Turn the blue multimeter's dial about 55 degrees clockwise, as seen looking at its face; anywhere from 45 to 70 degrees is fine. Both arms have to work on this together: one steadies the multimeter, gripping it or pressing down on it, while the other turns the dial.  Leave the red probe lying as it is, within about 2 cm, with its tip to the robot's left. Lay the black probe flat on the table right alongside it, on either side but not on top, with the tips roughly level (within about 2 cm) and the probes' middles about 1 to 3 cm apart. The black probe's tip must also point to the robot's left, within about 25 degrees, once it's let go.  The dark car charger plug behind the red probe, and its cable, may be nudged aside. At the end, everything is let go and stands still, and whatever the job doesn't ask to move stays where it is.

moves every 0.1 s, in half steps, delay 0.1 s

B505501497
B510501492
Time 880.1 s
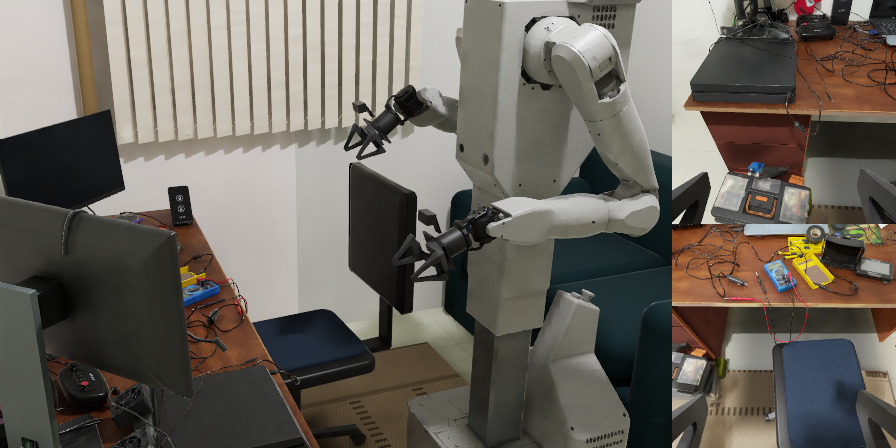C520 R510632743426562474466499594089e614634837 L534666619414538467464500593089e680652681 E500555

B514502488
B518502486
B519503486
B520503486
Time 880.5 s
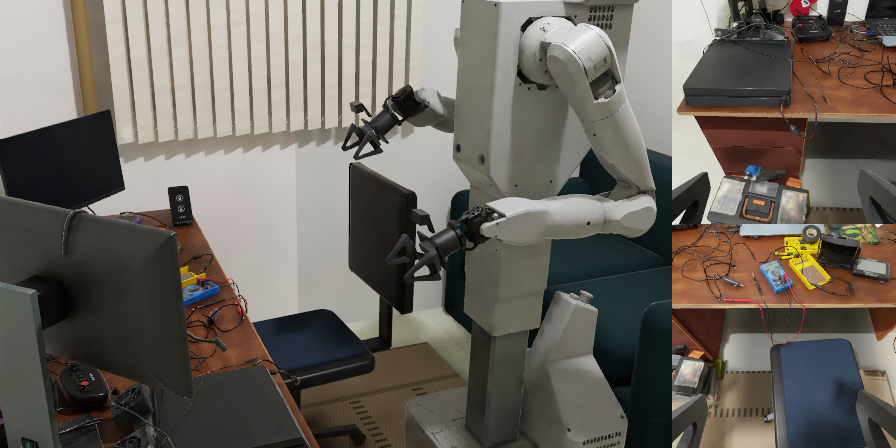C520 R507632744425562476468499595089e613634836 L529666620413538469466500594089e677652679 E500555

B520503486
B520503486
B520503485
B520503485
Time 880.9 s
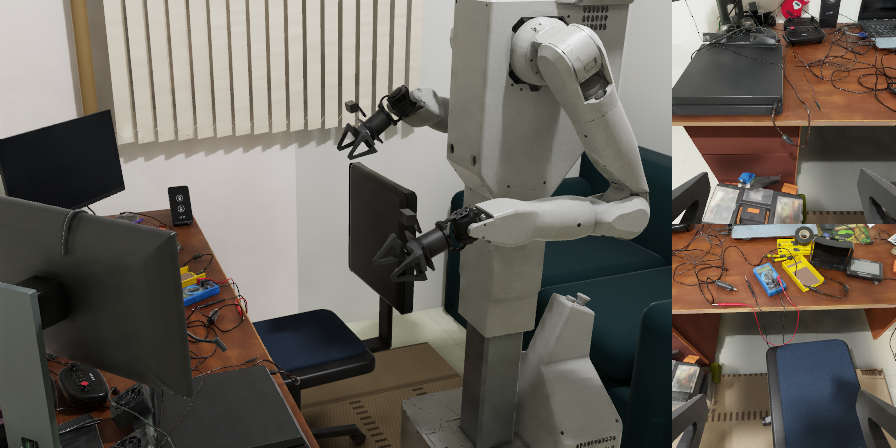C520 R504632745425562478471499596089e612634834 L522666620412538471469500595089e671652675 E500555

B519503486
B519503486
B519503486
B520503486
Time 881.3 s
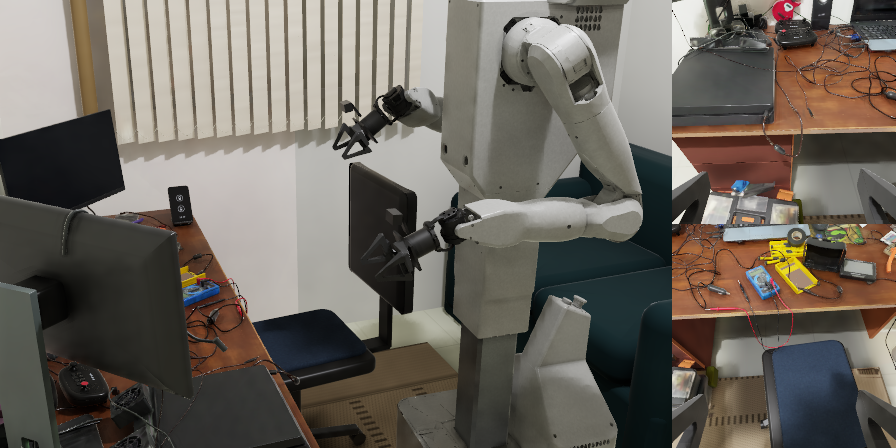C520 R500632746424562480474499597089e612634832 L514666621411538474472500596089e665652671 E500555

B520503486
B520503486
B520504486
B519504485
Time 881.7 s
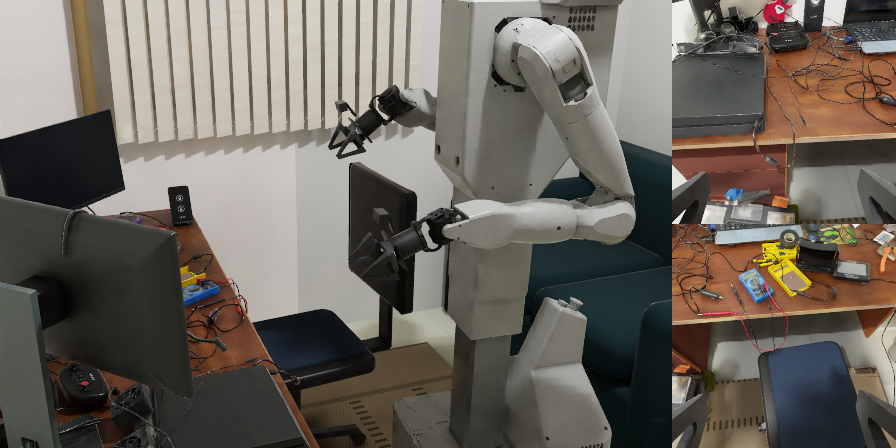C520 R497632748423562482477499597089e611634830 L507666622410538477475500597089e660652668 E500555

B519504486
B519503486
B519503486
B520503485
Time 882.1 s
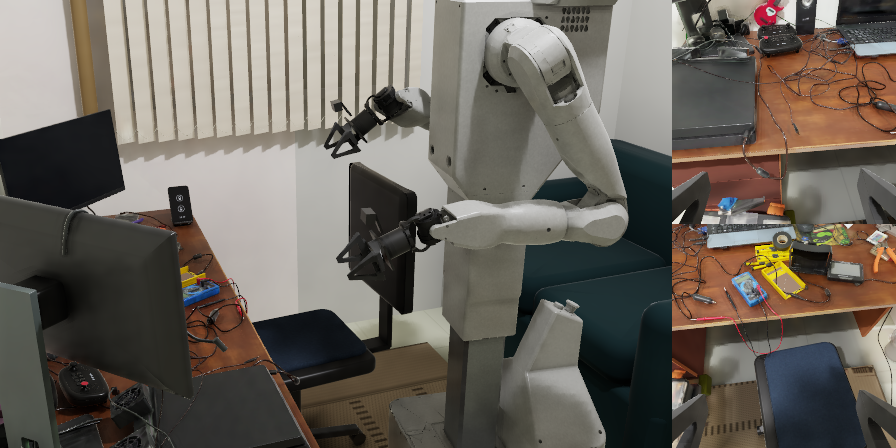C520 R494632749423562485480499598089e610634828 L500666623410538479478500597089e654652664 E500555

B520503485
B520503486
B520503486
B520502486
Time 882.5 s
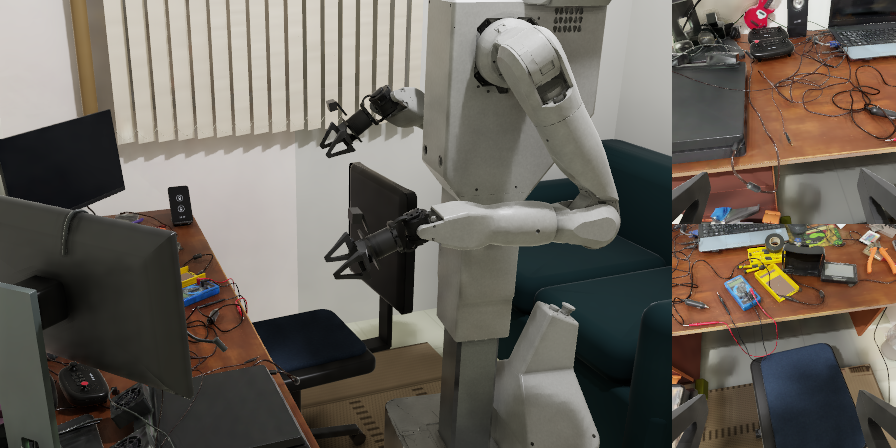C520 R490632751422562487483499599089e609634826 L493666625409538482481500598089e648652661 E500555

B519502486
B519502486
B515501490
B510500494
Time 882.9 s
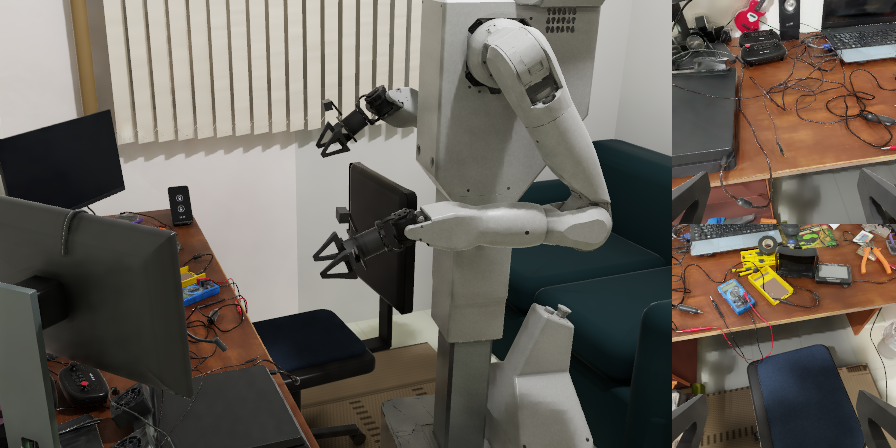C520 R487632752422562489486499599089e608634824 L486666626409538485484500599089e643652658 E500555

B506500497
hold
hold
hold
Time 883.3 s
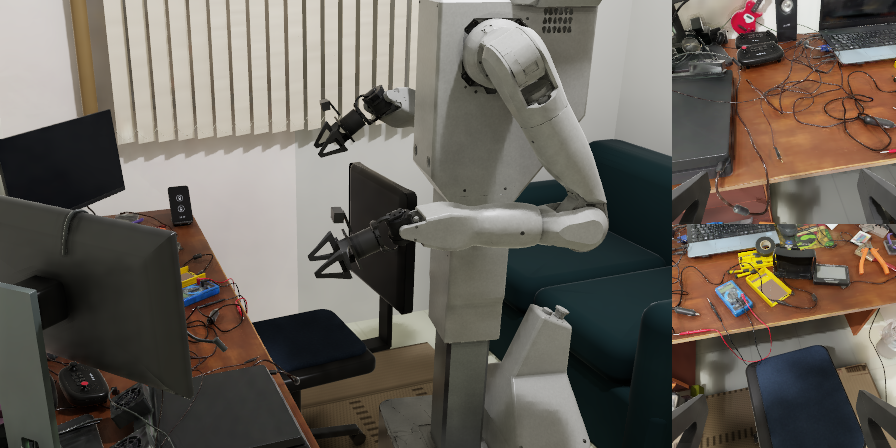C520 R486632752422562490486499599089e607634823 L485666626409538485484500599089e641652657 E500555

hold
R481506489503496496460 L490504513500502500460
R465514479503492492460 L480510523500504500460
R442518469505490491460e394522505 L470518538500506498460
R431518472505492491462e379514512 L462518541500506500460
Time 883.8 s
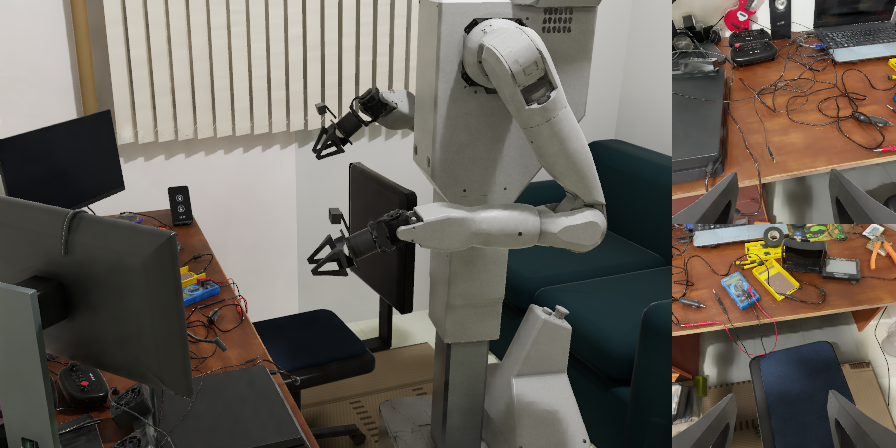C520 R482635749426566487483499598039e599637822 L482669631408538488487499599039e639653657 E500555

R428522465508488489477e375508510 L459516543500506500462e468514481
R424524469510488489492e383514495 L457520546500506498477e467514479
R420528464508488489500e383506497 L456520554498508498500
R420530464508488489500e387482497 L452520550498508500500
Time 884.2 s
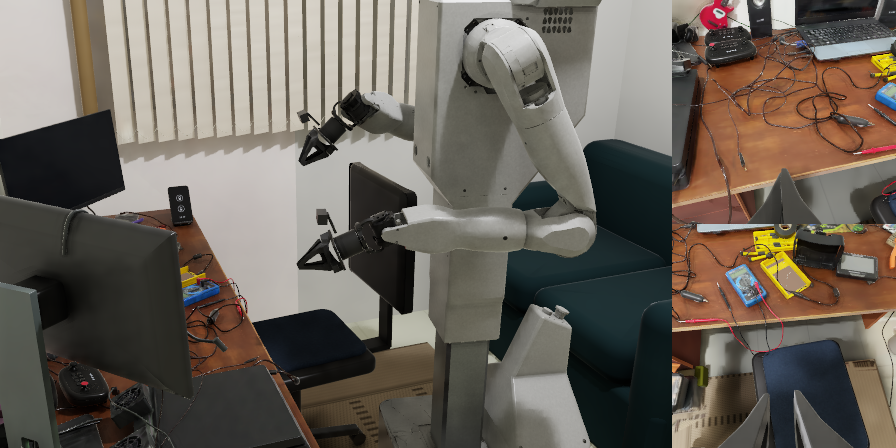C520 R473641742432571484475498597015e582639822 L474672641408539492491499600000e633655656 E500555

R437518477507494493500e415480498 L467514533
R438516479507494493500e415478500 L468512536500506498500
R439518477507492493500 L461508545498506500500
R435520474507490491500 L451516557500508500500
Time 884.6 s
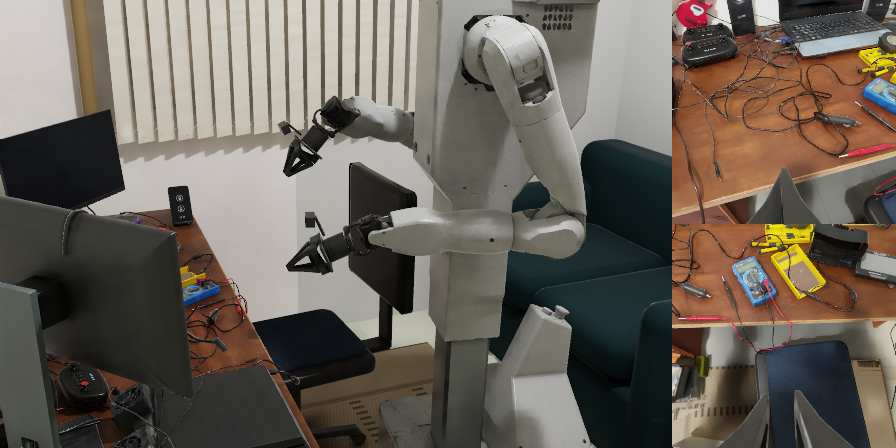C520 R463647736438576483469497595015e566637822 L468677649408540496496500600000e627655656 E500555

R449508488507496497500 L464508541e465506491
R448512484505496495500e424468509 L464508537500504500500e465506489
R447524476505492493500e416464506 L461514545498506500500
R438532471506490489500e407460500 L454520554498508498500
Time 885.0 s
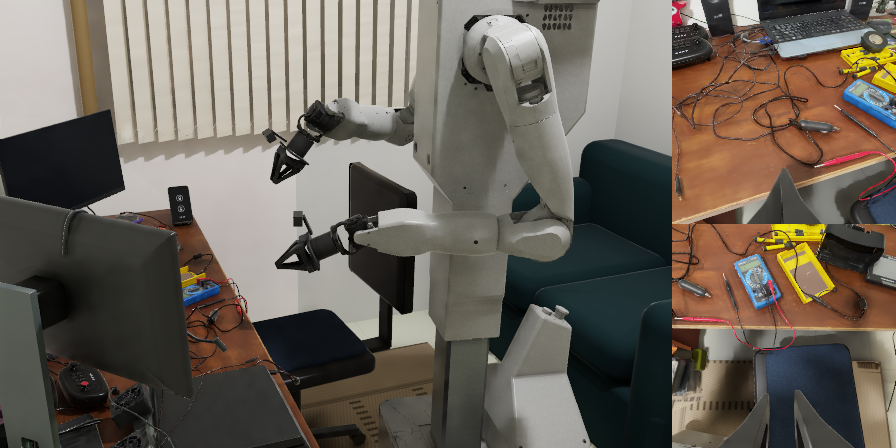C520 R456653731444581482464495593015e553633822 L461680659408540500500499600000e619657656 E500555

R439510487505496497500e420460504 L464508535
R438512485505496497500e424466495 L464506535500504500500
R438522481505492493500 L461514547500506500500e456504498
R435526476505492493500 L454522562500508498500e448504496
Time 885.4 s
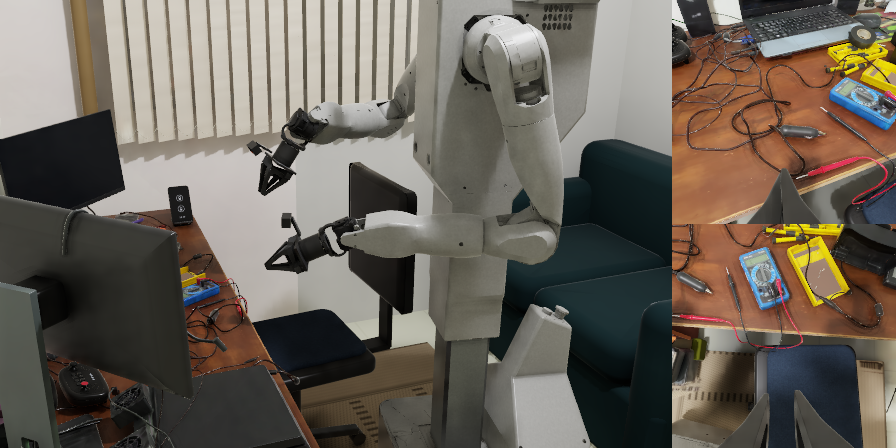C520 R445658728448584483460494591015e539628822 L454684666409541503504501600000e612659656 E500555

R457516479503496494500e439466491 L464508539
R459514476503494494500e439464491 L463506531500504500500
R446514480505494495500 L458512540500506500500
R429522486507494495500 L453524556500508498500
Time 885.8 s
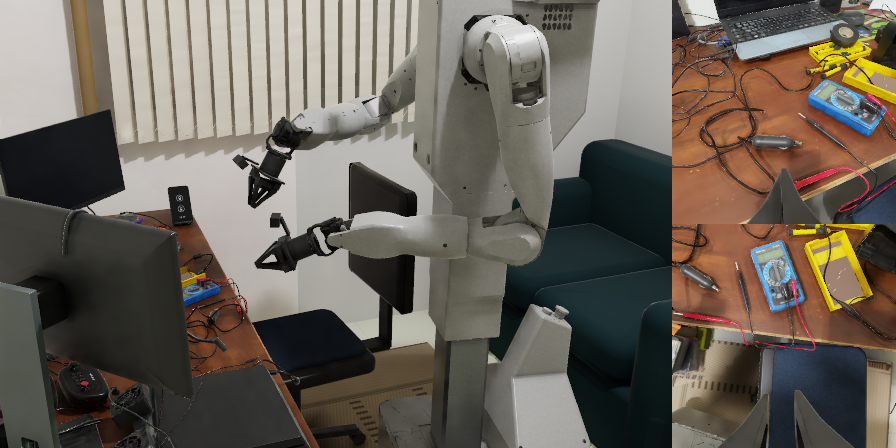C520 R438664723454587482455495589015e528624818 L447688674409542506507501600000e604660656 E500555

R455514479503494496500e442462485 L465508545500506500500e456500496
R461518474503492494500e444462484 L464504541500506500500e455498491
R447518478503494494500 L457512544500508500500
R432526482505494493500 L451524547498508500500
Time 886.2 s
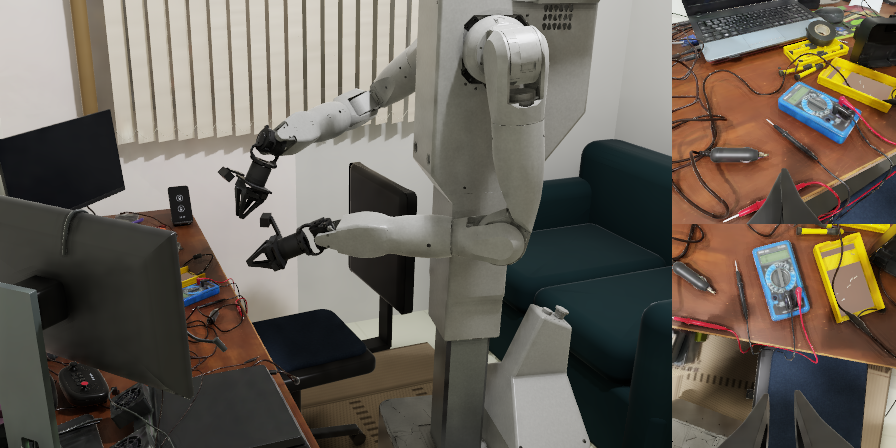C520 R430671719460590482450495586015e518619814 L440691686410542512513500599000e596660658 E500555

R457516479503496494500e445460476 L465512533
R464520472503492494500e444460471 L466508539500506500500
R447520474503492494500 L460512555502510498500e442492495
R435528476505492493500 L453526560500512498500e430490494
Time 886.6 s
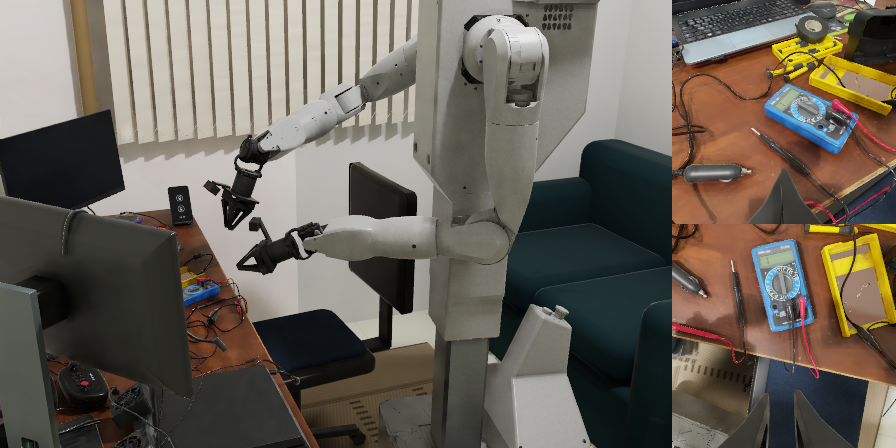C520 R425677715465592483446495584015e509614810 L434695691411543515516500599000e588660658 E500555

R461518476503494494500e449460464 L459508534500506500500
R465520475505492495500e449460460 L463508521498504500500
R453524473503492492500 L463516529500508500500
R438538479507492491500 L462528537498510498500e442486494
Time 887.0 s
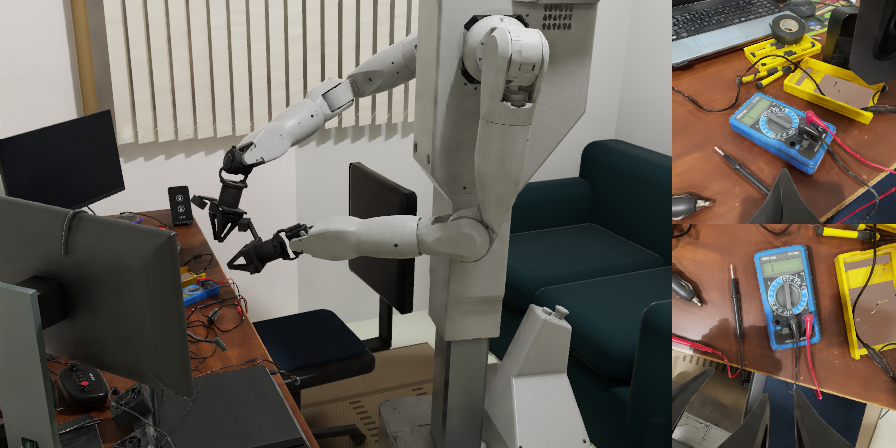C520 R416686712473595484440496580015e499608799 L426700699412543520522500597000e577658658 E500555

R450544466506488489500e443466419 L466524537498508498500e443484492
R461546466508488489500 L464514525500506500500
R460526472505490493500 L468508509500504502500
R467520477503494496500e471478439 L479510505
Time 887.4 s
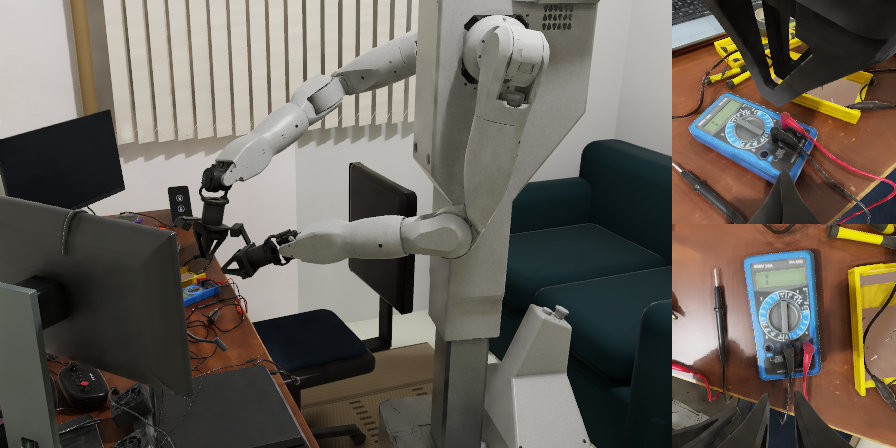C520 R409697707482597486434498575015e491604786 L420704706414544525528500596000e568656658 E500555

R478522485502496498500e479484450 L489510506
R479520489502496498500 L493508507e481492489
R483514491 L495504507e484492485
R493516491 L495500503
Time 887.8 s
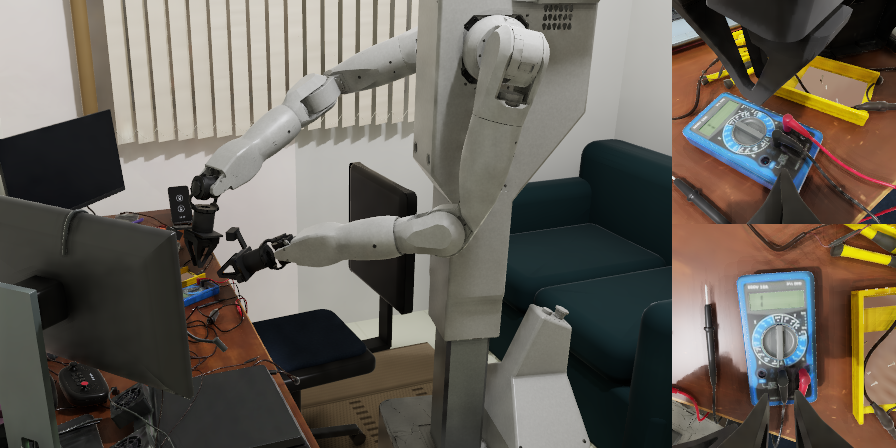C520 R405702706485598488432498574015e487603778 L420707710415544527529498596000e565656658 E500555

R495512491 L491492493
R495512491 L493494491
R495512495 L497498493
R499510496 L499498494e492496483
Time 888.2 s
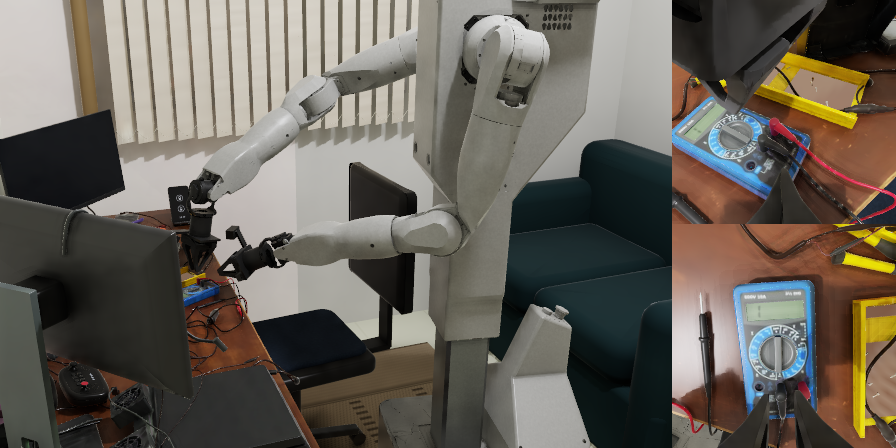C520 R404703705484598488432498573015e487603775 L419706709414544526529499596000e564655657 E500555

R501510496 L499496496e491494480
R501512496 L497496493
R498510498 L498496498
R501506496e507510491 L501498504
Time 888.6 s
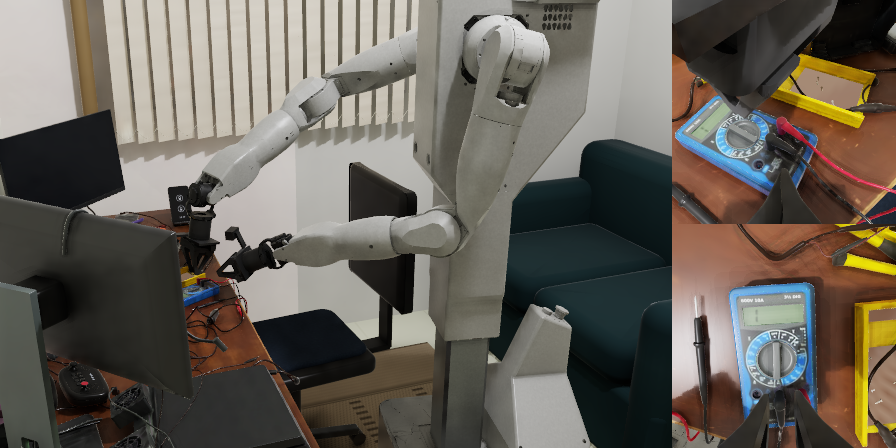C520 R403705705484598488432498573015e487604773 L418706708414544526528499596000e563655655 E500555

R503500496e507510495 L501498504
R506502499
R506504503 L500496502
hold
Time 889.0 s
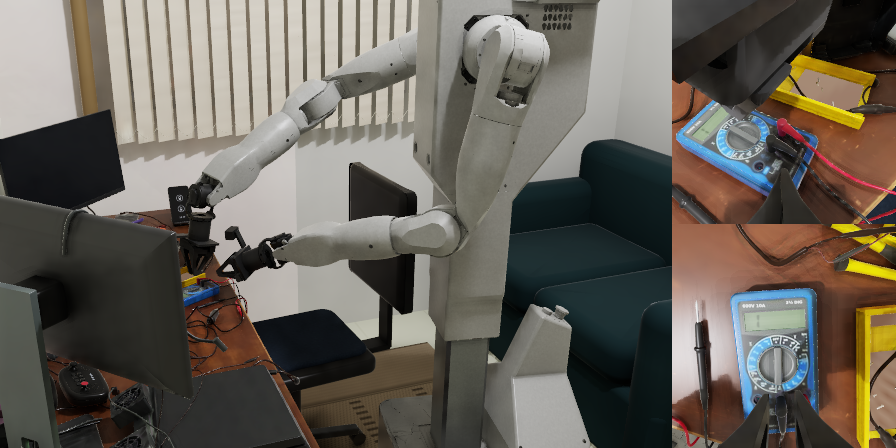C520 R403706704484598487432498573015e488606773 L418706708414544526528500596000e563655655 E500555

hold
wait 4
R499514496 L490514499
R497526492500500498500 L480528497
R498532490 L479532495
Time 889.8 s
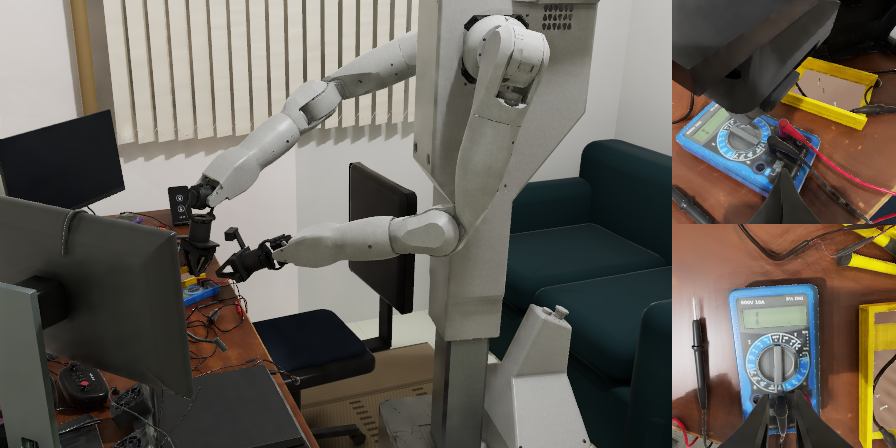C520 R403708705485598488432498574015e488606771 L417710706414544525528501596000e562655655 E500555

R502524484 L484518500
R502516486 L493514507
R499512494 L496510512
R498512502e510514489 L499512510e486492496
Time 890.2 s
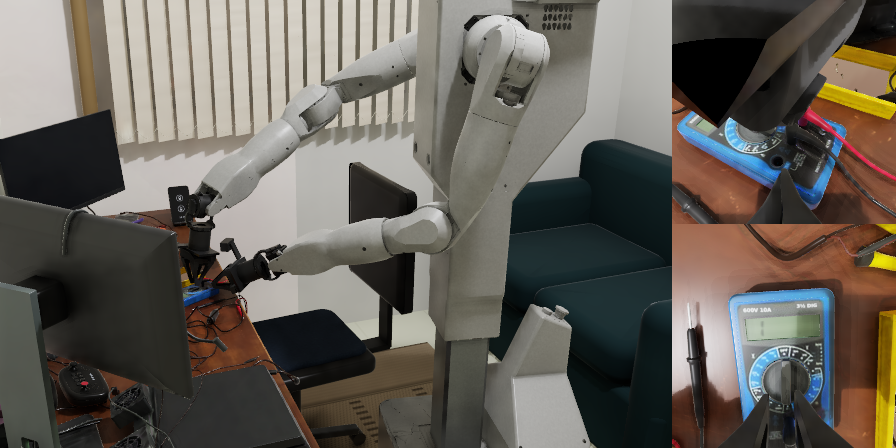C520 R403712703485598488432499573015e489609766 L415714705413544525528501596000e558653656 E500555

R498512502e510516489 L501514506e487494492
R504514499 L500512502
R507514497 L502514498
R503508494 L504516501
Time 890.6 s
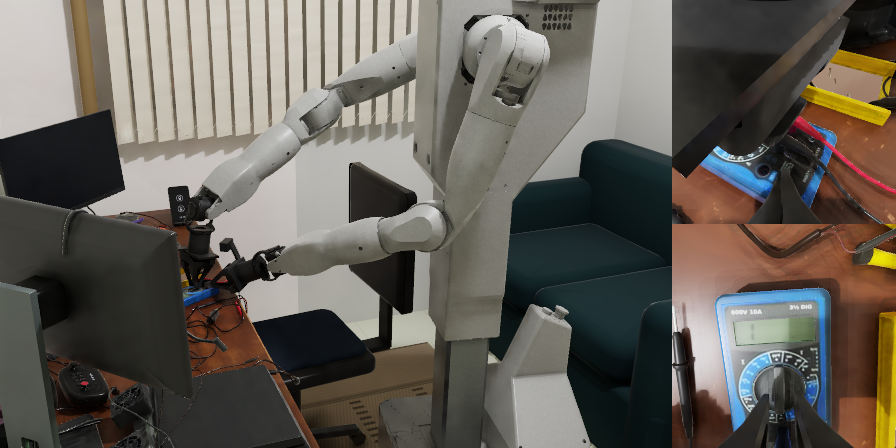C520 R403715703485598488432499573015e490611765 L414714707413542526528500596000e556652656 E500555

R499506496 L506520501
R498502498 L506520499499500494500
L508516499499500494500
L508514499
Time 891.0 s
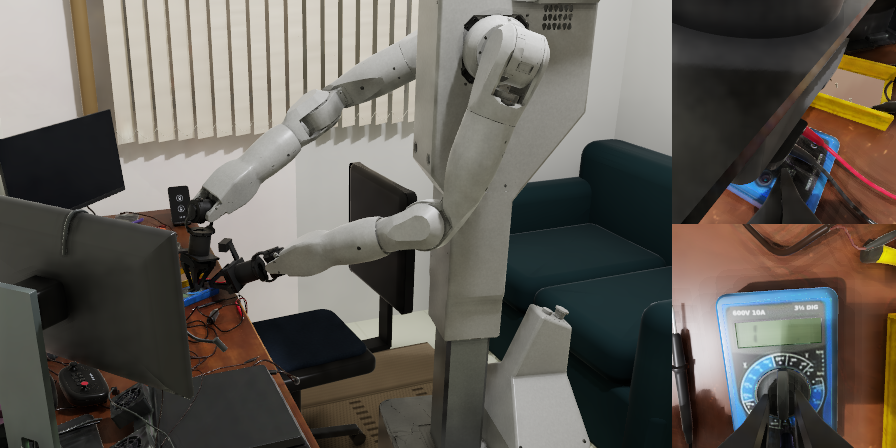C520 R403716703486598488432499573015e490611764 L413714707413541526528500596000e555652656 E500555

L508514499
L510514499
L508514499
L508514499
L508512499
L508512497
R500498498500500500485 L508512497
R500498498500500500485 L508512497
R502498498498500500494 L508512499
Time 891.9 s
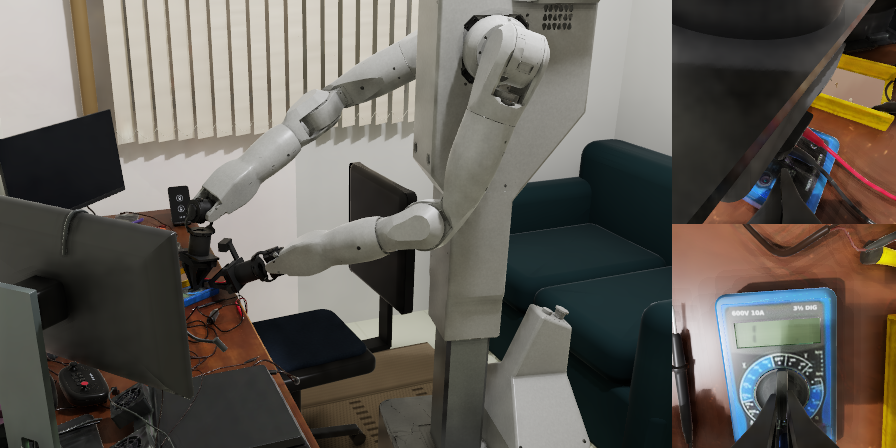C520 R403716703485598488432499573006e490611764 L413714707413541526528500596000e555652656 E500555

R500498498498500500494 L508512501
R500500500500500500495 L508512499
L508512499
L508512497
R500498498500508500494 L508512499
R500498498500516500495 L508512499
R502500498500528500495 L508512499
R502500498500536500494 L508512499
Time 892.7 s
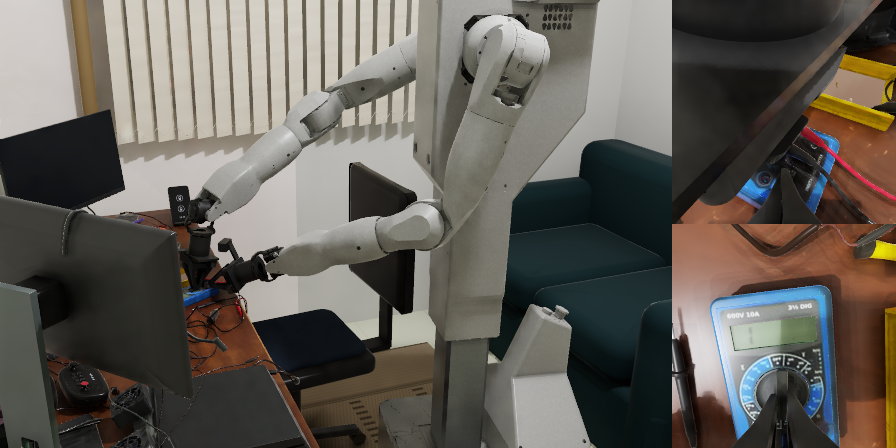C520 R403716703485598489441499580006e492614763 L413714707413541526528500596000e555652656 E500555

R504502499500540500495 L508512499
R505502497500540500495 L508512499
R505502495500538500494e511514492 L508512499
R505502495498538500495e507508491 L508512499
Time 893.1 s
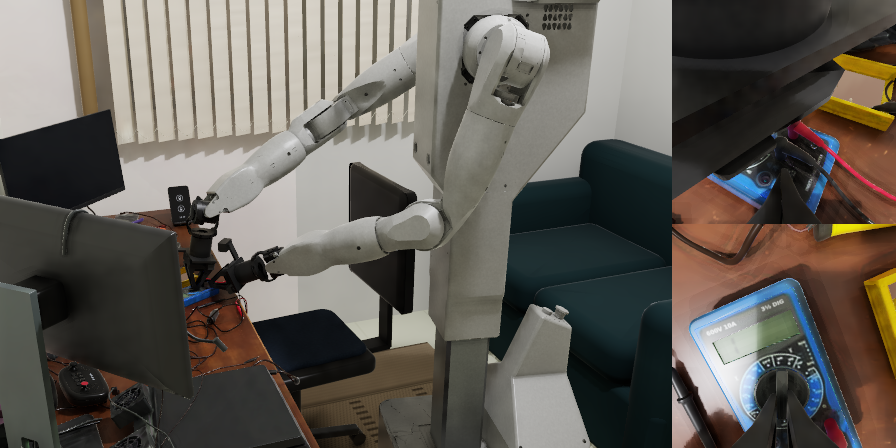C520 R403716703481598495466499594006e495619761 L413714707413541526528500596000e555652656 E500555

R501498496498538500495 L508512499
R503500496498540500495 L508512499
R505502495500540500495 L508512499
R505500495498538500495 L508512499
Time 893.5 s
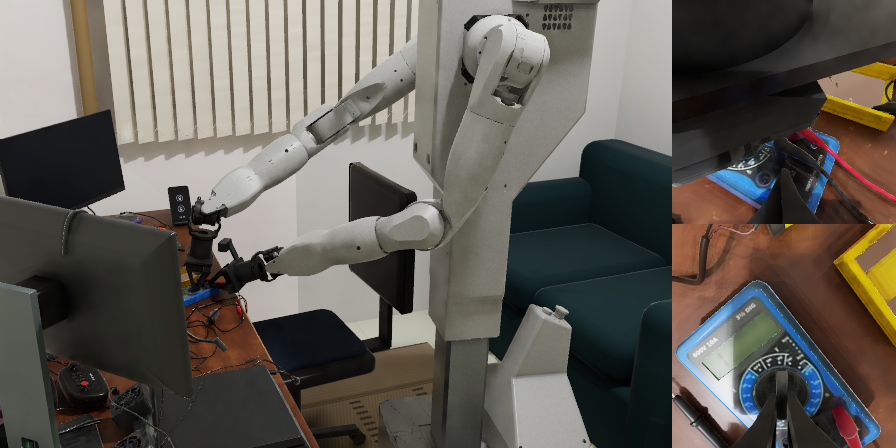C520 R404716702480598500494499600006e497621759 L412714707413541526528500596000e555652656 E500555

R503500494498538498495 L508512499
R503500496498540498495e502500476 L508512499
R503500496500530500495e499496482 L508510501
R500498498500520500495 L508510499
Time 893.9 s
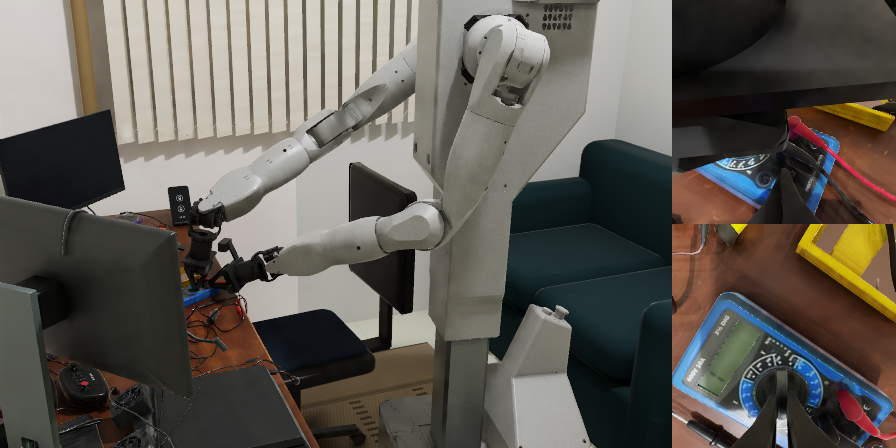C520 R404716702480598504518499598006e499623755 L412714707413541526528500596000e555652656 E500555

R500498500500510498495 L508512499
L508512499
L508510501
L508510501
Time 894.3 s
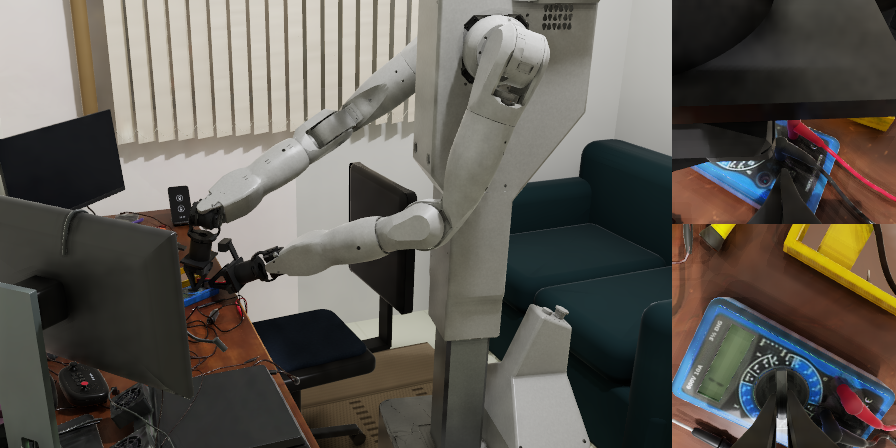C520 R404716702481598506524498597006e499623753 L412714707413541526528500596000e555652656 E500555

L508512501
L508512499
L508512499
L508512499
R500498500498500500522 L508512499
R500498500498500500522 L508512499
R500498500500500500517 L508512499
R501500494 L508512501
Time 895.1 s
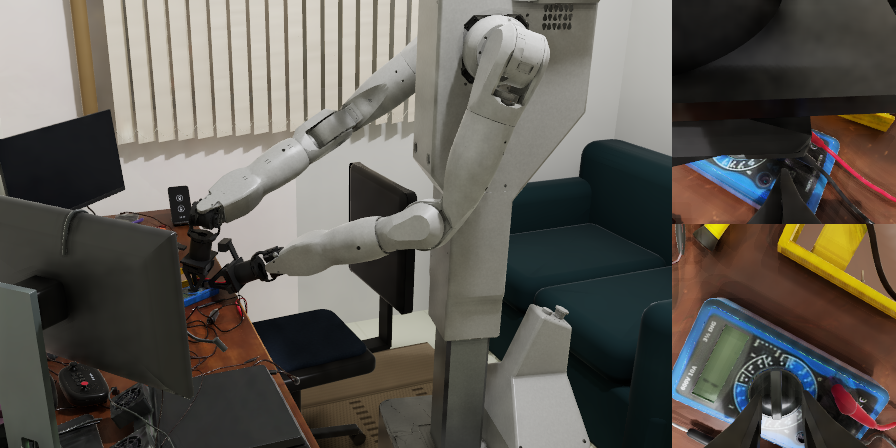C520 R404716703481598507524497597025e499623753 L412714707413541525528500596000e555652656 E500555

R501498494 L510512501
R499498494 L508510499
R501498494 L508512499
R501486492 L519494497
R503472490496498501500 L527478492
R507466491498486502500 L548468479
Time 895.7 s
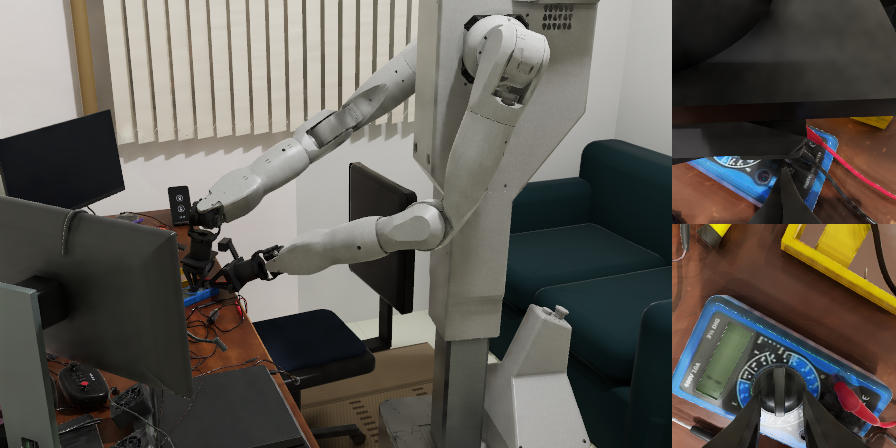C520 R405714700481598505523500597025e499623755 L415713707414544526529499596000e558653654 E500555

R504466501500474502500 L553458469
R501472508502474502500 L549458471
R501474506502476502500e483476544 L551462469
R504474499499472504500e481470546 L553458467
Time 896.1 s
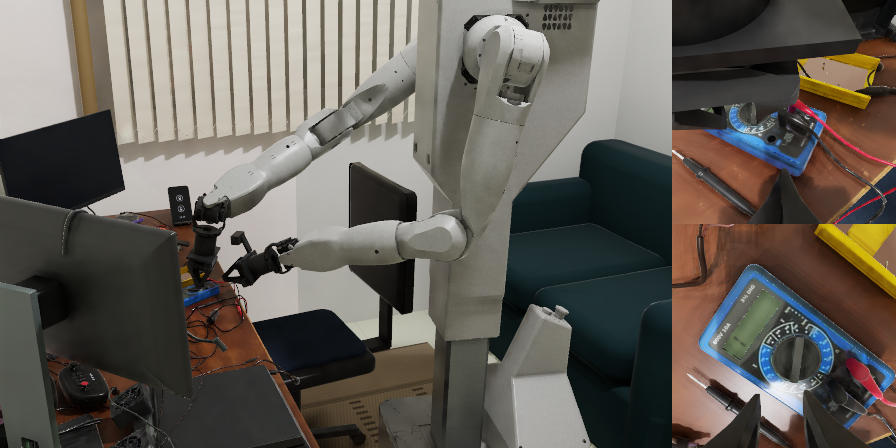C520 R408712700481598503507499600025e498622762 L425707702414545526529500596000e569657647 E500555

R499466494497474504500 L551460469
R496464497499474504500 L554464465
R505474497501472504500 L556460466
R511482496500474502500 L551464467
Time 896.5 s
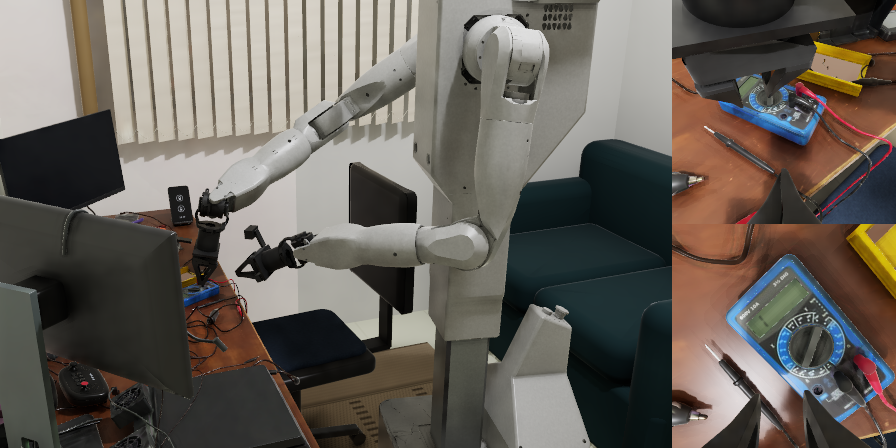C520 R409707697479598497488500599025e496619768 L435700697414544526529500596000e580658639 E500555

R511486492500474502500e480464527 L553464469
R511488494501472504500e474458524 L555458470
R499478496501476504500 L551460471
R493472491497474506500 L548462473
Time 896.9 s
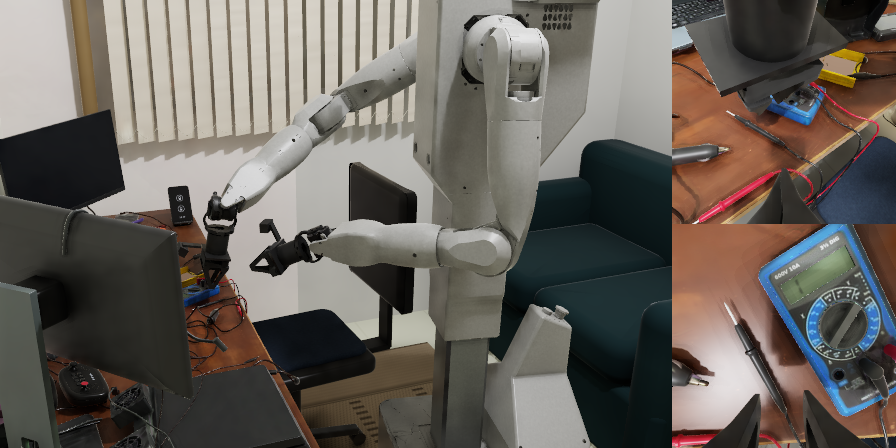C520 R415709695480598494471500596025e494615771 L444695692414544526529499596000e589659633 E500555

R501486490499470504500 L544458476
R508498497502476502500 L535464481
R510504498502476502500e487476506 L526468486
R507504495500472502500e487476504 L520468489
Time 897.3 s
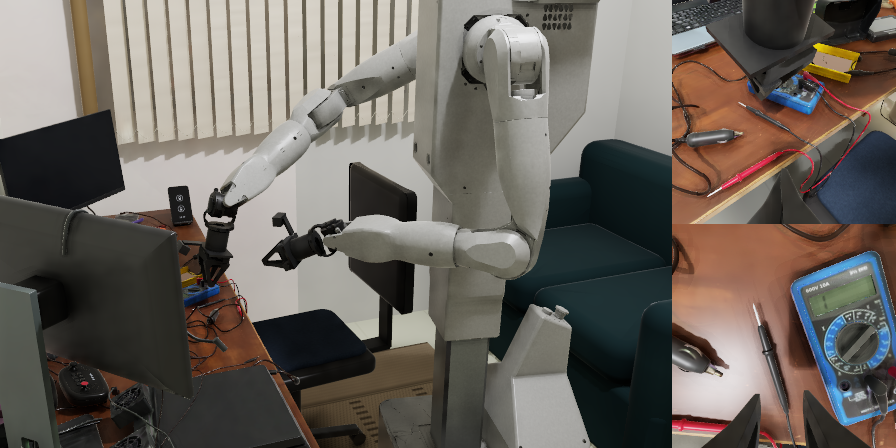C520 R417709692480597489452500588025e492612773 L452689688414544526529500596000e598658628 E500555

R499498496499474504500 L518470488
R490494497499480504500 L513472492
R492500501502482502500 L509478495
R496504501502484502500 L505480497
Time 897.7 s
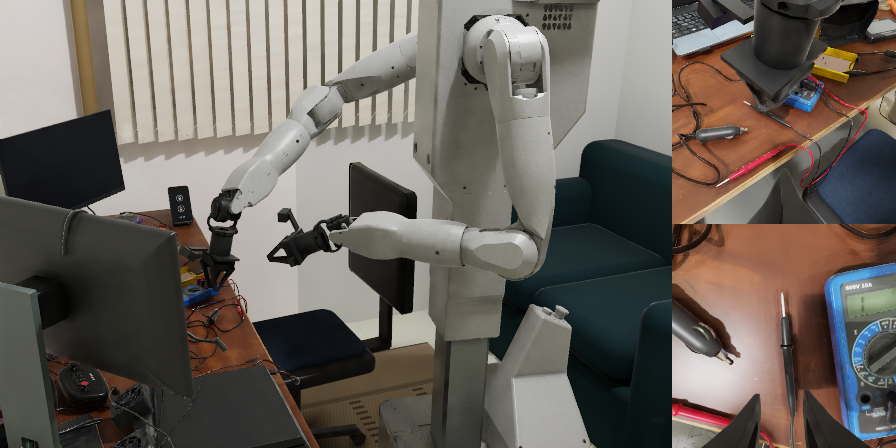C520 R417711692481597485439500579025e491610773 L455686686414545526529500596000e600657626 E500555

R497498495500490502500e504504499 L502482498
R497498493e508512497 L498486498
R499504496498498500500 L498488498
R506516503 L498490498
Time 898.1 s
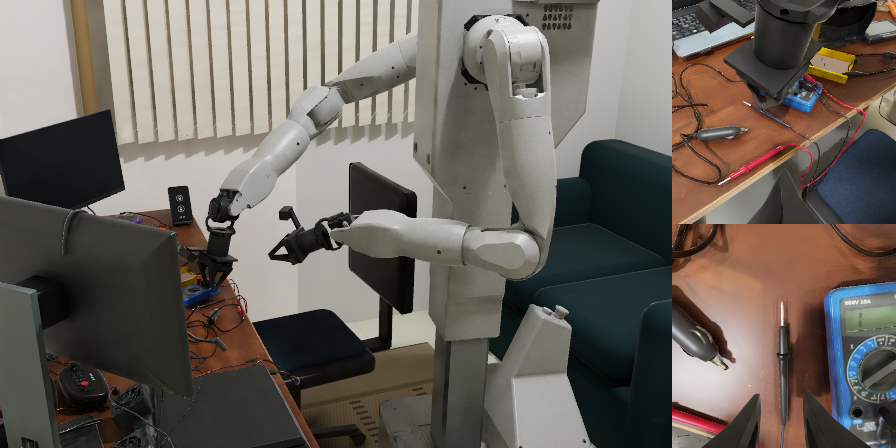C520 R416712691480597483435500576025e491610773 L456685686414544526529500596000e601657626 E500555

R504510503 L498490498
L498490498
R499492496 L498492498
R496492497 L498492500
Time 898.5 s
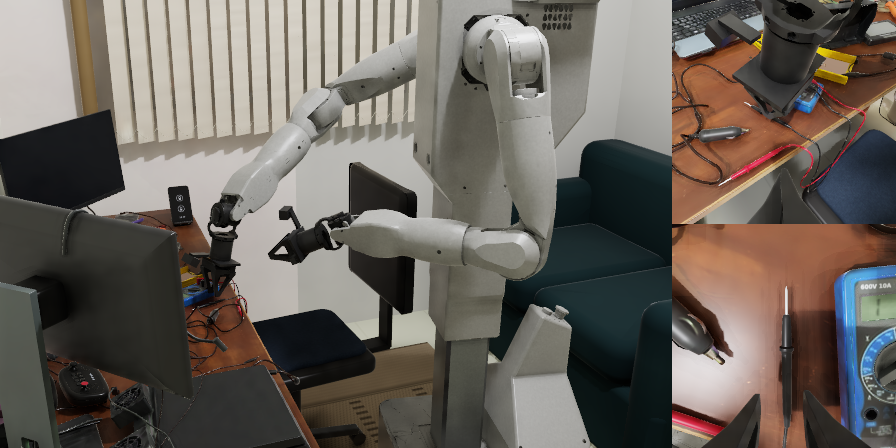C520 R418715691481597484435500576025e491611772 L456684686414544526528500596000e601657626 E500555

R496492497 L500494500
R496494499
R498494500
R498494498
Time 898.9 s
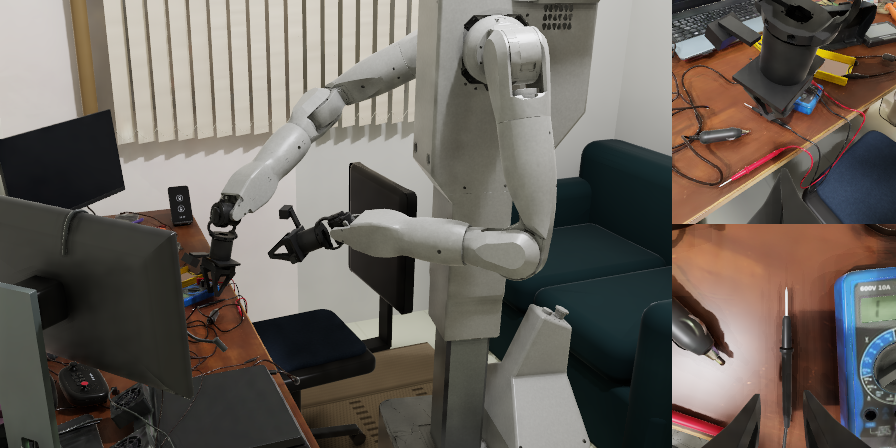C520 R418714691481597484435500576025e491611772 L456684686414544526528500596000e601657626 E500555

R500496500
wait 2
R496512501502498500500
R492522499
R492524499502498502500
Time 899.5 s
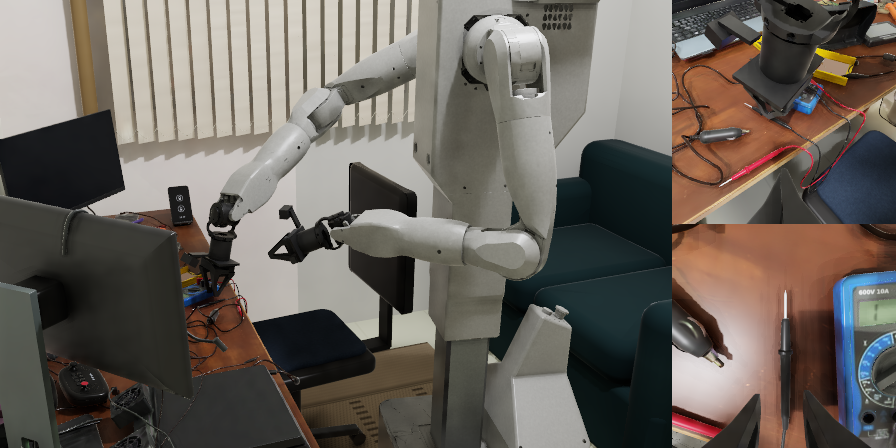C520 R417715692481597484434499575025e491611771 L456684686414544526528500596000e601657626 E500555

R499514494
R500512498e512518490
R504518499e516522488
R510520501
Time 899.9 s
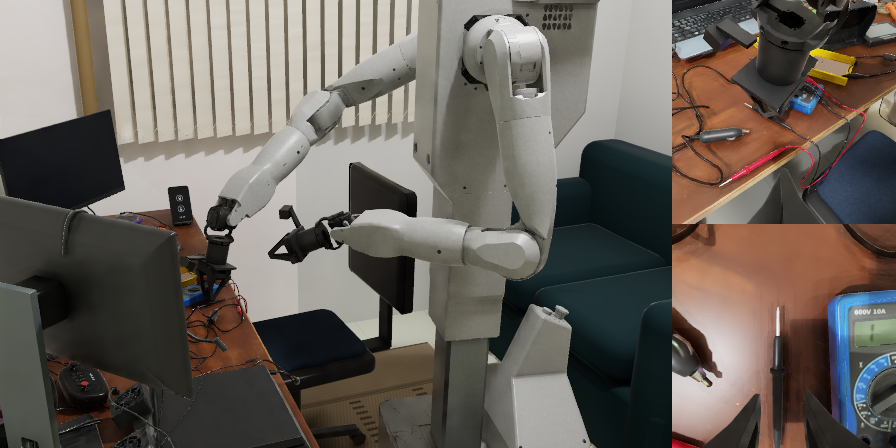C520 R413717691478596484434497575025e492613768 L456684686414544526528500596000e601657626 E500555

R514520502
R508514499
R502510498
R502508500
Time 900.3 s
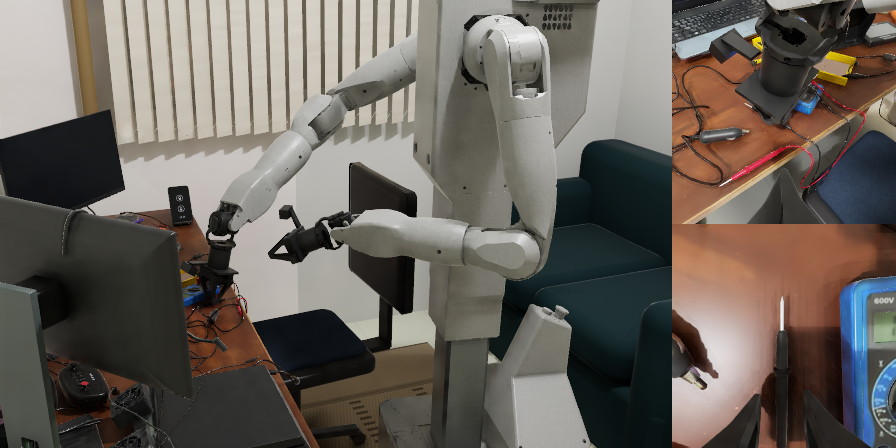C520 R416720691480597485434498575025e493615767 L456684686414544526528500596000e601657626 E500555

R502508500
R502508500
R502506500
R504504499e509510495
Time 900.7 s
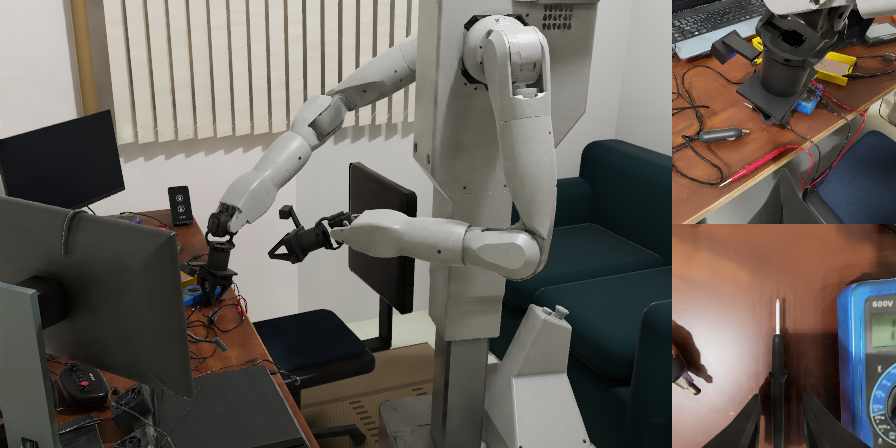C520 R415721691480597485434498575025e493615766 L456684686414544526528500596000e601657626 E500555

R504504499e508508497
R508506499
R506504503
hold
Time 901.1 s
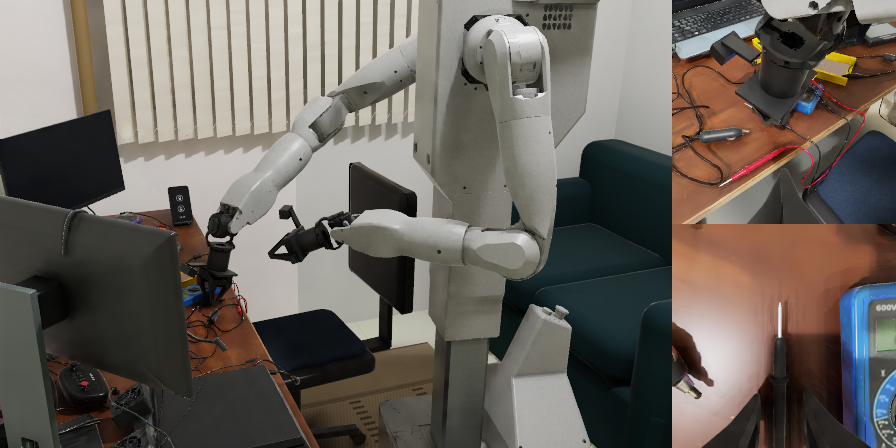C520 R415721691479597484433498575025e494616766 L456684686414544526528500596000e601657626 E500555

hold
R502500500502500498474
R502500500500500498474
R500498502502500500487
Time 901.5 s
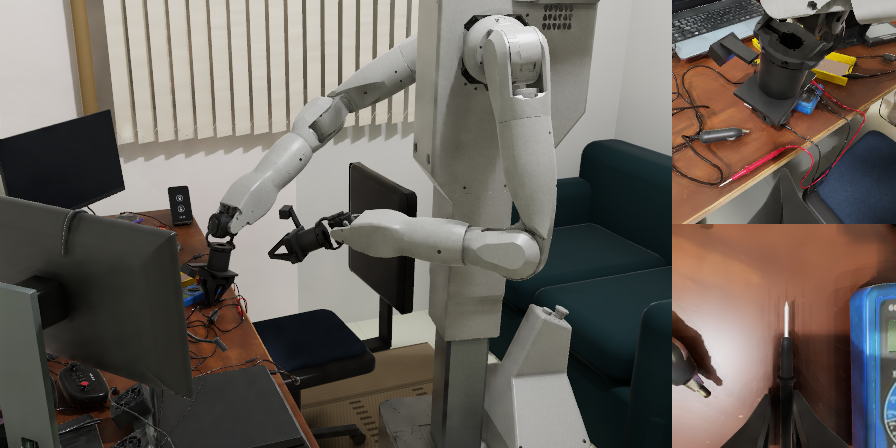C520 R416722690482597484433500574007e494616766 L456684686414544526528500596000e601657626 E500555

R497498506502500502494
R497498504502500500494
R499500504500500500494
R497498504
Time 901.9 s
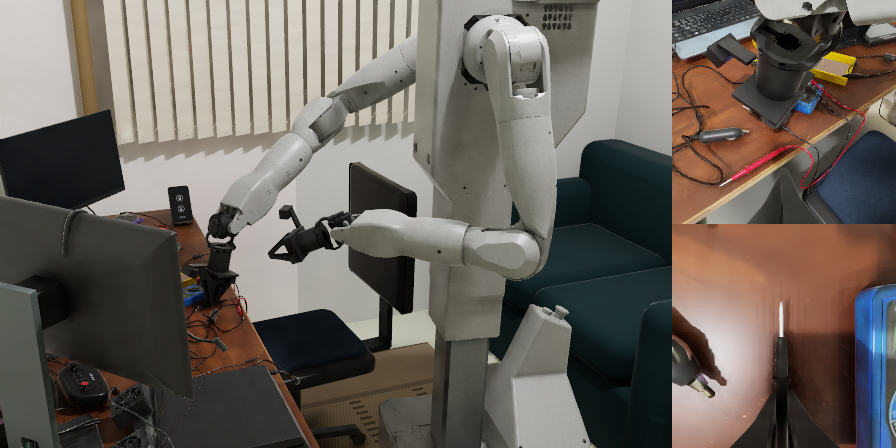C520 R416722690481597484433500574007e494616765 L456684686414544526528500596000e601657626 E500555

R497498504
R500490502
R500480502
R504470499500484500494
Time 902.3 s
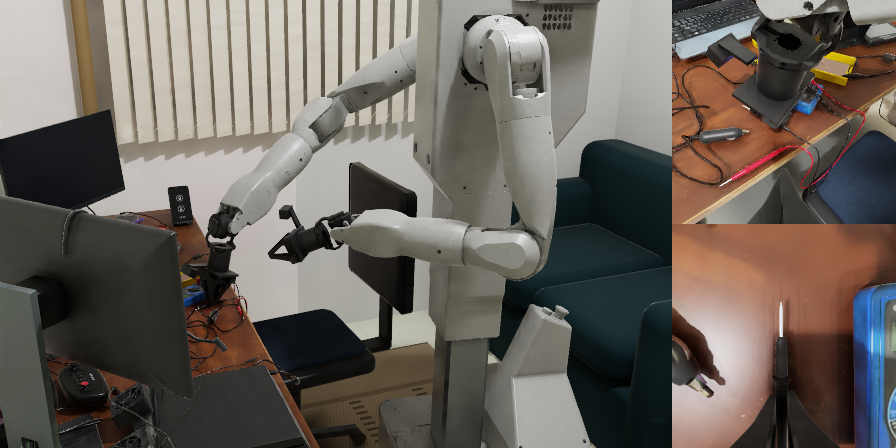C520 R416721690480597485433498574007e493615766 L456684686414544526528500596000e601657626 E500555

R510464489498468500494
R509460483498460500494
R505456479498462502494
R506458475498462502494e491480509
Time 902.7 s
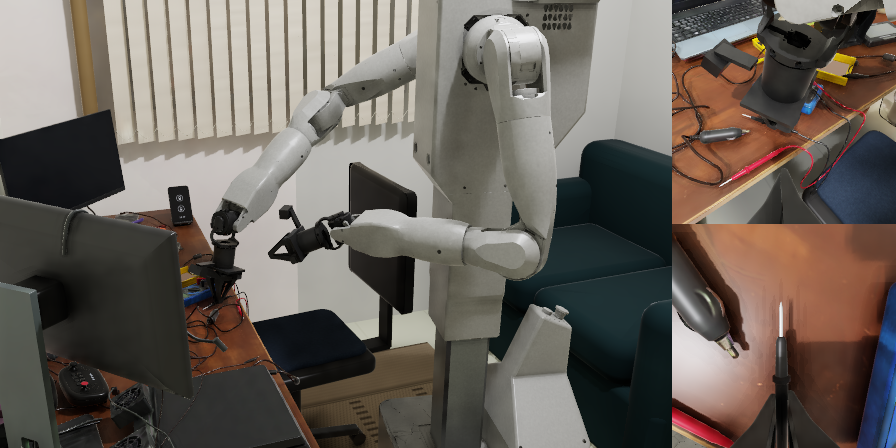C520 R421719690486597482419499558007e491612769 L456684686414544526528500596000e601657626 E500555

R514464472498462502494e497490508
R526480476498464500494
R539494480499460496494
R528486476498460500494
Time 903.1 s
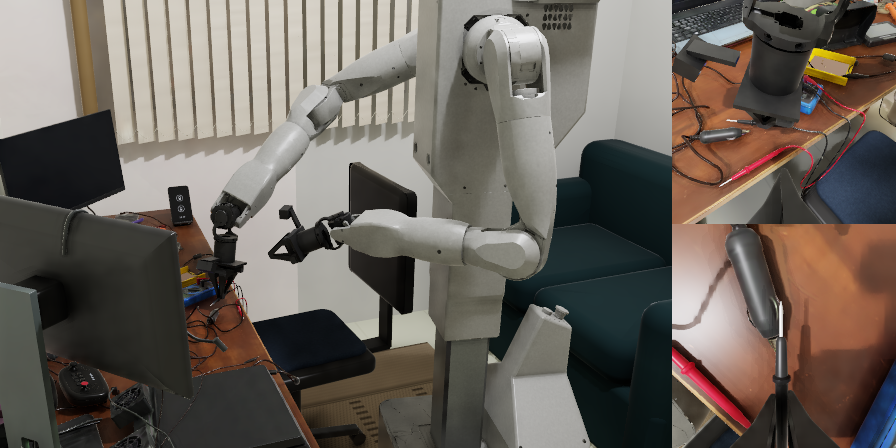C520 R425716687491597479406499534007e489609770 L456684686414544526528500596000e601657626 E500555

R515474468498462502494e499498494
R512474461496462501494e504506488
R526490463494462499494
R531508484501476496494
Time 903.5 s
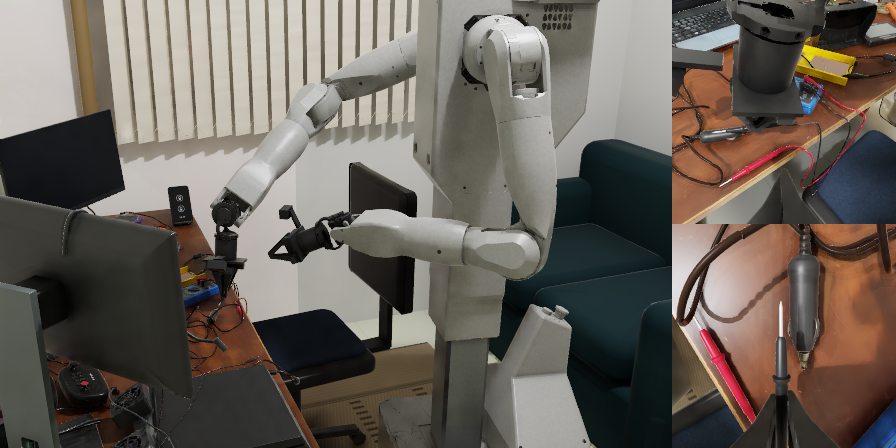C520 R427713683496597476400498508007e489608770 L456684686414544526528500596000e601657626 E500555

R516500484500478498494e508512489
R507490477498474500494e510516487
R509496479496476499494
R518506485498476498494
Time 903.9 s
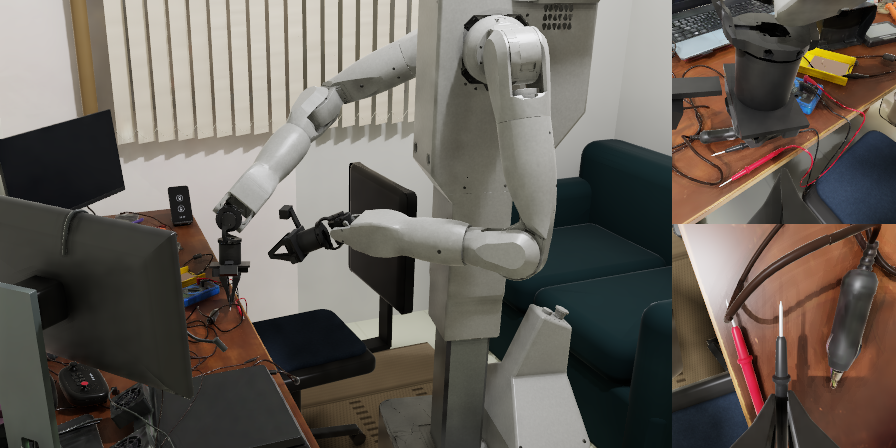C520 R431715681501597477400499491007e490610768 L456684686414544526528500596000e601657626 E500555

R514506486498474498494
R504496484498484500494e514520488
R498494484498492500494e520530491
R504502486498496500494
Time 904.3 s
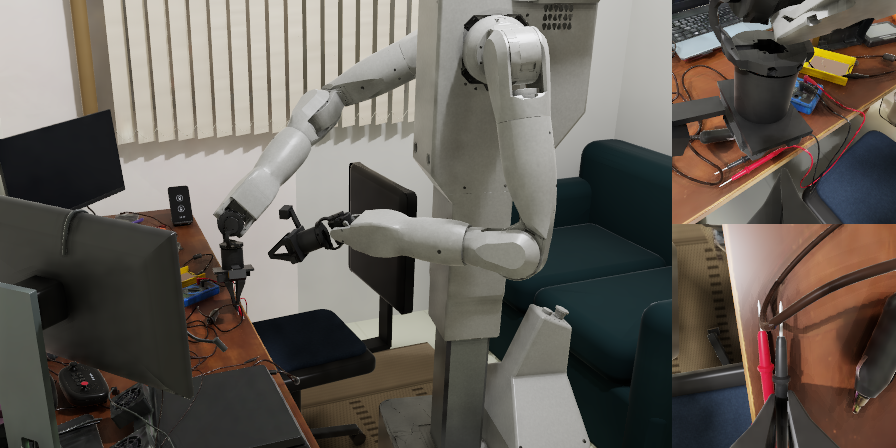C520 R431716679504597476403498477007e491612766 L456684686414544526528500596000e601657626 E500555

R514514500
R511502494
R501490490
R500488488
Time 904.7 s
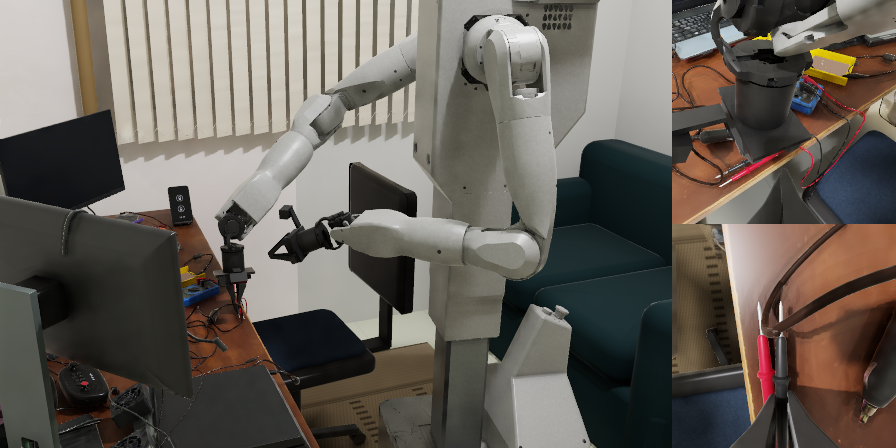C520 R434720681505597478403500476007e493614765 L456684686414544526528500596000e601657626 E500555

R499490490
R499492494
R499494496
R498496500
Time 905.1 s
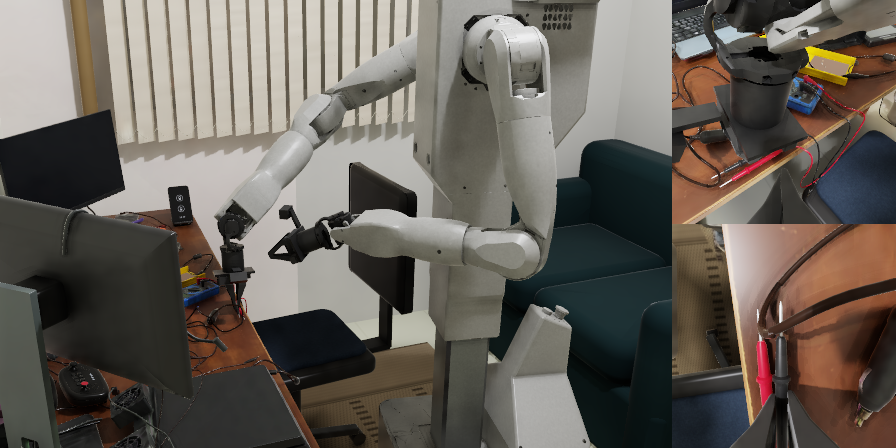C520 R434719680505597478403500475007e492614765 L456684686414544526528500596000e601657626 E500555

hold
hold
hold
R498502502500496500494
R493506505500494500494
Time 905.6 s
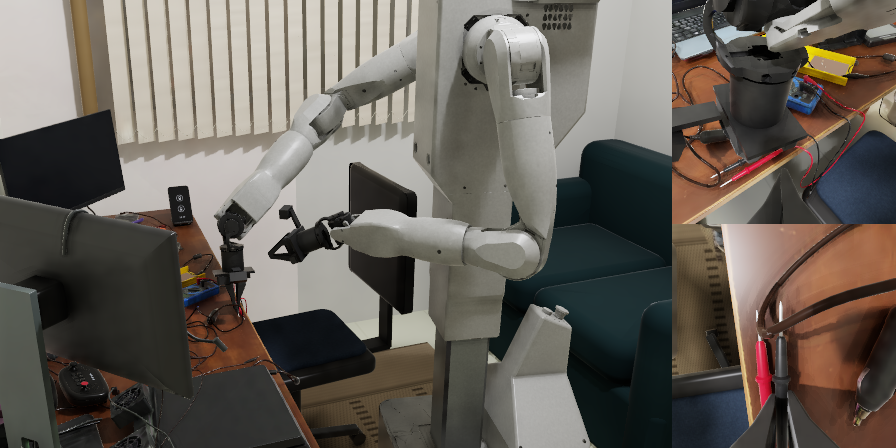C520 R434719679506597477403500474007e492614764 L456684686414544526528500596000e601657626 E500555

R491510507500494500494
R493510505e518522490
R500510502e522528491
R508516499
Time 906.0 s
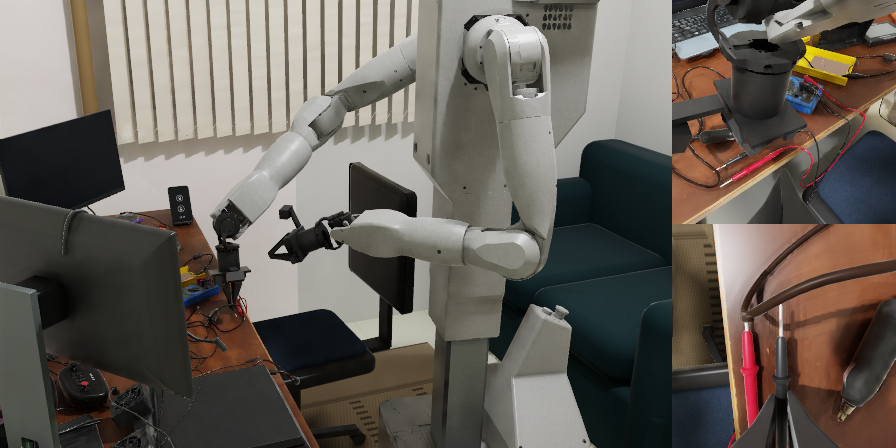C520 R429718679504597476404498472007e493616763 L456684686414544526528500596000e601657626 E500555

R519524505
R512514504
R504504503
hold
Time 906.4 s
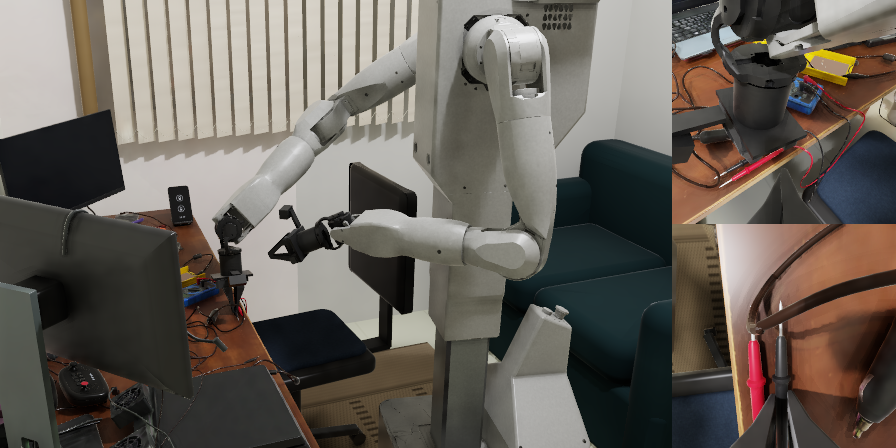C520 R433722680507597477404500472007e495618762 L456684686414544526528500596000e601657626 E500555

hold
R500500502500500500514
R500500502500500500506
hold
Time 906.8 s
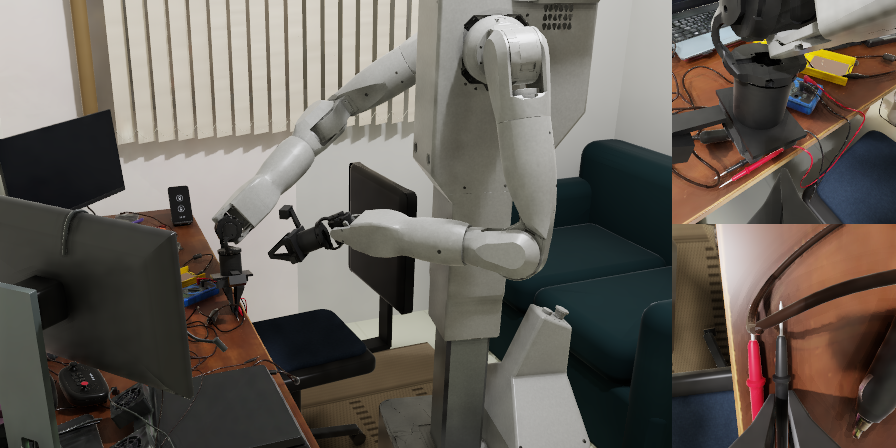C520 R432722680506597477404500472015e495618762 L456684686414544526528500596000e601657626 E500555

hold
hold
hold
hold
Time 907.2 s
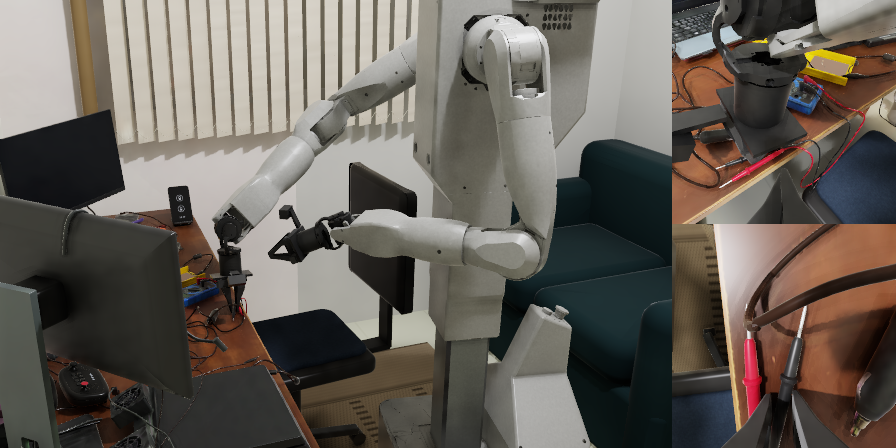C520 R432722680506597477404500472013e495618762 L456684686414544526528500596000e601657626 E500555

R500496500
R500492500
R500480500
R500470502
R495452509
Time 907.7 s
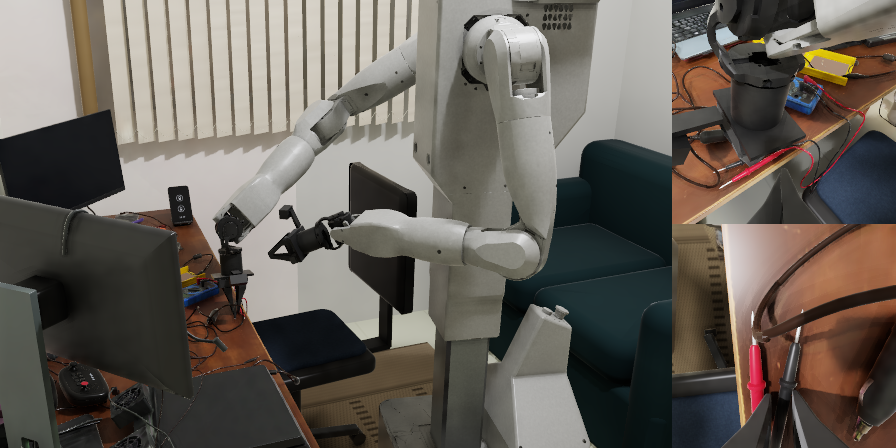C520 R434720678507597477404500470013e495617764 L456684686414544526528500596000e601657626 E500555

R487440518e494484540
R484436528e493482546
R485442532
R493456531
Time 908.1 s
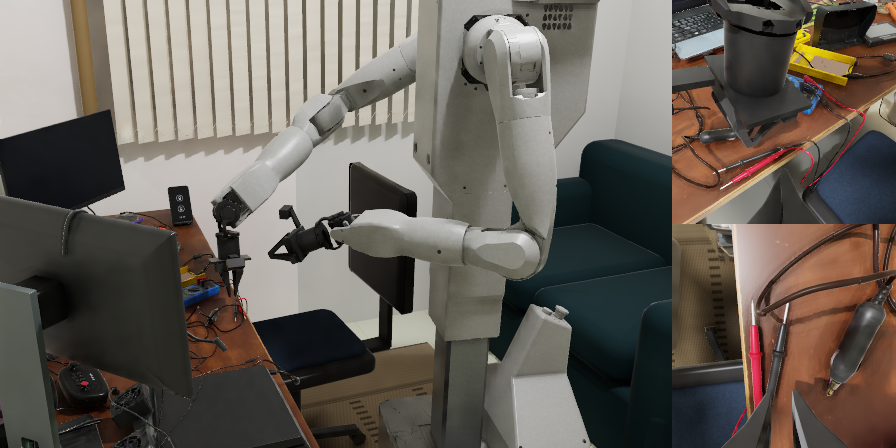C520 R431708682506597477404499470013e493614770 L456684686414544526528500596000e601657626 E500555

R492460525
R494470515
R497476510
R495484505
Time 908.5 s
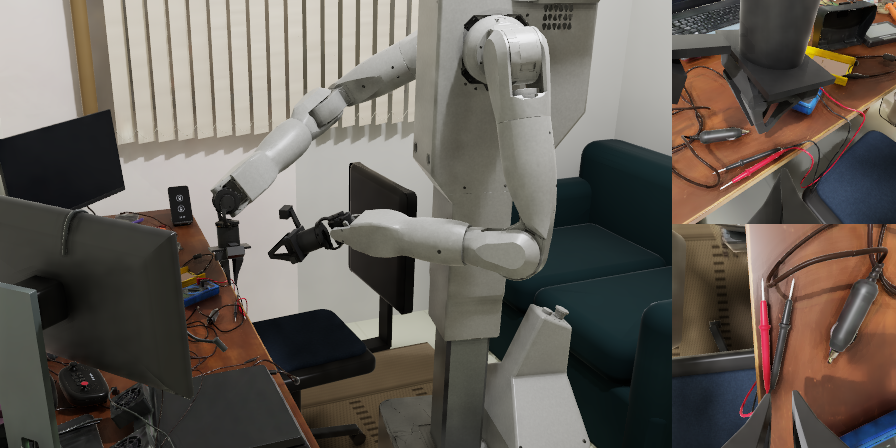C520 R431704685507597477404500470013e492612775 L456684686414544526528500596000e601657626 E500555

R495490503
R496494501
R498496502
R498494502
R498494502
R498496502
R498496502
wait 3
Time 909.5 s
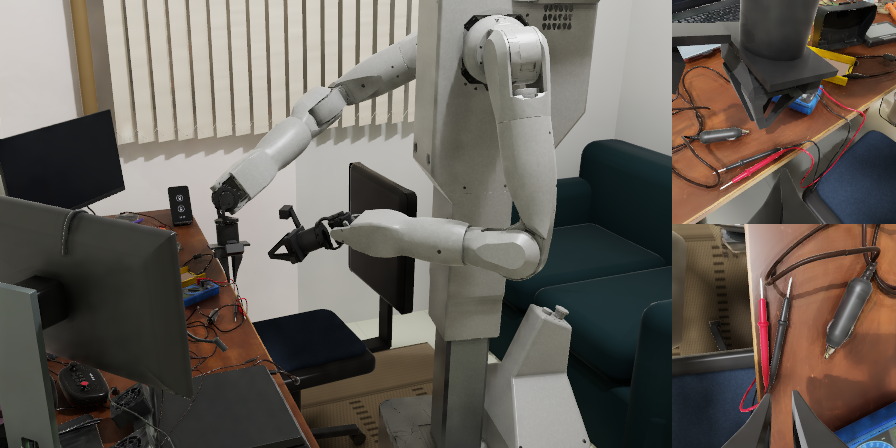C520 R431703685507597477404500471013e492611776 L456684686414544526528500596000e601657626 E500555

hold
hold
hold
hold
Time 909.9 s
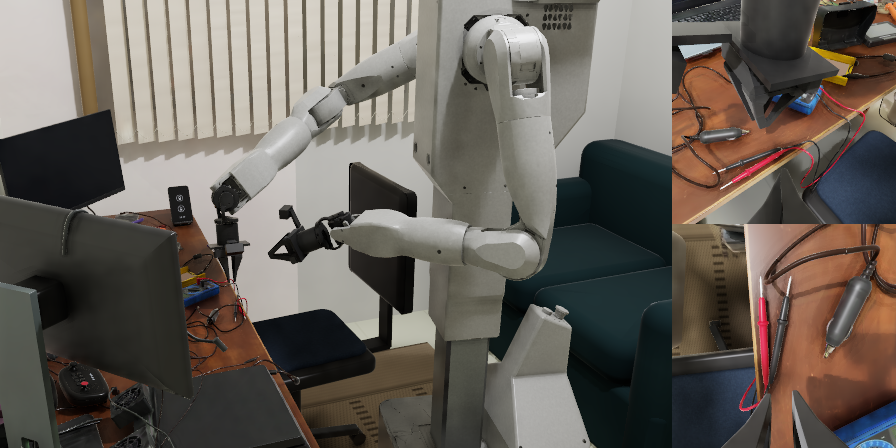C520 R431703685507597477404500471013e492611776 L456684686414544526528500596000e601657626 E500555

hold
hold
hold
hold
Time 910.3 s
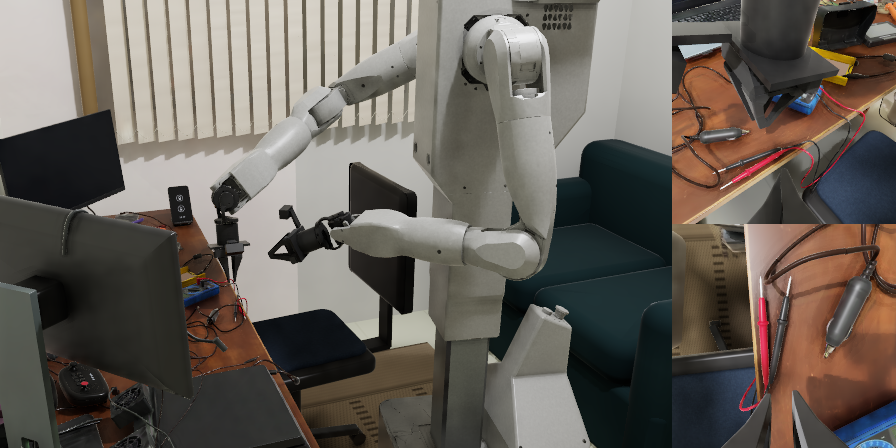C520 R431703685507597477404500471013e492611776 L456684686414544526528500596000e601657626 E500555

hold
hold
hold
hold
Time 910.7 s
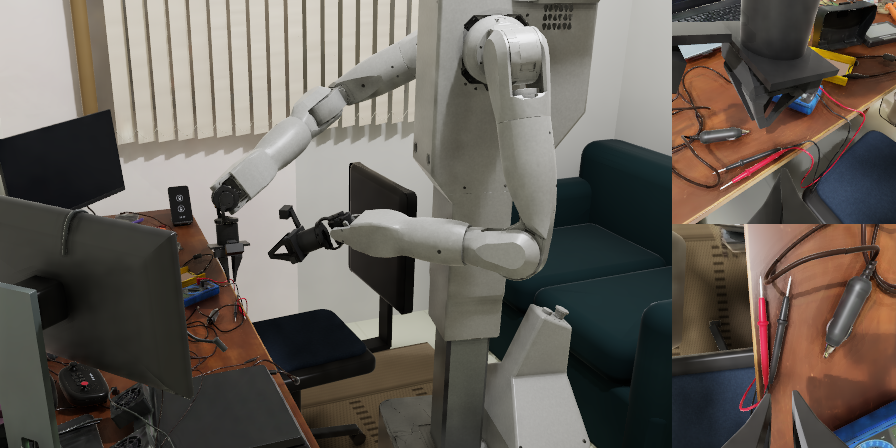C520 R431703685507597477404500471013e492611776 L456684686414544526528500596000e601657626 E500555

done
